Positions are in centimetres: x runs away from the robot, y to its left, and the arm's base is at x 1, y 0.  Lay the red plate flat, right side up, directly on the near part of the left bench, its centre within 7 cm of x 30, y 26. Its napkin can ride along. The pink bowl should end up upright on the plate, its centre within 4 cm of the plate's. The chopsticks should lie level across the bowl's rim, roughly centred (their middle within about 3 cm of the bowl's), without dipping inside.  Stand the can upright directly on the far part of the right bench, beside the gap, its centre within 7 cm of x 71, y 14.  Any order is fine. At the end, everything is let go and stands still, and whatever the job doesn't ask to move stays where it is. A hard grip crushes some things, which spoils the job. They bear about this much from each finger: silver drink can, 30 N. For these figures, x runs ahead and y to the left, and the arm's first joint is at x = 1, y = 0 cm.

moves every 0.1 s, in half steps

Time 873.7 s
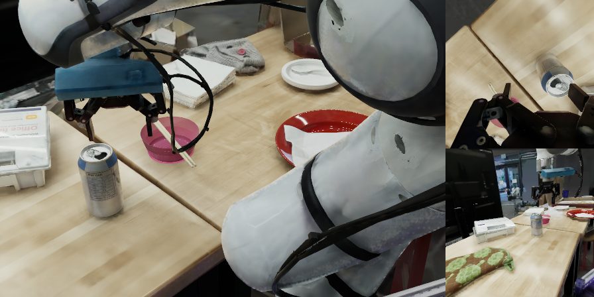C535 R463614421502600510401503489088e539518328

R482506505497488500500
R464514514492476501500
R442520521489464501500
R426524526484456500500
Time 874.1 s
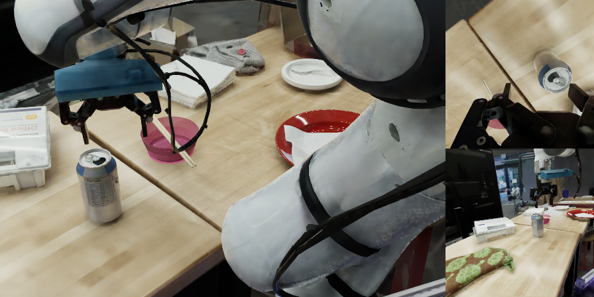C535 R460616422501600507402503479088e537517332

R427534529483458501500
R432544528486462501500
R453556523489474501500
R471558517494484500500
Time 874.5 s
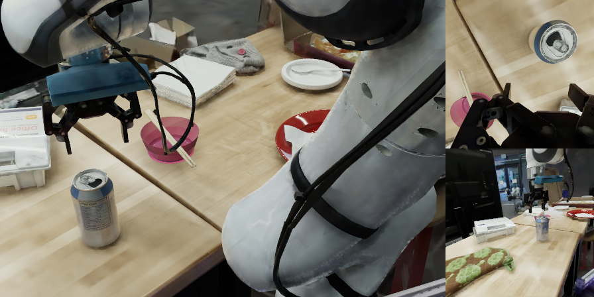C535 R452623424500600500407500464088e532514344

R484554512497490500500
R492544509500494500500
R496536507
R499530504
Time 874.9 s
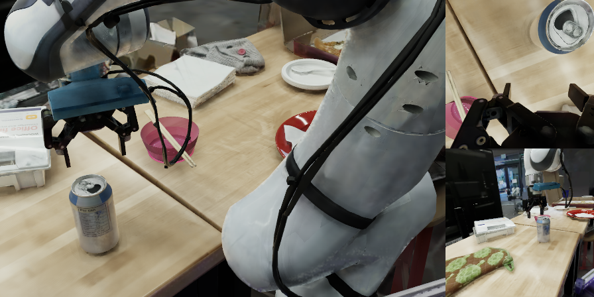C535 R450629425500600498407499462088e528514350

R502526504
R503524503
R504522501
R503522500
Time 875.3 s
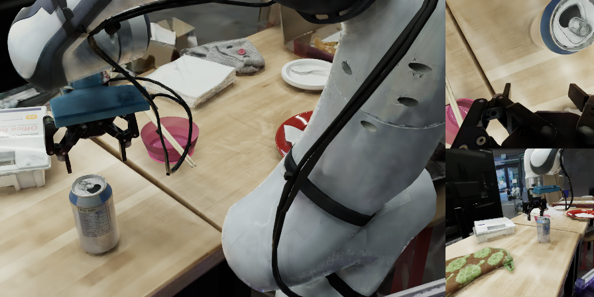C535 R450632426500600498408499462088e528514352

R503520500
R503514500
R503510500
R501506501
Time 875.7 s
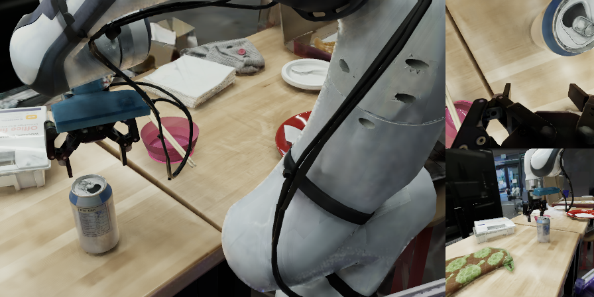C535 R450634426500600498408499462088e527514353

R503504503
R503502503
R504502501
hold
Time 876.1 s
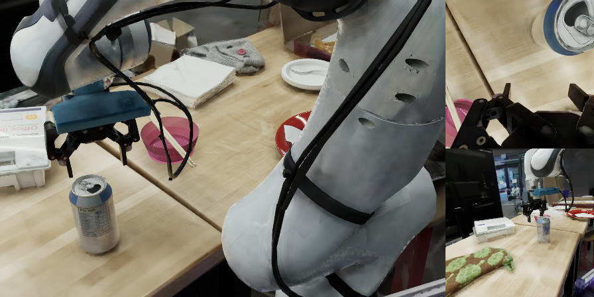C535 R450635426500600499408499461088e527514353

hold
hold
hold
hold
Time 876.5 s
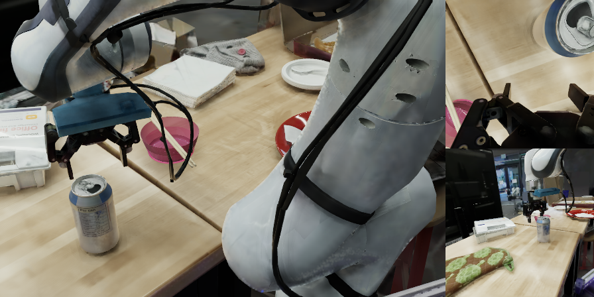C535 R450635426500600499408500460088e527514353

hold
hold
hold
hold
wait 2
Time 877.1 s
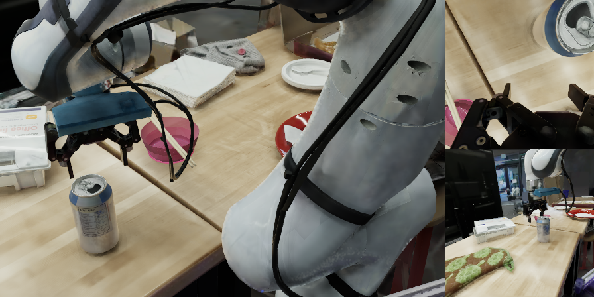C535 R450635426500600500408500461088e527514353

hold
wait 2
R490500478
R479500457
R479500433
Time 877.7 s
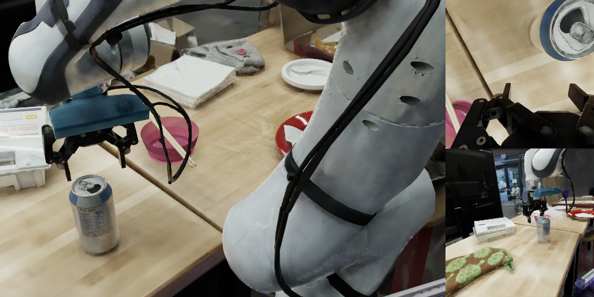C535 R449635423500600500408500460088e528514352

R484500422
R493498435
R505496440
R512496447
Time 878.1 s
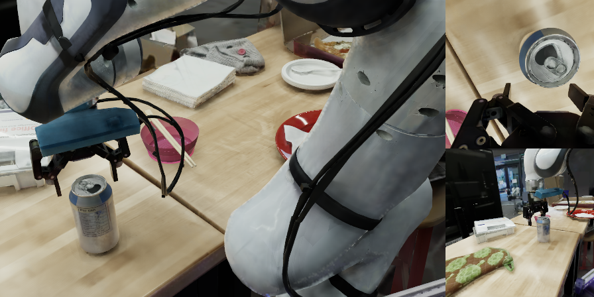C535 R448635414501600501408501460088e530514347

R514498448
R513498452
R510496458
R509496463
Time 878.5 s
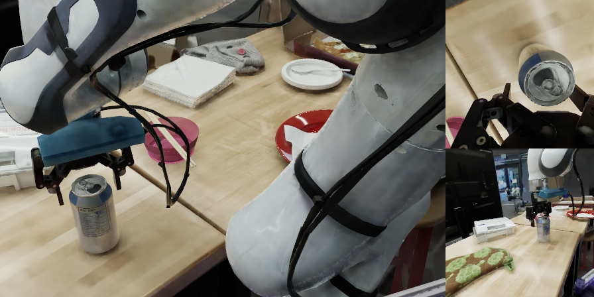C535 R450635410501600501408501460088e533514343

R508496467
R507498468
R505498467
R505498467
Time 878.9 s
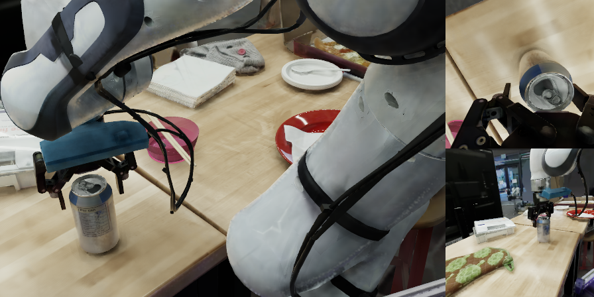C535 R452635407500600502408501460088e535515340

R502498470
R501496477
R499496480
R499496483
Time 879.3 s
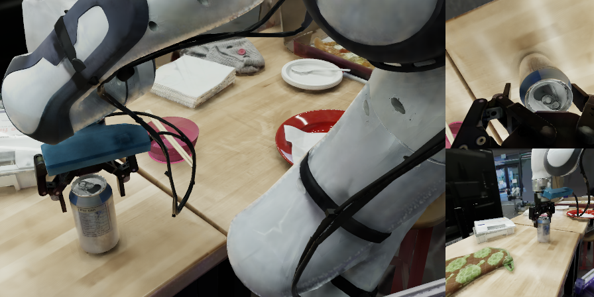C535 R452635405500600502408501460088e536515338

R496498483
R496498483
R498498487
R498498493
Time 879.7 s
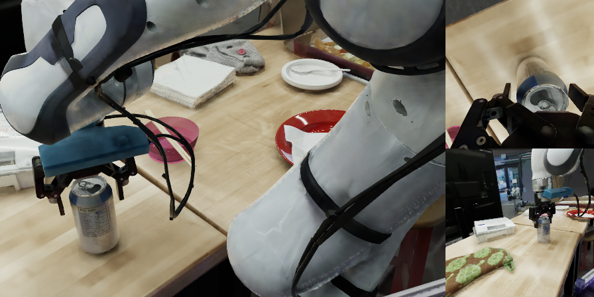C535 R452635403500600500408500461088e536515338

hold
hold
R500498506
R500498506
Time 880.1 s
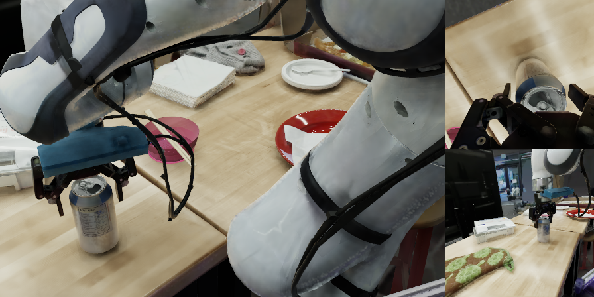C535 R452635403500600500408500461088e537515337

R500498506
R499498504
hold
hold
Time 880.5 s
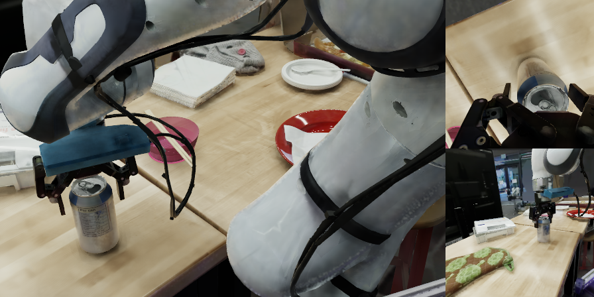C535 R452635403500600500408500461088e536515337

hold
hold
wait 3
R500502500500500500474
R500502500500500500474
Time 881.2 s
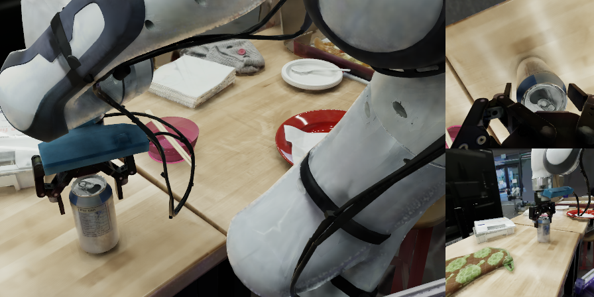C535 R452634403500600500408500461081e536515337

R500502500500500500476
R500502500500500500487
hold
hold
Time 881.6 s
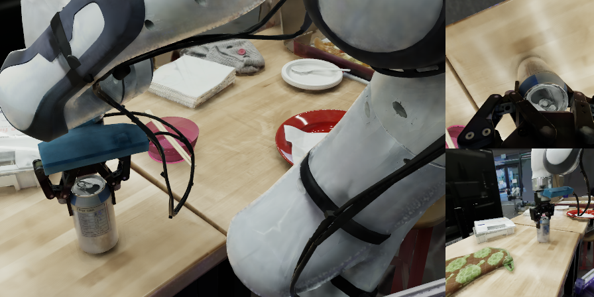C535 R452634403500600500408500461062e536515337

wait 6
R499486501
R499468504
R499440510
R497412519
R497410521
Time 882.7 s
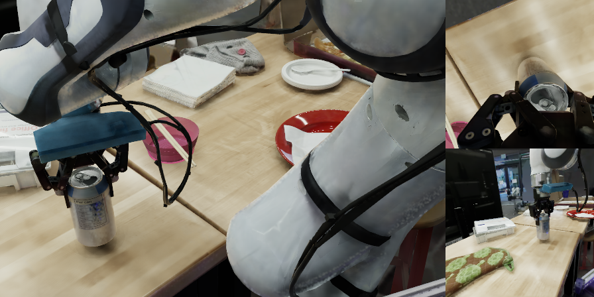C535 R451629404500600499408500461062e537516336

R500418521
R504446517
R505466512
R506480511
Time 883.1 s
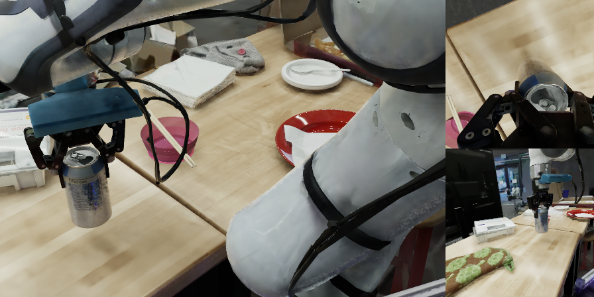C535 R451622405499600499408499461062e539516334

R508486509
R508486509
R506486511
R505486510
R505490507
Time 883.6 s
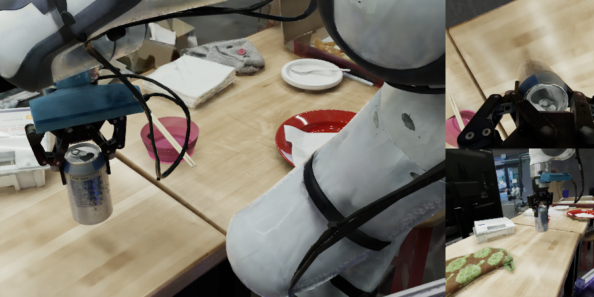C535 R451621406499600499408499461062e539516334

R504494504
hold
hold
hold
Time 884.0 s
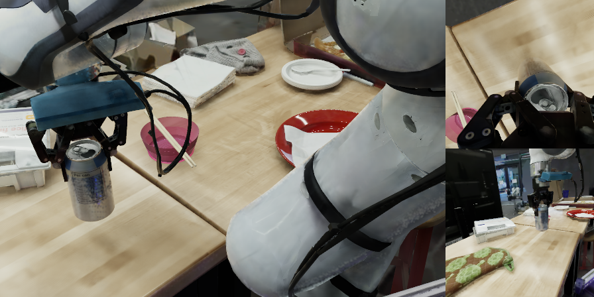C535 R452620407500600500408500460062e539516334

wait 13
R494502524
R492502552500502500500
R488502580500504500500
R478502603
R472502616499506501500
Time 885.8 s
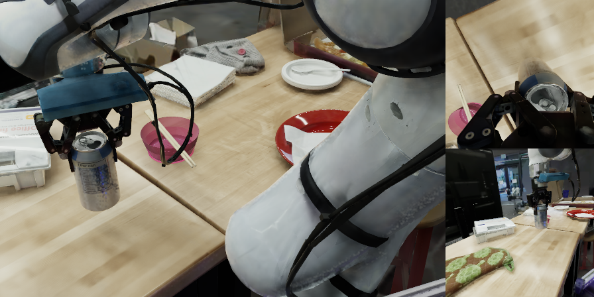C535 R452620415501600501407501462062e537515338

R472502592
R469502593
R469502595500502503500
R468500608
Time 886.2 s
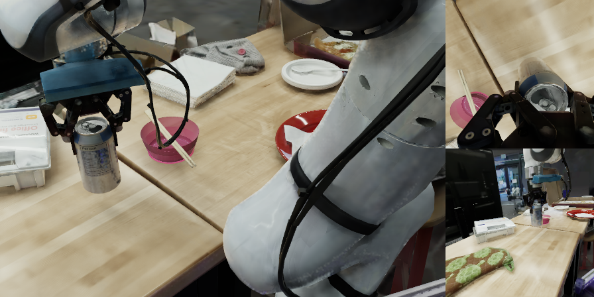C535 R451620426502600500406502465062e531514347

R474500589
R473502594500502503500
R472502598
R470500610500502503500
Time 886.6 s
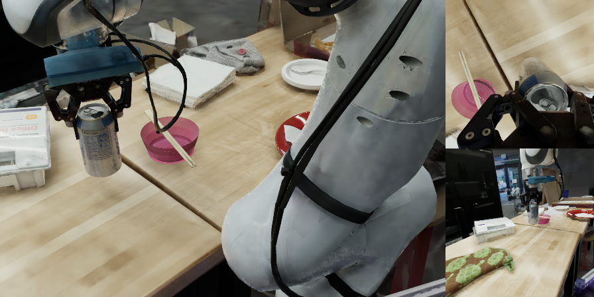C535 R449621437502600500406502467062e527514356

R473500591
R473502594499502504500
R475502598
R474500608500502503500
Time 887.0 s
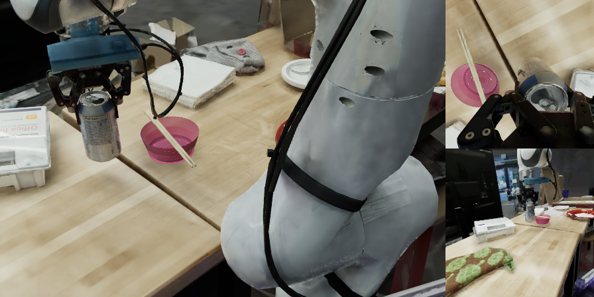C535 R447621449501600500405501468062e523515365

R477500589
R476502591497502503500
R476502594497502503500
R477500605499504501500
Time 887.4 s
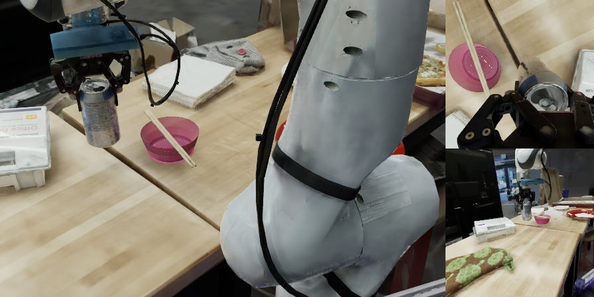C535 R445621459500600501405501470062e521516373

R481498585
R481500588
R480500592497504500500
R479498605
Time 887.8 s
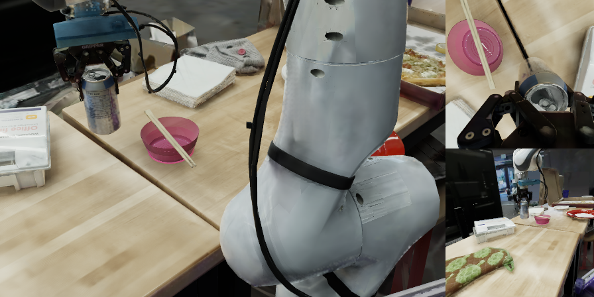C535 R444621471501600501404501471062e518519382

R483500586
R481502590496504502500
R480502595496504502500
R478500606496506502500
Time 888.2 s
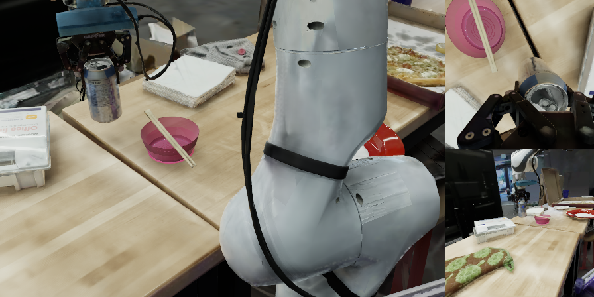C535 R442621484501600501404501473062e514525391

R481500588
R480504592
R480506595497504503500
R480504595
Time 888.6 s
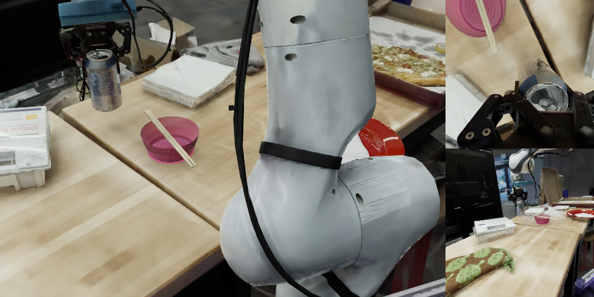C535 R441621494501600501403501475062e512530399

R482524583
R484540566
R486544549499500501500
R489544533
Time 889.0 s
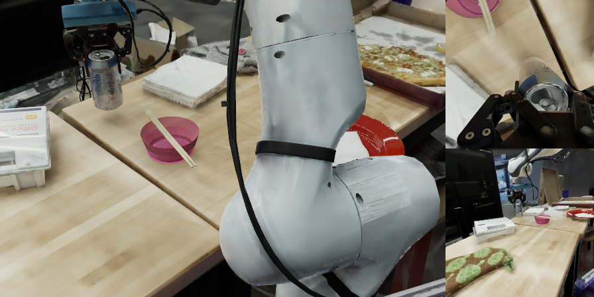C535 R439626502501600500403501477062e509536406

R492536525
R491530522
R491524519
R491522519
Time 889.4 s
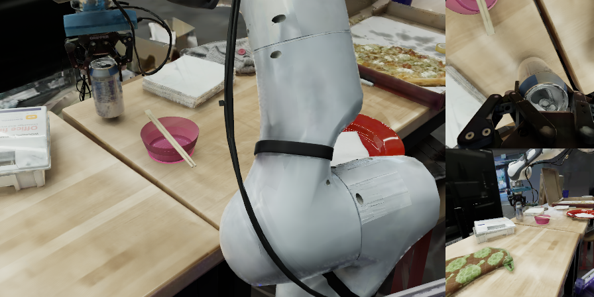C535 R439631503502600499403501477062e508539409

R491516519
R493518517
R493518517
R494520516
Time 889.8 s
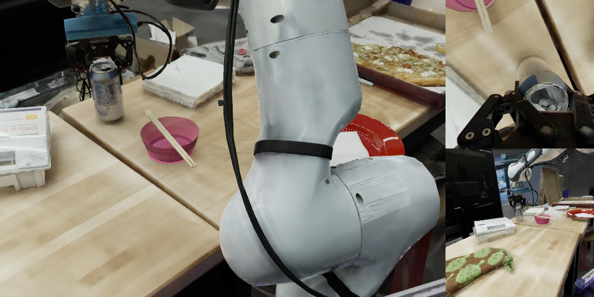C535 R439634504502600499403501477062e507540409

R494516516
R494512513
R494508513
R494508513
R494508513
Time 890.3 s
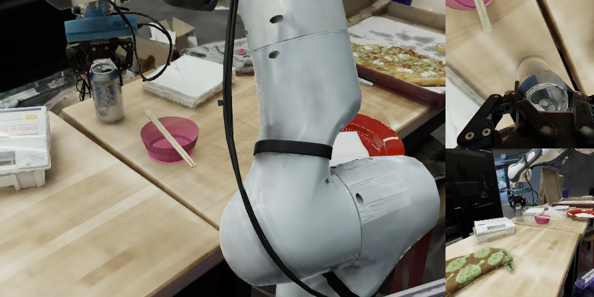C535 R439634504501600499403501477062e507540410

R494508513
R496508510
R499506507
R499506504
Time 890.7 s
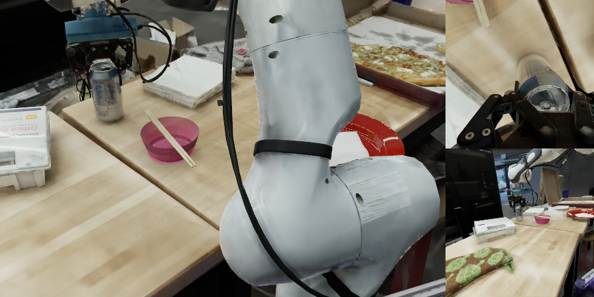C535 R438635505500600500403500477062e507541410

R499504501
hold
hold
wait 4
R500500500500500500526
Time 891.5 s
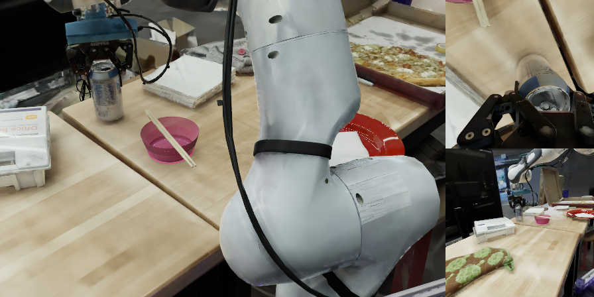C535 R438635505500600500403500477064e507541410

R500498500500500500526
R500498500500500500524
R500496500500500500514
R500492500
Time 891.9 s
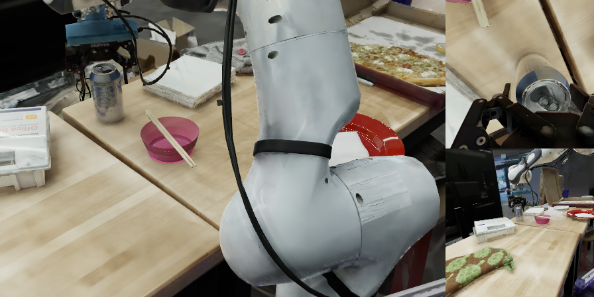C535 R438636505500600500403500477089e507541410

R500492500
R500494500
R501496499
R501496499
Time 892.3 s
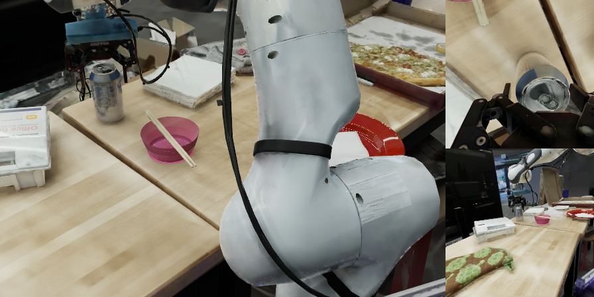C535 R438635506500600500403500477089e507541410

R503498497
R503498497
R503498497
R502478494
R502456491
R505420486
R506390478
R504370474
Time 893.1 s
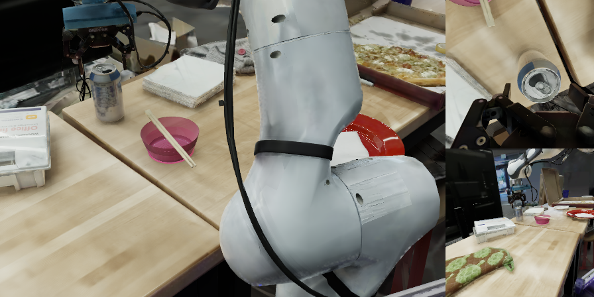C535 R439625506501600501403501477089e508539408

R504364471
R502364470
R502370470
R500384473495500503500
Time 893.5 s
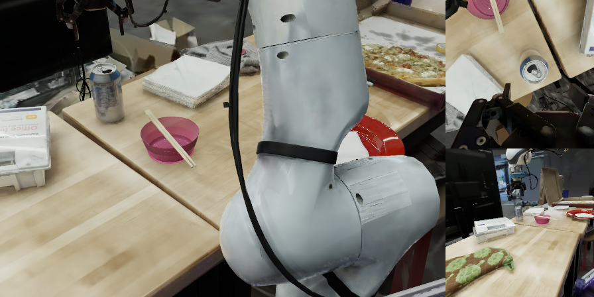C535 R440607504502600502403502477089e509534404

R498398475495500503500
R496436480495500503500
R492468485495500503500
R492494488495500503500
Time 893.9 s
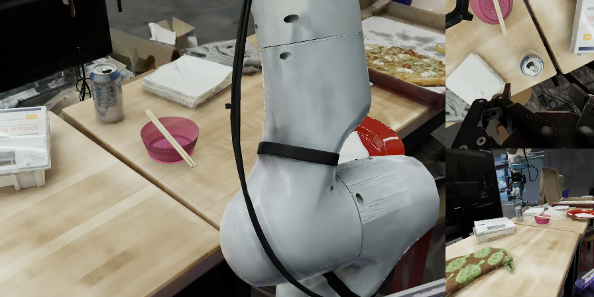C535 R440593502501600503403502477089e510533402

R491504489495500503500
R492506491495500503500
R492506491495500503500
R494504492495500503500
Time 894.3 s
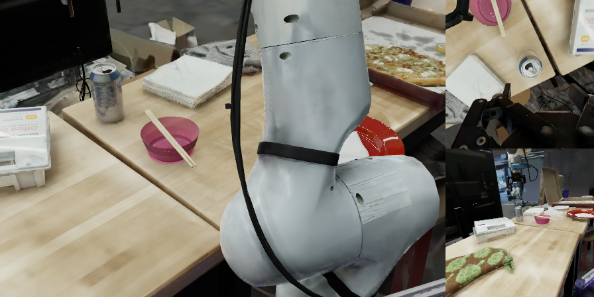C535 R440594501501600502403501477089e510533402

R496504496
hold
hold
hold
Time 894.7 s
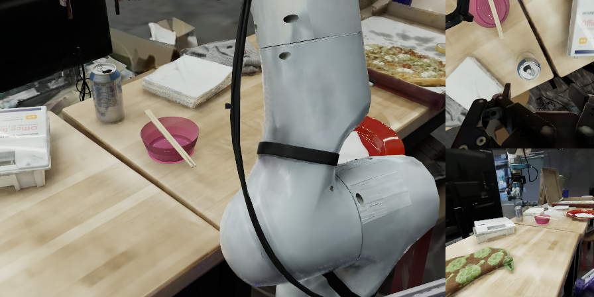C535 R439594500500600500403500477089e509533402

hold
hold
hold
hold
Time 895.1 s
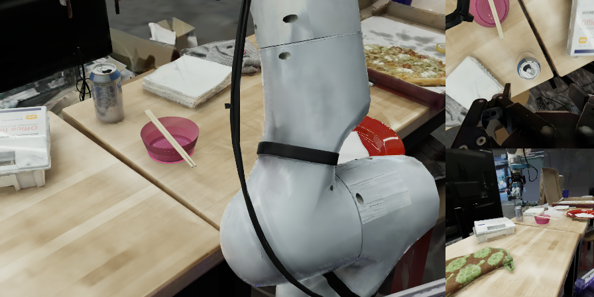C535 R439594500500600500403500477089e509533403

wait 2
R511506502499500499500e501500501
R536520508493500499500e506502505
R575542515486502498500e515506513
R620566524477504496500e524508521
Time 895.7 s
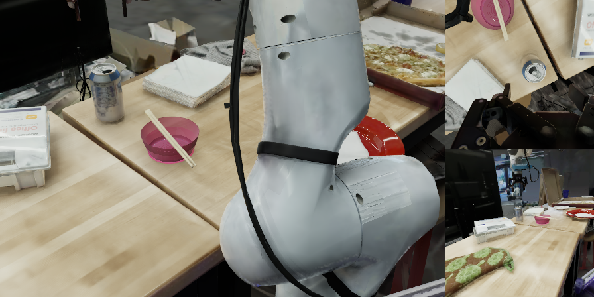C535 R445597502501600495403500477089e510534404

R666590527469506499500e534510528
R704606520462506501500e543512530
R737614507456510507500e553510531
R759614489453512514500e560510529
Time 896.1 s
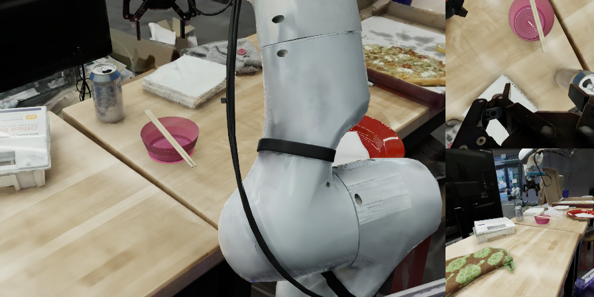C535 R476612506499597475402495481089e516537410

R683578480467510513500e545502516
R688572466469512520500e549502514
R699568447469516526500e554500511
R737568429467522537500e566502510
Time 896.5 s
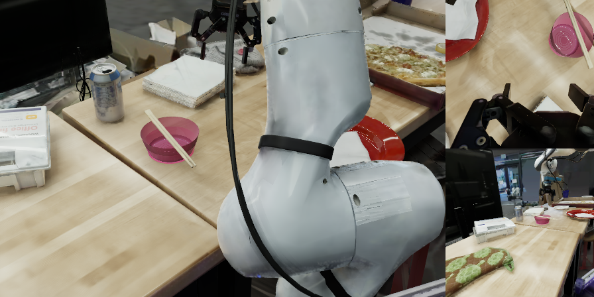C535 R508623503487590458402481490089e524539414

R682552442476518530500e553500507
R690546433484524536500e560500505
R688536421490528542500e561500501
R707526405496534550500e566498497
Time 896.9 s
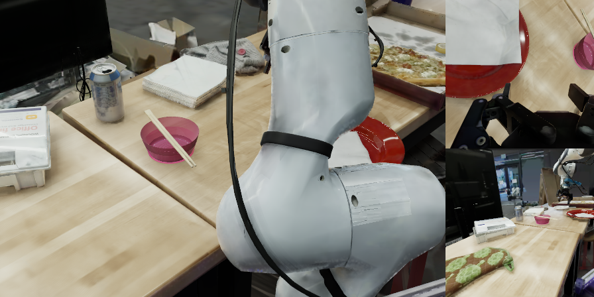C535 R540629494464581453408461504089e534541416

R722516394508540555500e576498495
R719504392519542554500e579498490
R703494394529544549500e574496486
R680484400535542542500e564496482
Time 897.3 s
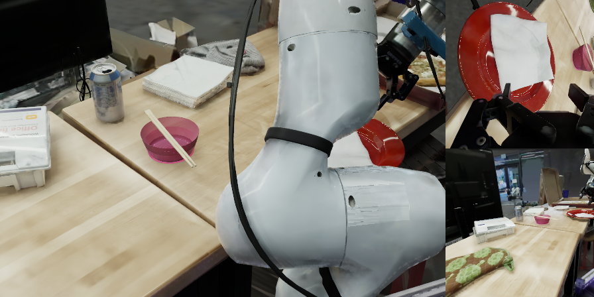C535 R575629479435570471424436516089e546541415

R656478408540540533500e553494483
R635474417541536523500e543494482
R614476425539532516500e533492484
R592478435535528509500e525494484
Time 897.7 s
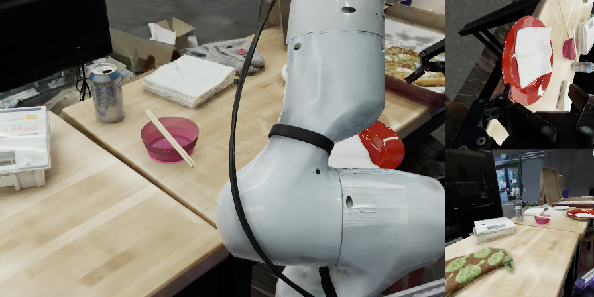C535 R598623467424565499436424512089e554541413

R568484448529522507500e518494489
R542494462517516505500e509496492
R518504476509510502500e504498496
R503512487501506501500
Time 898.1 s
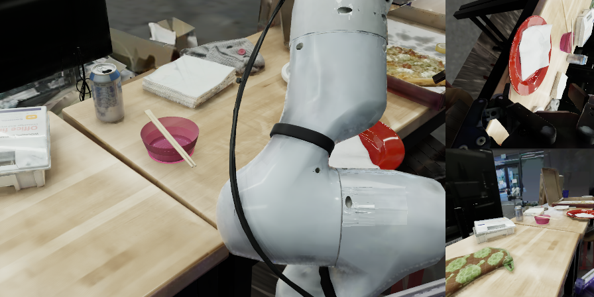C535 R606620462423563510438422508089e556541412

R498514490
R498514490497506503500
R496512489497506503500
R496512489497506503500
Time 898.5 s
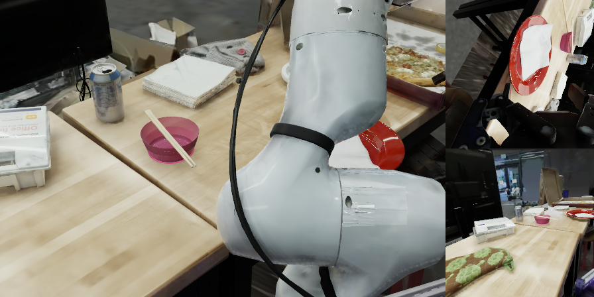C535 R605620462423562511438422507089e556541412

R498510490
R499506492
R501502496
hold
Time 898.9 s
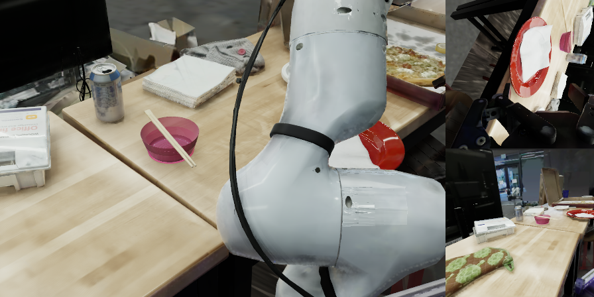C535 R605621461422561512439421509089e556541412

hold
R500498503
R499500504
hold
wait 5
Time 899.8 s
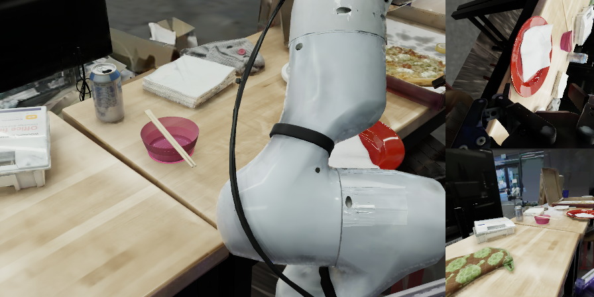C535 R605622461422562512439421509089e556541412

hold
R496522502500500503460
R490546502502500507460
R486574504501500511460
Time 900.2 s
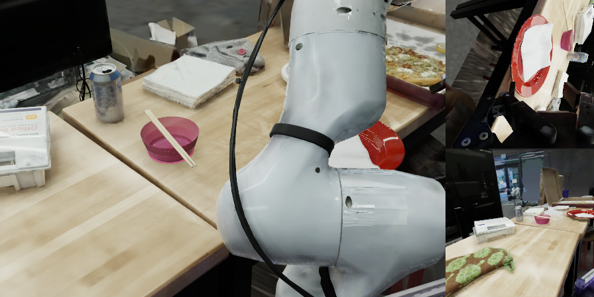C535 R604624462422561513440421510070e556542413

R485596502502498515460
R489606501502498515466
R490612499504496517476
R491608498505496515486
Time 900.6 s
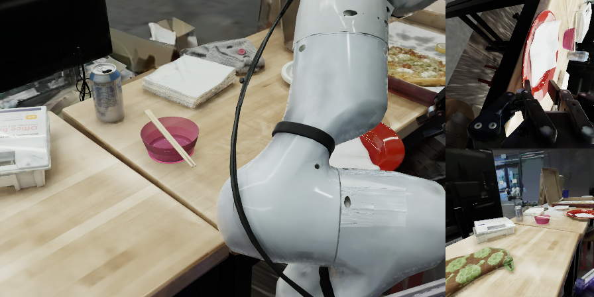C535 R600637463417555513446416511032e559547417

R494584498505496512500
R482558500503496508500
R472536502504496504500
R468522503506496502500
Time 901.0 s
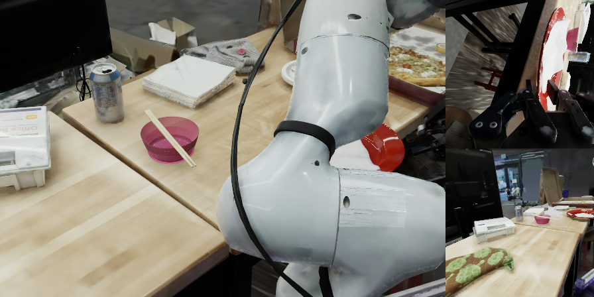C535 R597646464415551513450414510030e560552420

R466514502504498501500
R466510502
R469506499
R476500497
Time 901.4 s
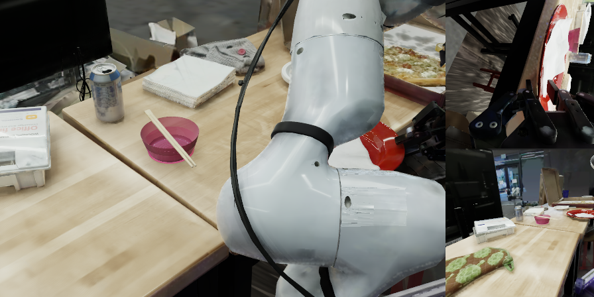C535 R592648465415551512450414510030e557551420

R479498497
R481496497
R481496497
R481498497
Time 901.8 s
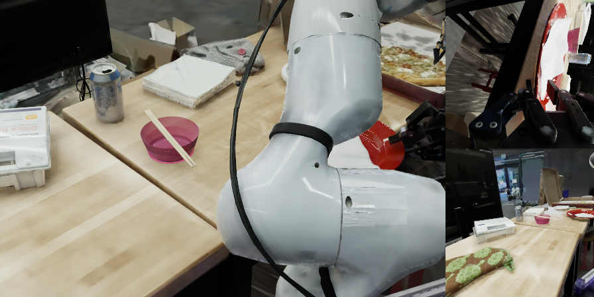C535 R590647465415551512450414510030e555550420

R484498497
R490498496
R497498495
R500498494
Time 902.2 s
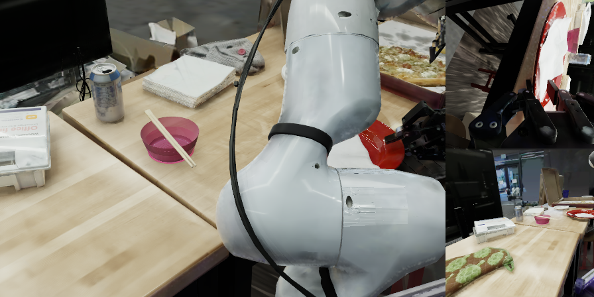C535 R588647465415551512450414510030e554549420

R501498496
R501498496
hold
hold
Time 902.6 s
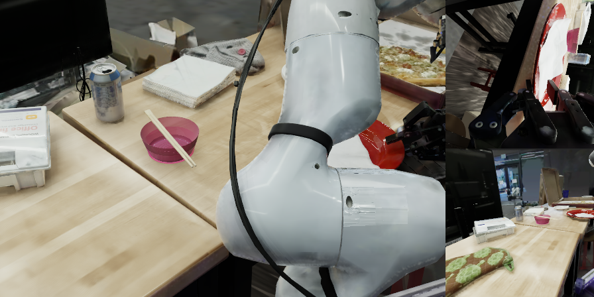C535 R588647465415551513450414509030e554549420

hold
hold
hold
hold
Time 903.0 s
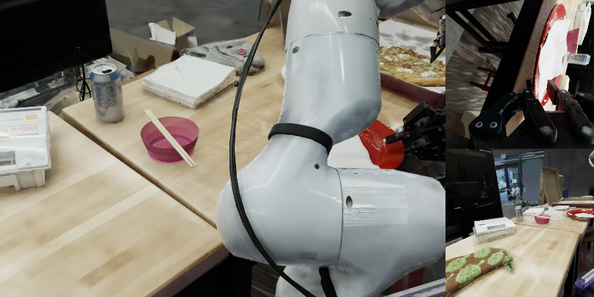C535 R588647464415551513450414508030e554549419

R500502500500498500470
R500500500500498500470
R500500500500498500473
R497498500500498503484
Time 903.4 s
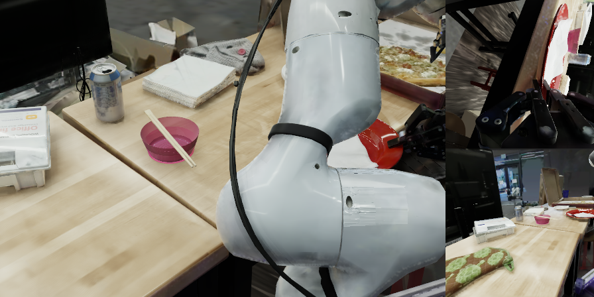C535 R588647465415551514449414508010e554549419

R497500500499500501491
R497500500499500501491
R497500500499500501491
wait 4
R501480499502500515491
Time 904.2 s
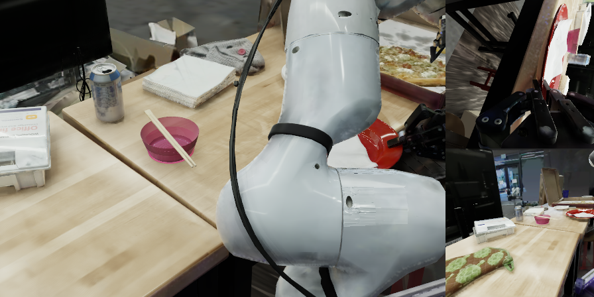C535 R588647464415550513450414508010e555549419

R506462500503500530491
R514442499507500538491
R526434501505500539493
R530428502503500532495
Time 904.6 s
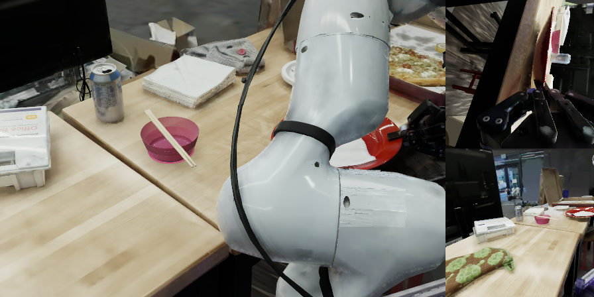C535 R586642464409538514462408506006e559550419

R526418504503500530494
R519430506503500521495
R515444508502500515494
R510460506502500510494
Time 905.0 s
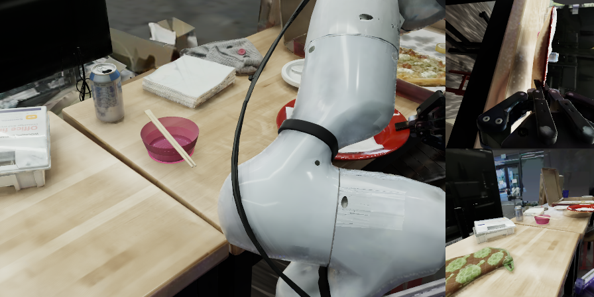C535 R589636464406531515470405505006e564552418

R507466507502500510494
R507468504502500510494
R507468504502500510494
R509474502501500508494
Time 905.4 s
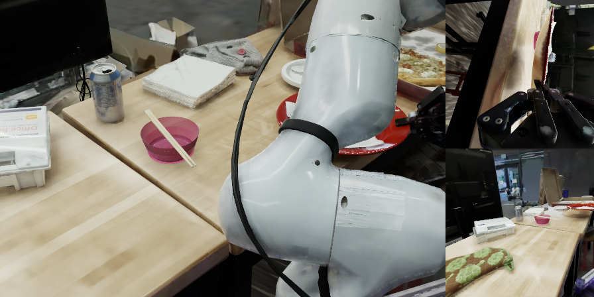C535 R589633464405528514472404504006e564552418

R509482502
R504492501
hold
R497504500
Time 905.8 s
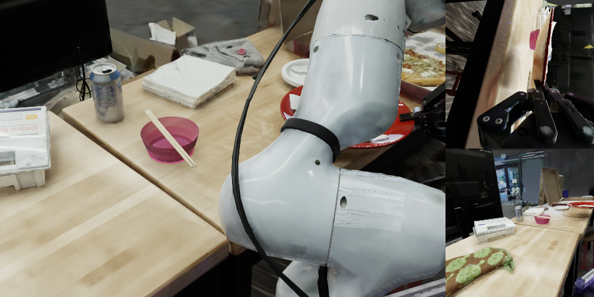C535 R590631464405526515474403504006e566552417

R496506502
R497504500
hold
hold
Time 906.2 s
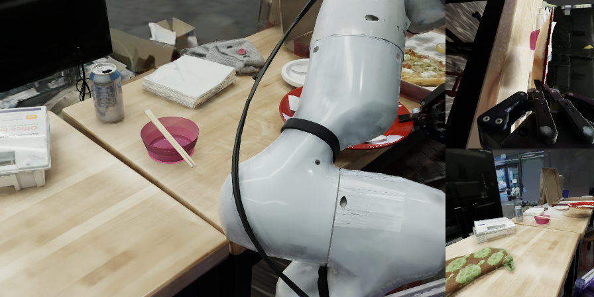C535 R590632464405526514474403504006e566552417

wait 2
R473496495501496499494
R446492492501492499494
R417488485501488499494
R397484478501486499495
R387482467503484497494
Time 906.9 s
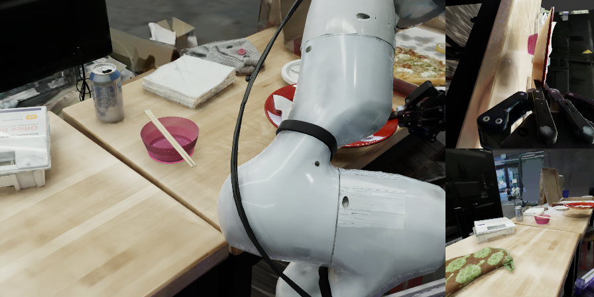C535 R580631465404525509475403504006e560551418

R410484466501488496494
R413486460502488494494
R414488456505488494494
R405490451505488494494
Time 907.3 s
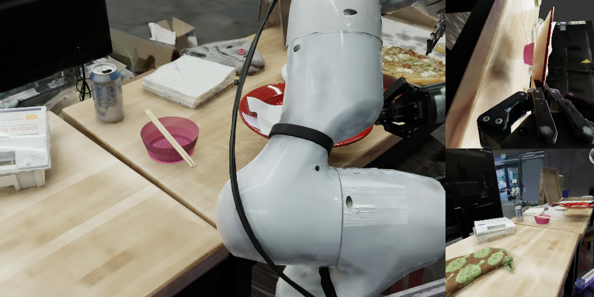C535 R568629463403525502475403503006e552545417

R419492455505490494494
R415494454505490494494
R412494452505488494494
R405494445505486494494
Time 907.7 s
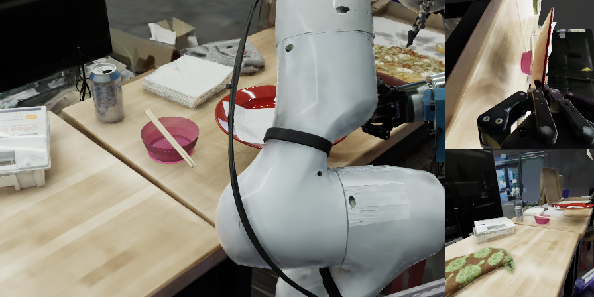C535 R557628460403525496475403501006e546540414

R422494449504488496494
R419494447504488496494
R417496443507488495494
R410498439507486495494
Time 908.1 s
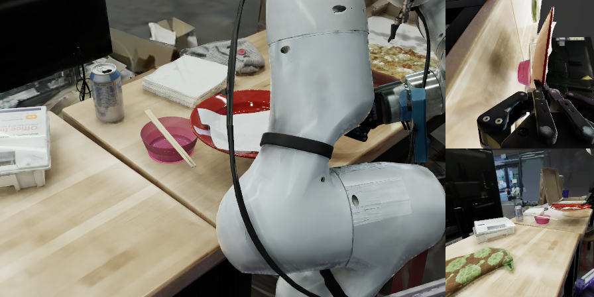C535 R545628456404525490475403500006e540535410

R424496444507488495494
R421496441507486495494
R420498437507486495494
R412498433505484497494
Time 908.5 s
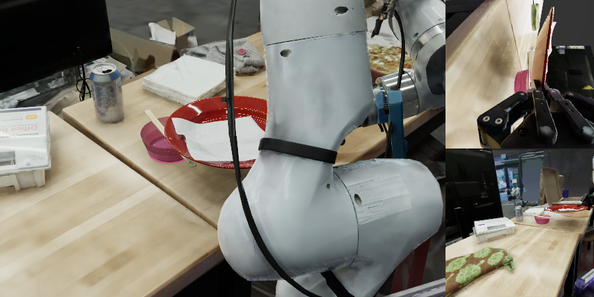C535 R534628451405525484475403498006e536530405

R428498439505488497494
R425498439505488497494
R424498438504486496494
R417498434504486496494
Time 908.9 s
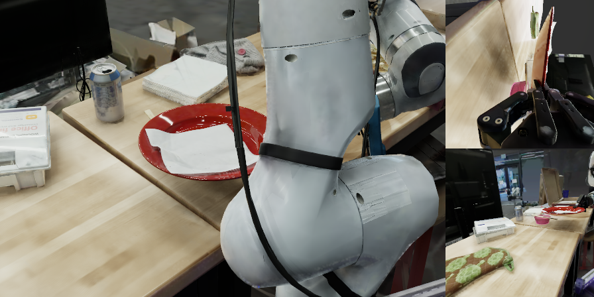C535 R524628446406525479475403496006e534527400

R431496442504488496494
R428496439504488496494
R427496438504486496494
R418496436504484496494
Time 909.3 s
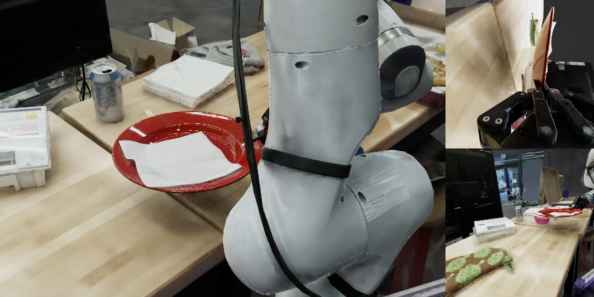C535 R513628441407526473475403494006e533523394

R431496442503486497494
R428498439504486498494
R428502436505486497494
R422504431505484497494
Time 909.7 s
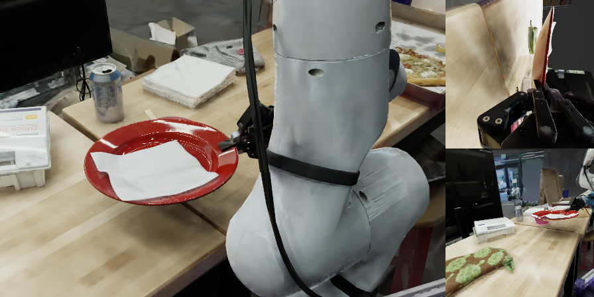C535 R501628434409526466475403493006e533520387

R437502439504486496494
R434502436504486496494
R432504435505486497494
R426506429505486497494
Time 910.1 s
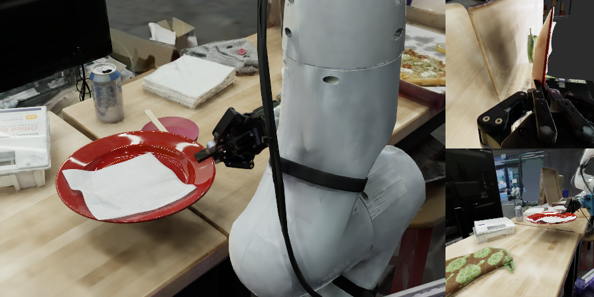C535 R492629429412526461475404491006e533518383

R440506439504488498494
R437506439504490498494
R434508439504490498494
R425510434506490500494
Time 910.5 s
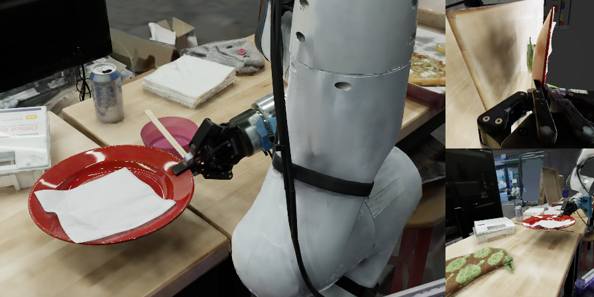C535 R482631420416526453476404490006e533517380

R437508444506492500494
R440516444507490495494
R444524448508492494494
R459520459508494494494
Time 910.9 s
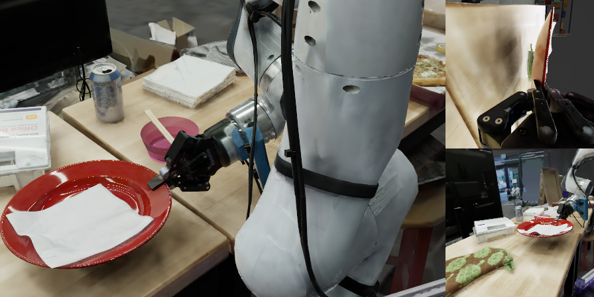C535 R473633413419528449475404487006e532517379

R474534469511498491494
R489544479513500488494
R496548486516502485494
R498538487513500488494
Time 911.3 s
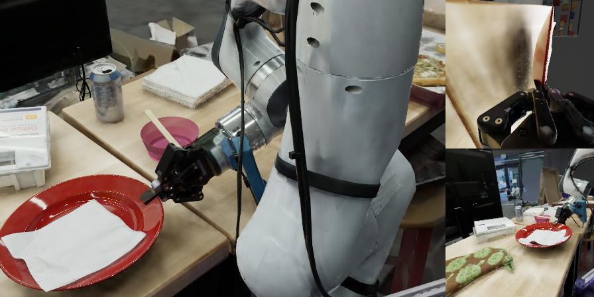C535 R471639412421534449469406484006e530517378

R499534486513500488494
R498530487515500489494
R499530489515500486494
R498522487515500489494
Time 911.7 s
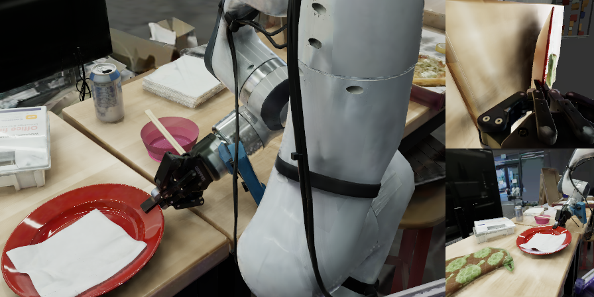C535 R470643412423540450465408481006e530517378

R501520487515500489495
R502528489515500486495
R505534488515500484495
R505538488515500484495
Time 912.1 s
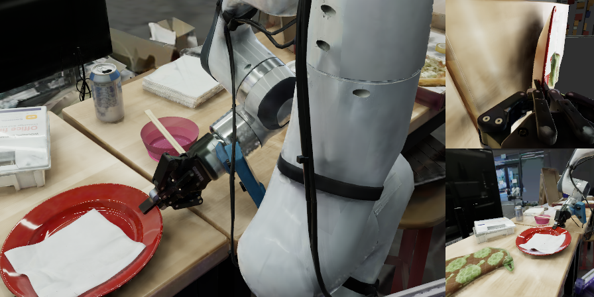C535 R470644412424543452463410479006e531516376

R506534487513500485495
R506530487512498487495
R508528488511498488495
R509528490511498488495
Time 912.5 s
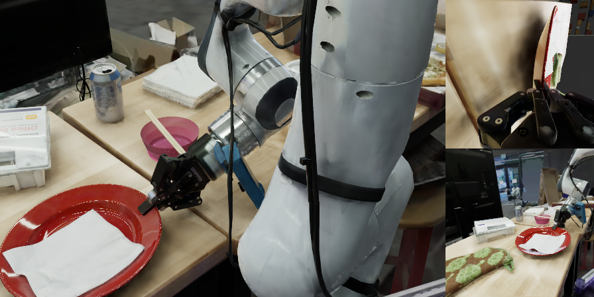C535 R469644411424544452461410478006e532516375

R509530490511498488495
R511530488511498488495
R511530491511498488495
R512528492509498490494
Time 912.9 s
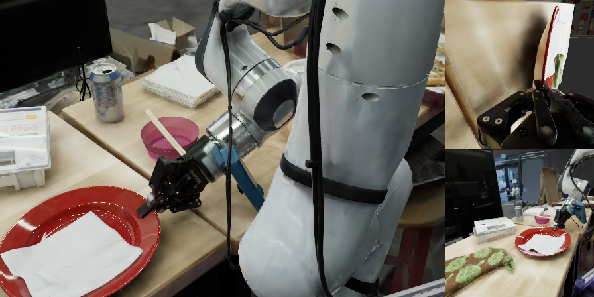C535 R469645410425546453460411476007e533516374

R513524498508500491494
R514522502505500491493
R512516505504498493493
R510512506
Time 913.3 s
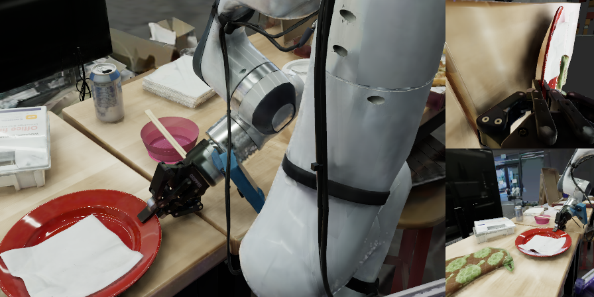C535 R470647409426549454458413474009e534515373

R509508505
R509506505
R507506507
R506504505
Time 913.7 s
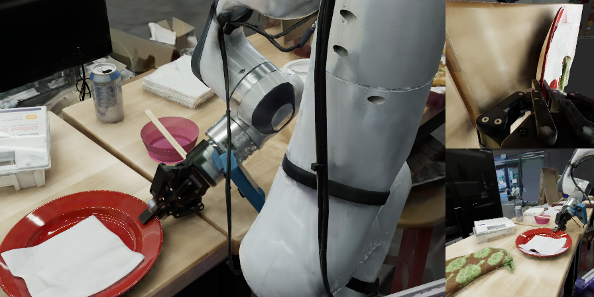C535 R470647409427551454457414473010e534515373

R505502507
R505502507
R503502505
R503500505
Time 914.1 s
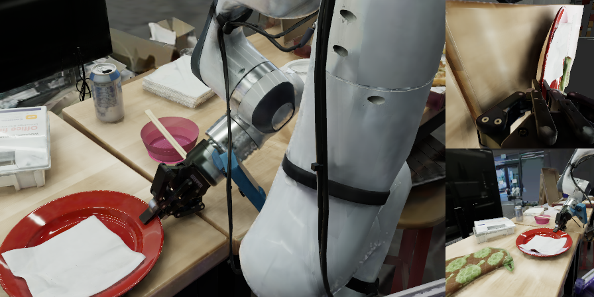C535 R470648409428551453457414473010e534515373

R503500505
R502500504
R502500504
R502500504
R502500504
R500498503
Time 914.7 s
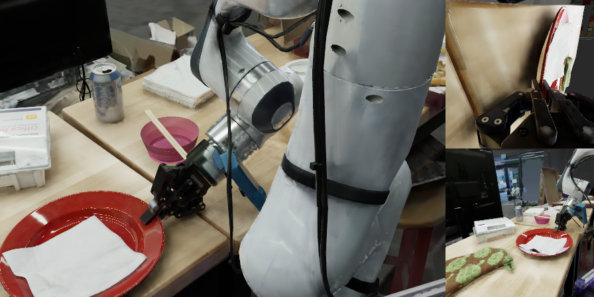C535 R471648410428552453456414473010e533515374

R500498503
R500496503
R500496503
R500496503
R499496501
R499496501
R497496503
R496496502
R497496500500502503516
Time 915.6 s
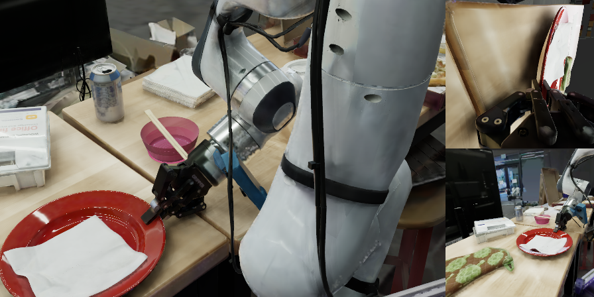C535 R471648410428551453456414473010e533515374

R497496500500502503517
R497496500500502503516
R493494499500500503506
R493496496
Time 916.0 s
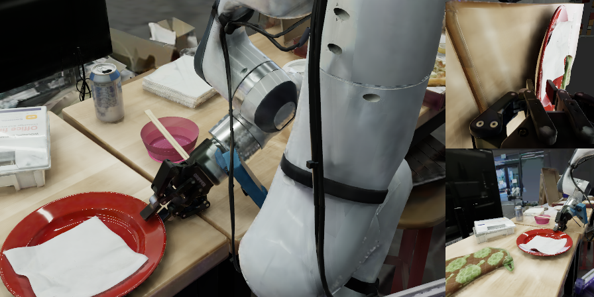C535 R472648411427551454456414474027e533516374

R493496493
R493496493
R493498493
R493498493
R493498493
R494498495
R516488509
R538480523
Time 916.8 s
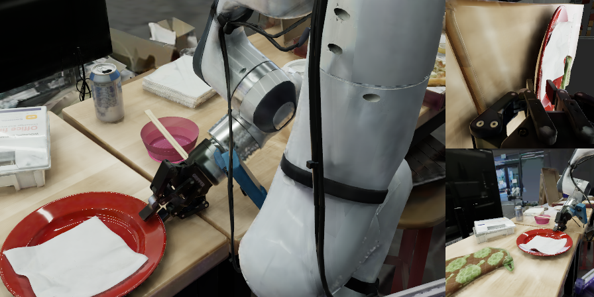C535 R471648411428551454456414473027e533515374

R548452537500490500500
R552424546500480500500
R541402547500468500500
R529396542500462497500
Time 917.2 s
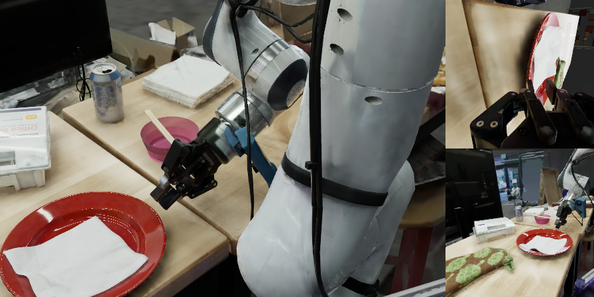C535 R476639416431550448461414468027e536515373

R519400533497454495500
R514410526497450492500
R511442518498462490500
R512474513496474489500
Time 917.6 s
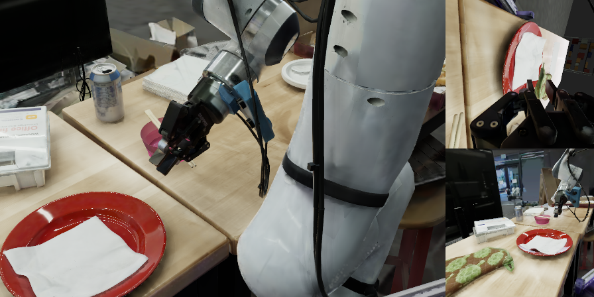C535 R476625419442550436470414459027e536515372

R513498506495486488500
R517506502494492489500
R517506502495494490500
R517504502495494490500
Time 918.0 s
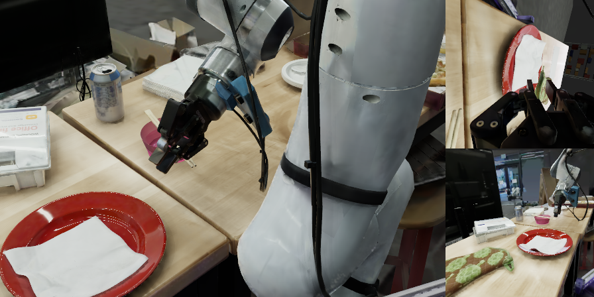C535 R476626419445551434470414459027e534515374

R514502505497496492500
R509500505497498495500
R504500504
hold
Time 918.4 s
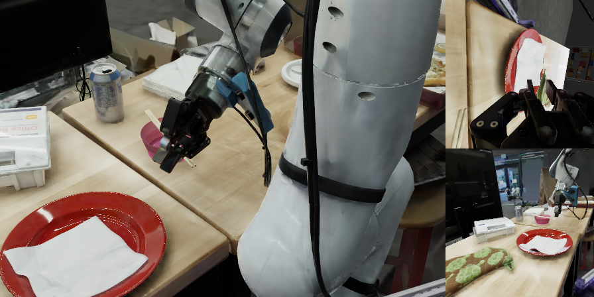C535 R478626420448552432468414460027e532516375

hold
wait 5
R503502505503502497500e504498496
R512512526509504487500e501498496
R522524560517508472500e500500497
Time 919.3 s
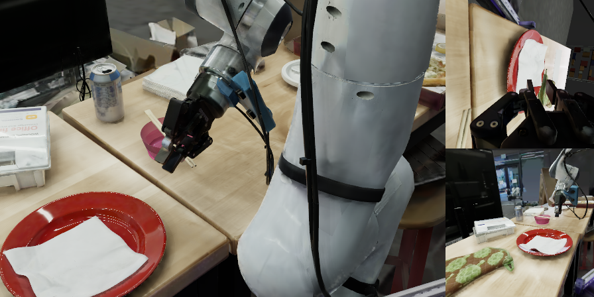C535 R479626421449552432466415460027e532516375

R533534601529512459500e496500499
R541536638538518448500e492500501
R546530669546524442500e488502505
R544518689550530443500e485502508
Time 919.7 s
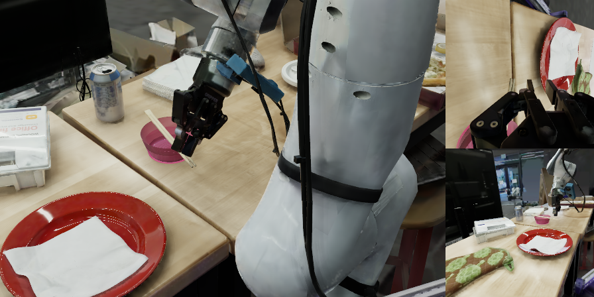C535 R486631440461576448441436450027e532516375

R542502697554532449500e485504511
R534488693553532456500e484504515
R525480677549530463500e485506516
R516478648541524472500e488506516
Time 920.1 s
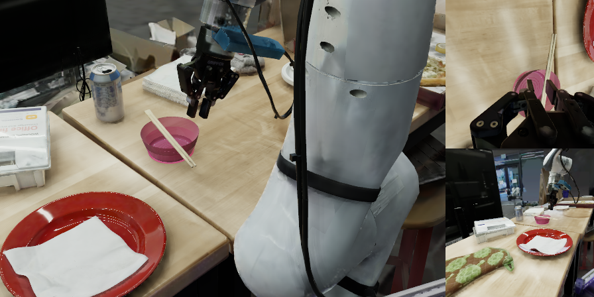C535 R491629465473593473424463447027e531516376

R508484606530518481500e491504516
R504494565518510489500e495504512
R504504535510506495500
R503508521505504497500
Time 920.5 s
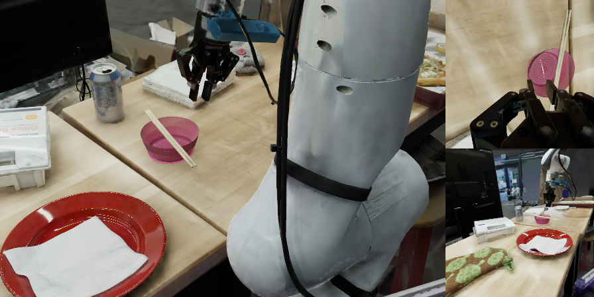C535 R492626476479597485418474449027e529516377

R502510515
R499508513
R498508511
R498508509
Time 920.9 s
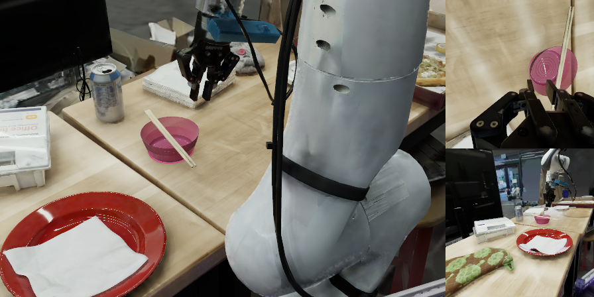C535 R492626477479597486417475450027e529516377

R500506506
R500504503
hold
hold
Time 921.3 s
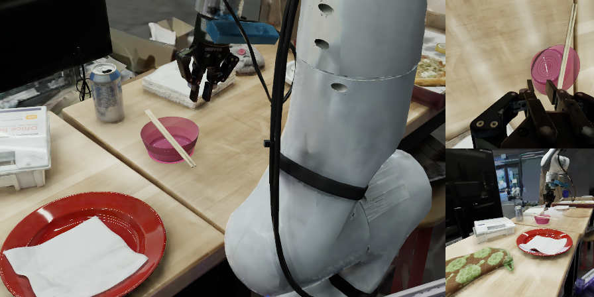C535 R492627478480597487417476450027e529517378

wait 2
R497522497501498501506
R493544496501498501506
R491566492501498501505
R488576489
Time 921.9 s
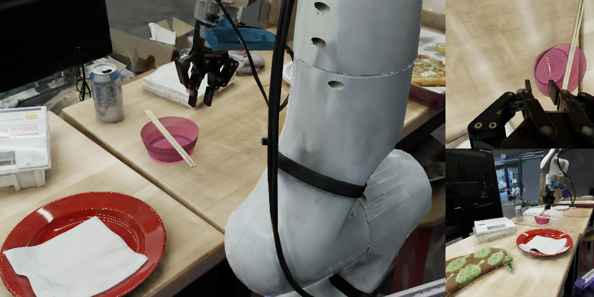C535 R492632479481597488416478450033e527517380

R488566487
R485554487498498506500
R485542487499498507500
R484534488501498508500
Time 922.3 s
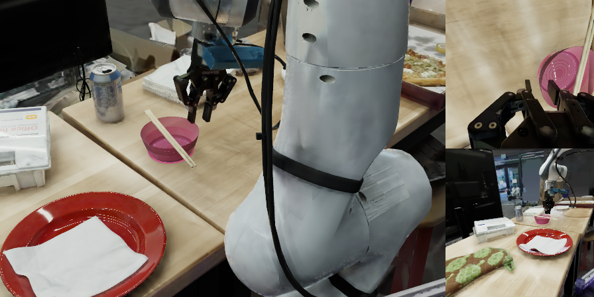C535 R491640478482598487416478450033e525519383

R487526488501498508500
R487524488499498507500
R487522488499498507500
R487522488502498507500
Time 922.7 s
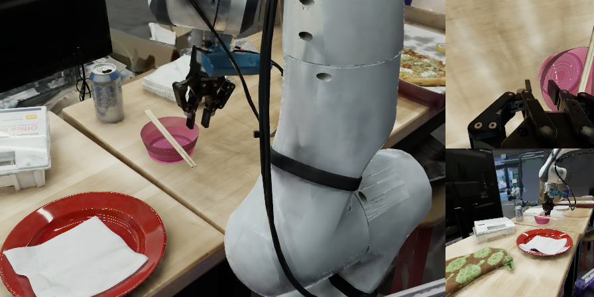C535 R490643478482598487416478450033e524519385

R487522488502498507500
R488522487500498506500
R489516488499498507500
R491510489499500507500
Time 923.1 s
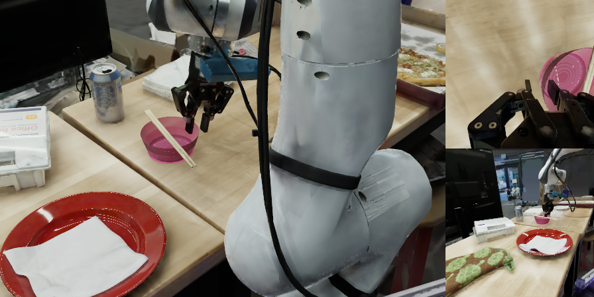C535 R489646477482598487416478450033e523520385

R491506492502500507500
R491504492502498507500
R492502491502498507500
R491504489499498507500
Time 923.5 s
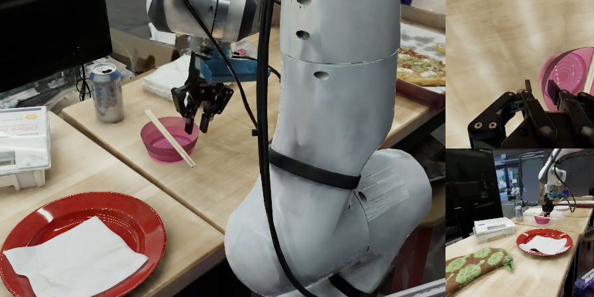C535 R489646477481597488417478450033e523520386

R494502489
R497500492
R498498496
hold
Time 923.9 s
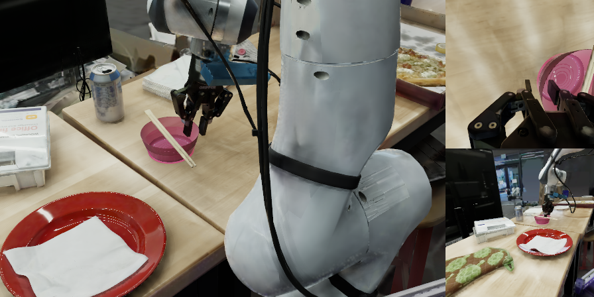C535 R488647476479597487418475449033e523520386

R499496499
R501496499
hold
hold
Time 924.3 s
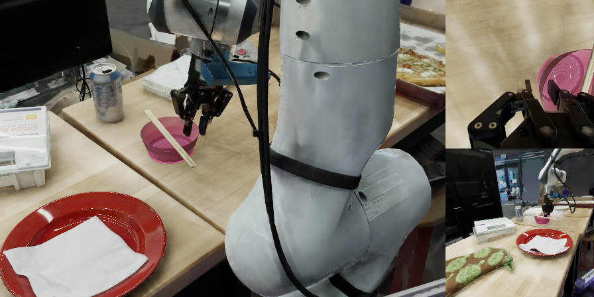C535 R488647476479597487418475449033e523520385

hold
hold
hold
hold
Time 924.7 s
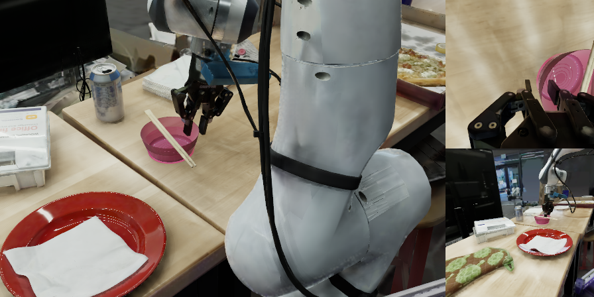C535 R488646476479597487418475449033e523520385

hold
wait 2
R500500500500500500468
R500500500500500500468
R500500500500500500471
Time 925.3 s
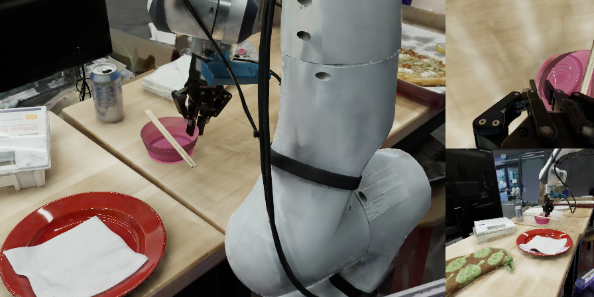C535 R488646476479597487418475449019e523520385

R500500500500500500482
R500500500500500500492
hold
hold
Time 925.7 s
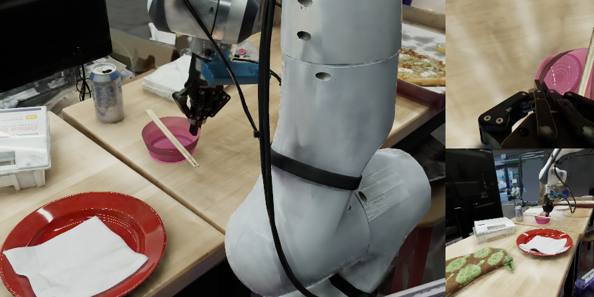C535 R488646476479597487418475449003e523520385

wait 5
R499482499
R498462496
R495438490
R496416483
R497418479
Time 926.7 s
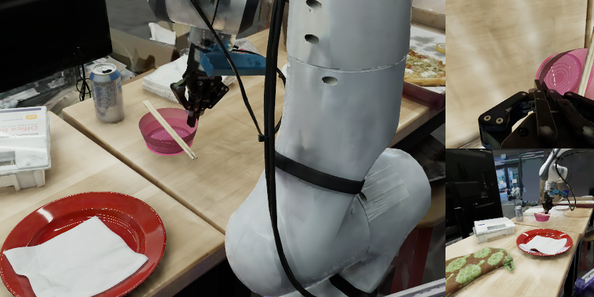C535 R487639476477597488418474448003e526518381

R500428479
R503452484497502495498
R505476488497502495498
R508492491497502495498
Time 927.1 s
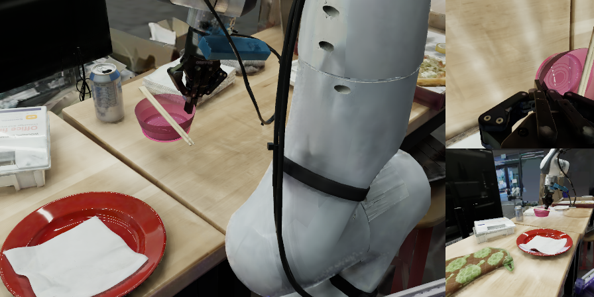C535 R486632474476596489419474448003e529516377

R507500493495502493498
R507500493495502493498
R507498495497502492498
R505496497497502495498
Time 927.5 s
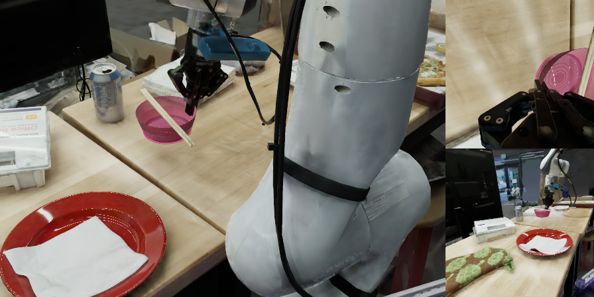C535 R487633473478597488418475449003e529516377

R503496500
R501494501
R502494504
R500496506
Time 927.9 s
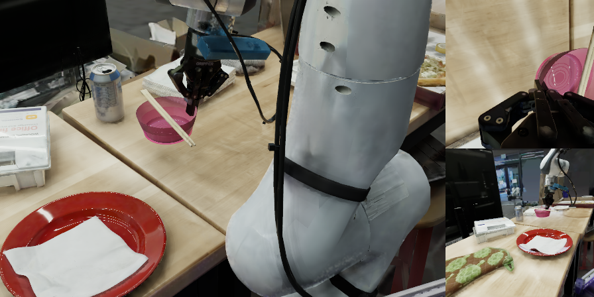C535 R487632473479597487417475449003e529516376

R499498504
hold
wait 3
R490502481500496500498
R480502459500492500498
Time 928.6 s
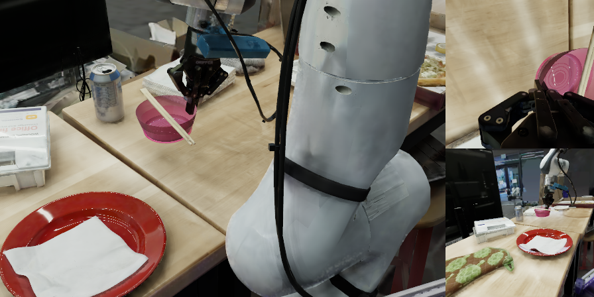C535 R487632473479597487418475449003e529516376

R469502432500490500498
R463502412501488501498
R460500398501486501498
R474498421504490501498
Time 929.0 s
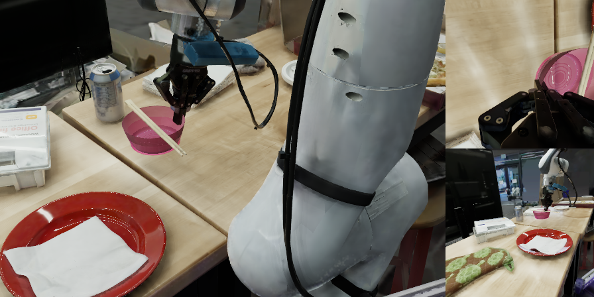C535 R481632463481597483421475444003e530515372

R477498421506490502498
R475500419506490502498
R470502410506490502498
R474502424507492501498
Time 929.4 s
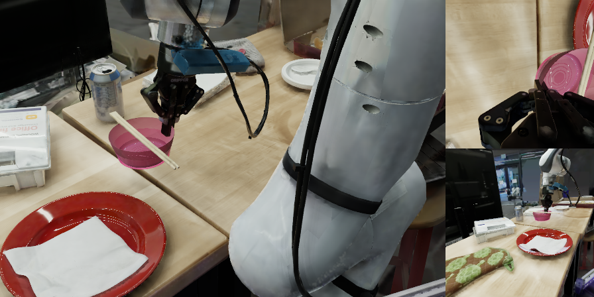C535 R476632451482597481425474440003e533514366

R473502422509490502498
R472504420509490502498
R468504413509488502498
R474504426509492502498
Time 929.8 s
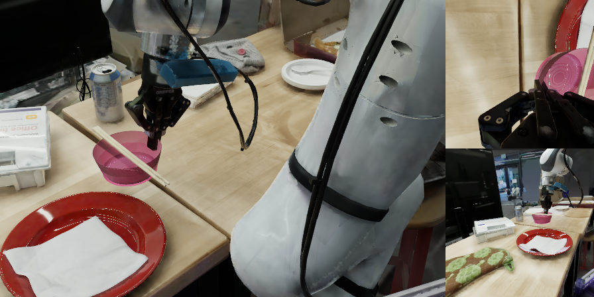C535 R471632440483597480429474435003e536513360

R473504425509492502498
R473504422507490504498
R469504414507488504498
R473504428507492504498
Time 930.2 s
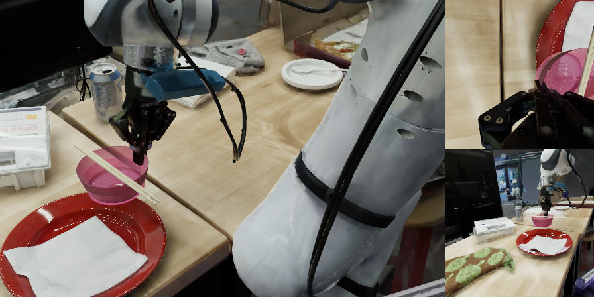C535 R467632430485597480432475431003e539513356

R470504425507492504498
R468504421506492505498
R465504413506490505498
R472504432505494507498
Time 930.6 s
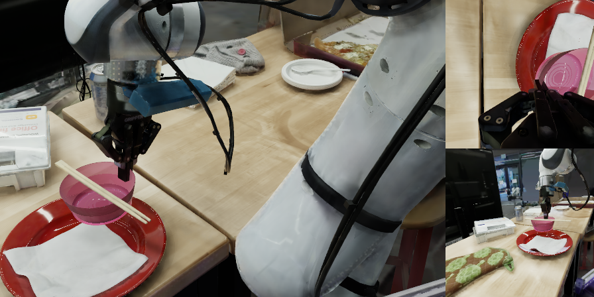C535 R462632419487597479437476426003e541514352

R470508434505494507498
R470512434505494507498
R476512449503496508498
R481528462503500508498
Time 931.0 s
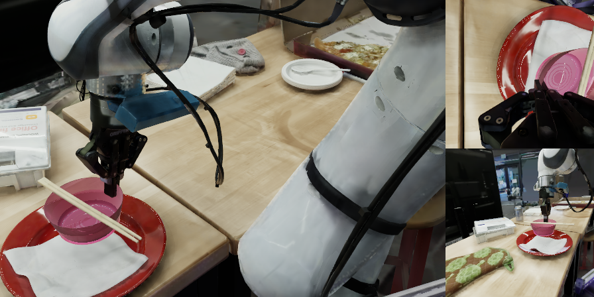C535 R458632409489597479441477423003e543514349

R489540477503502508498
R492548485503504508498
R494548489503504505498
R493546493503502505498
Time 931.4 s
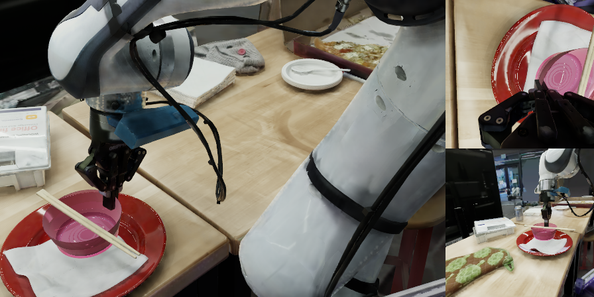C535 R458636407487597480441477423003e543514349

R493542496503502505498
R491538498502502507498
R493530499500500506498
R493528499500500506498
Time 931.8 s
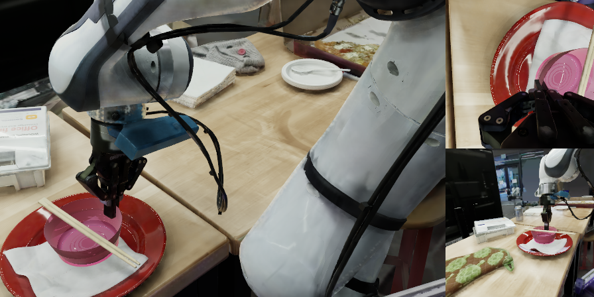C535 R458641407488597480440477423003e541514351

R492528501502500507498
R492530501502500507498
R493526499502500507498
R494522500502500507498
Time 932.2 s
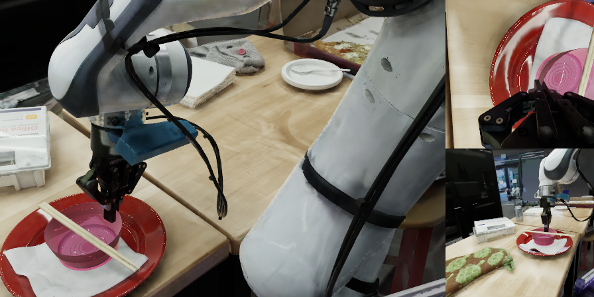C535 R457643407488597480440477423003e539513353

R494516500502500507498
R494514500502500507498
R496512499502500507498
R496512499503500505498
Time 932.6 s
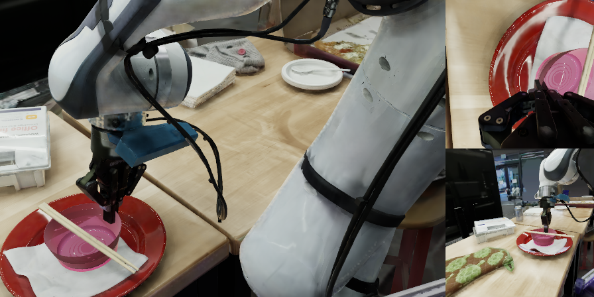C535 R457644407486597480440476423003e539513353

R499510499
R499508499
R500504500
R503504500
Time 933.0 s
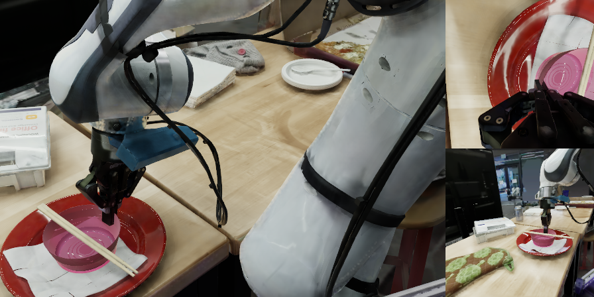C535 R456644407485597481441476423003e538513353

R503504500
R503504500
R503504500500500500522
R503504500500500500522
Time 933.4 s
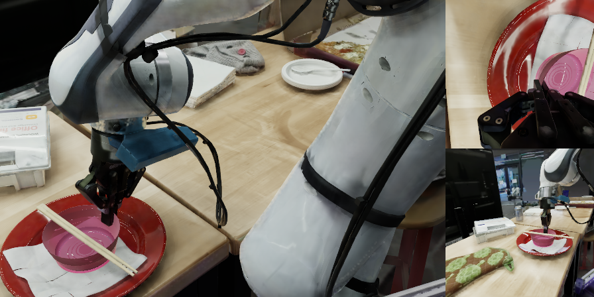C535 R456645407485597481441476423005e538513353

R504504501500500500519
R503498503500500500509
R499494504
R499494504
R499494504
R499494504
R499494504
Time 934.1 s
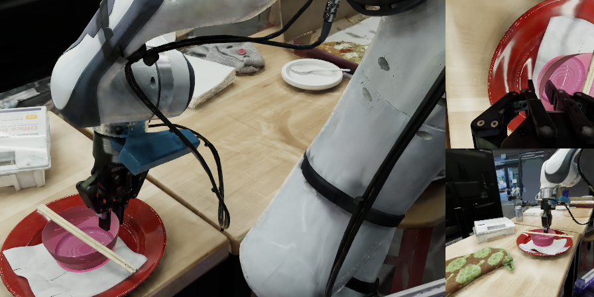C535 R457646406485597481441476423025e538513353

R497494503
R499494501
R502470504
R506448508
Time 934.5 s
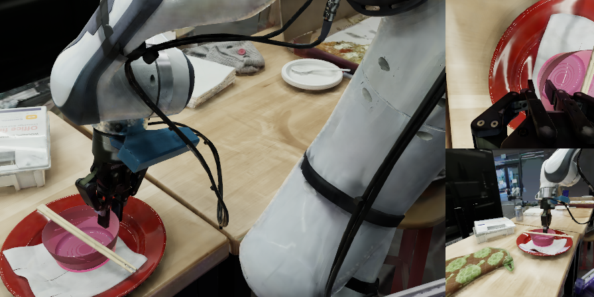C535 R456644407484597482441476423025e539514352

R512406508
R516376509
R517366505
R518370500
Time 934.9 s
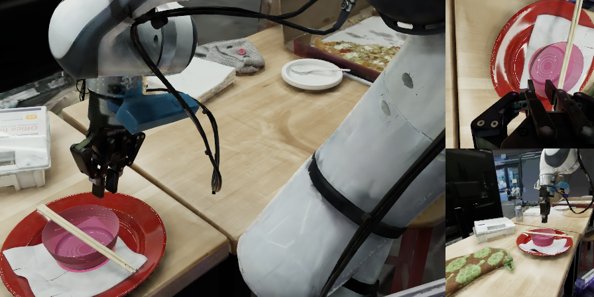C535 R456628409482596480443474422025e546515346

R518412497501502493500
R520454496501502493500
R518486497499502492500
R518504500499502489500
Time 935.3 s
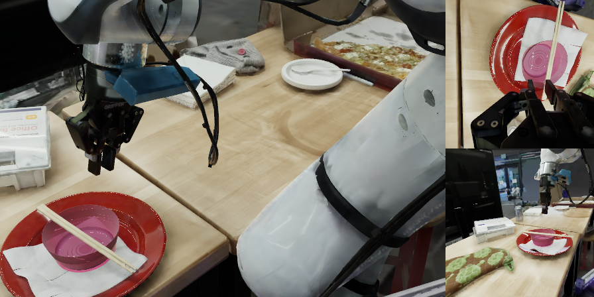C535 R456619408481596481443473422025e550516341

R517506502499504489500
R517506502501504490500
R511504502499502492500
R507502501
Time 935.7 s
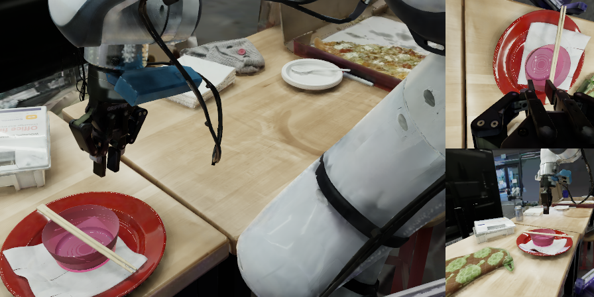C535 R458620408485597481441476423025e550516341

hold
hold
R496500502
hold
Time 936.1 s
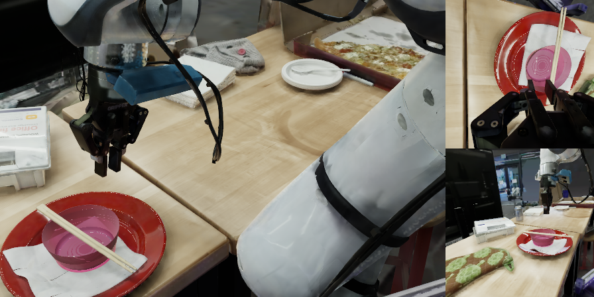C535 R459620408486597481441476423025e550516342

hold
hold
hold
hold
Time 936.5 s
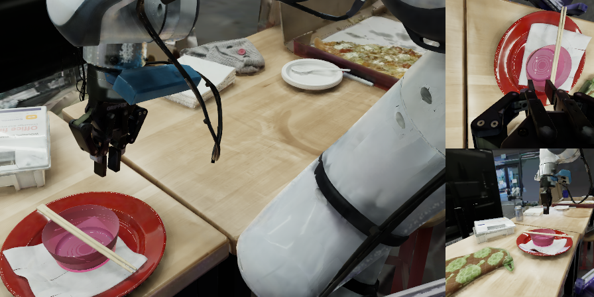C535 R458620409486597481441476423025e550516342

hold
hold
hold
hold
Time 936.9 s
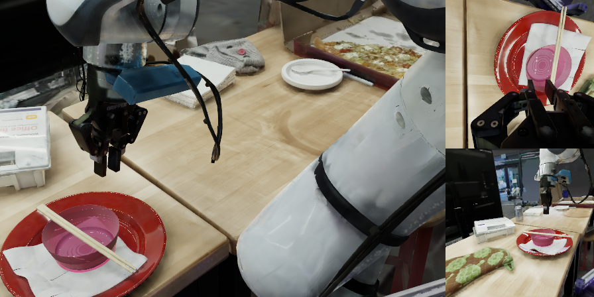C535 R458620409486597481441476423025e550516342

hold
hold
hold
hold
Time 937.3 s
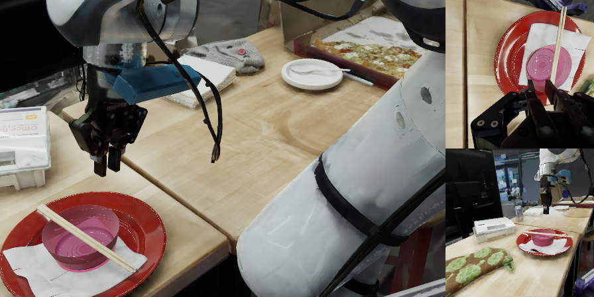C535 R458620409486597481441476423025e550516342

hold
hold
hold
hold
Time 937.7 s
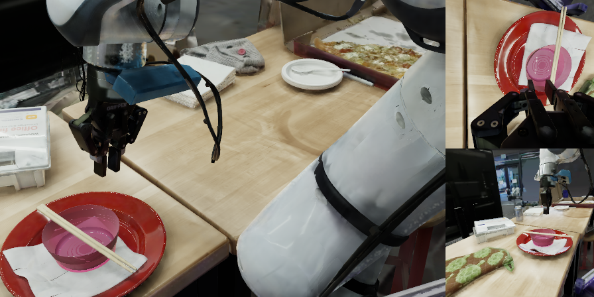C535 R458620409486597481441476423025e550516342

done
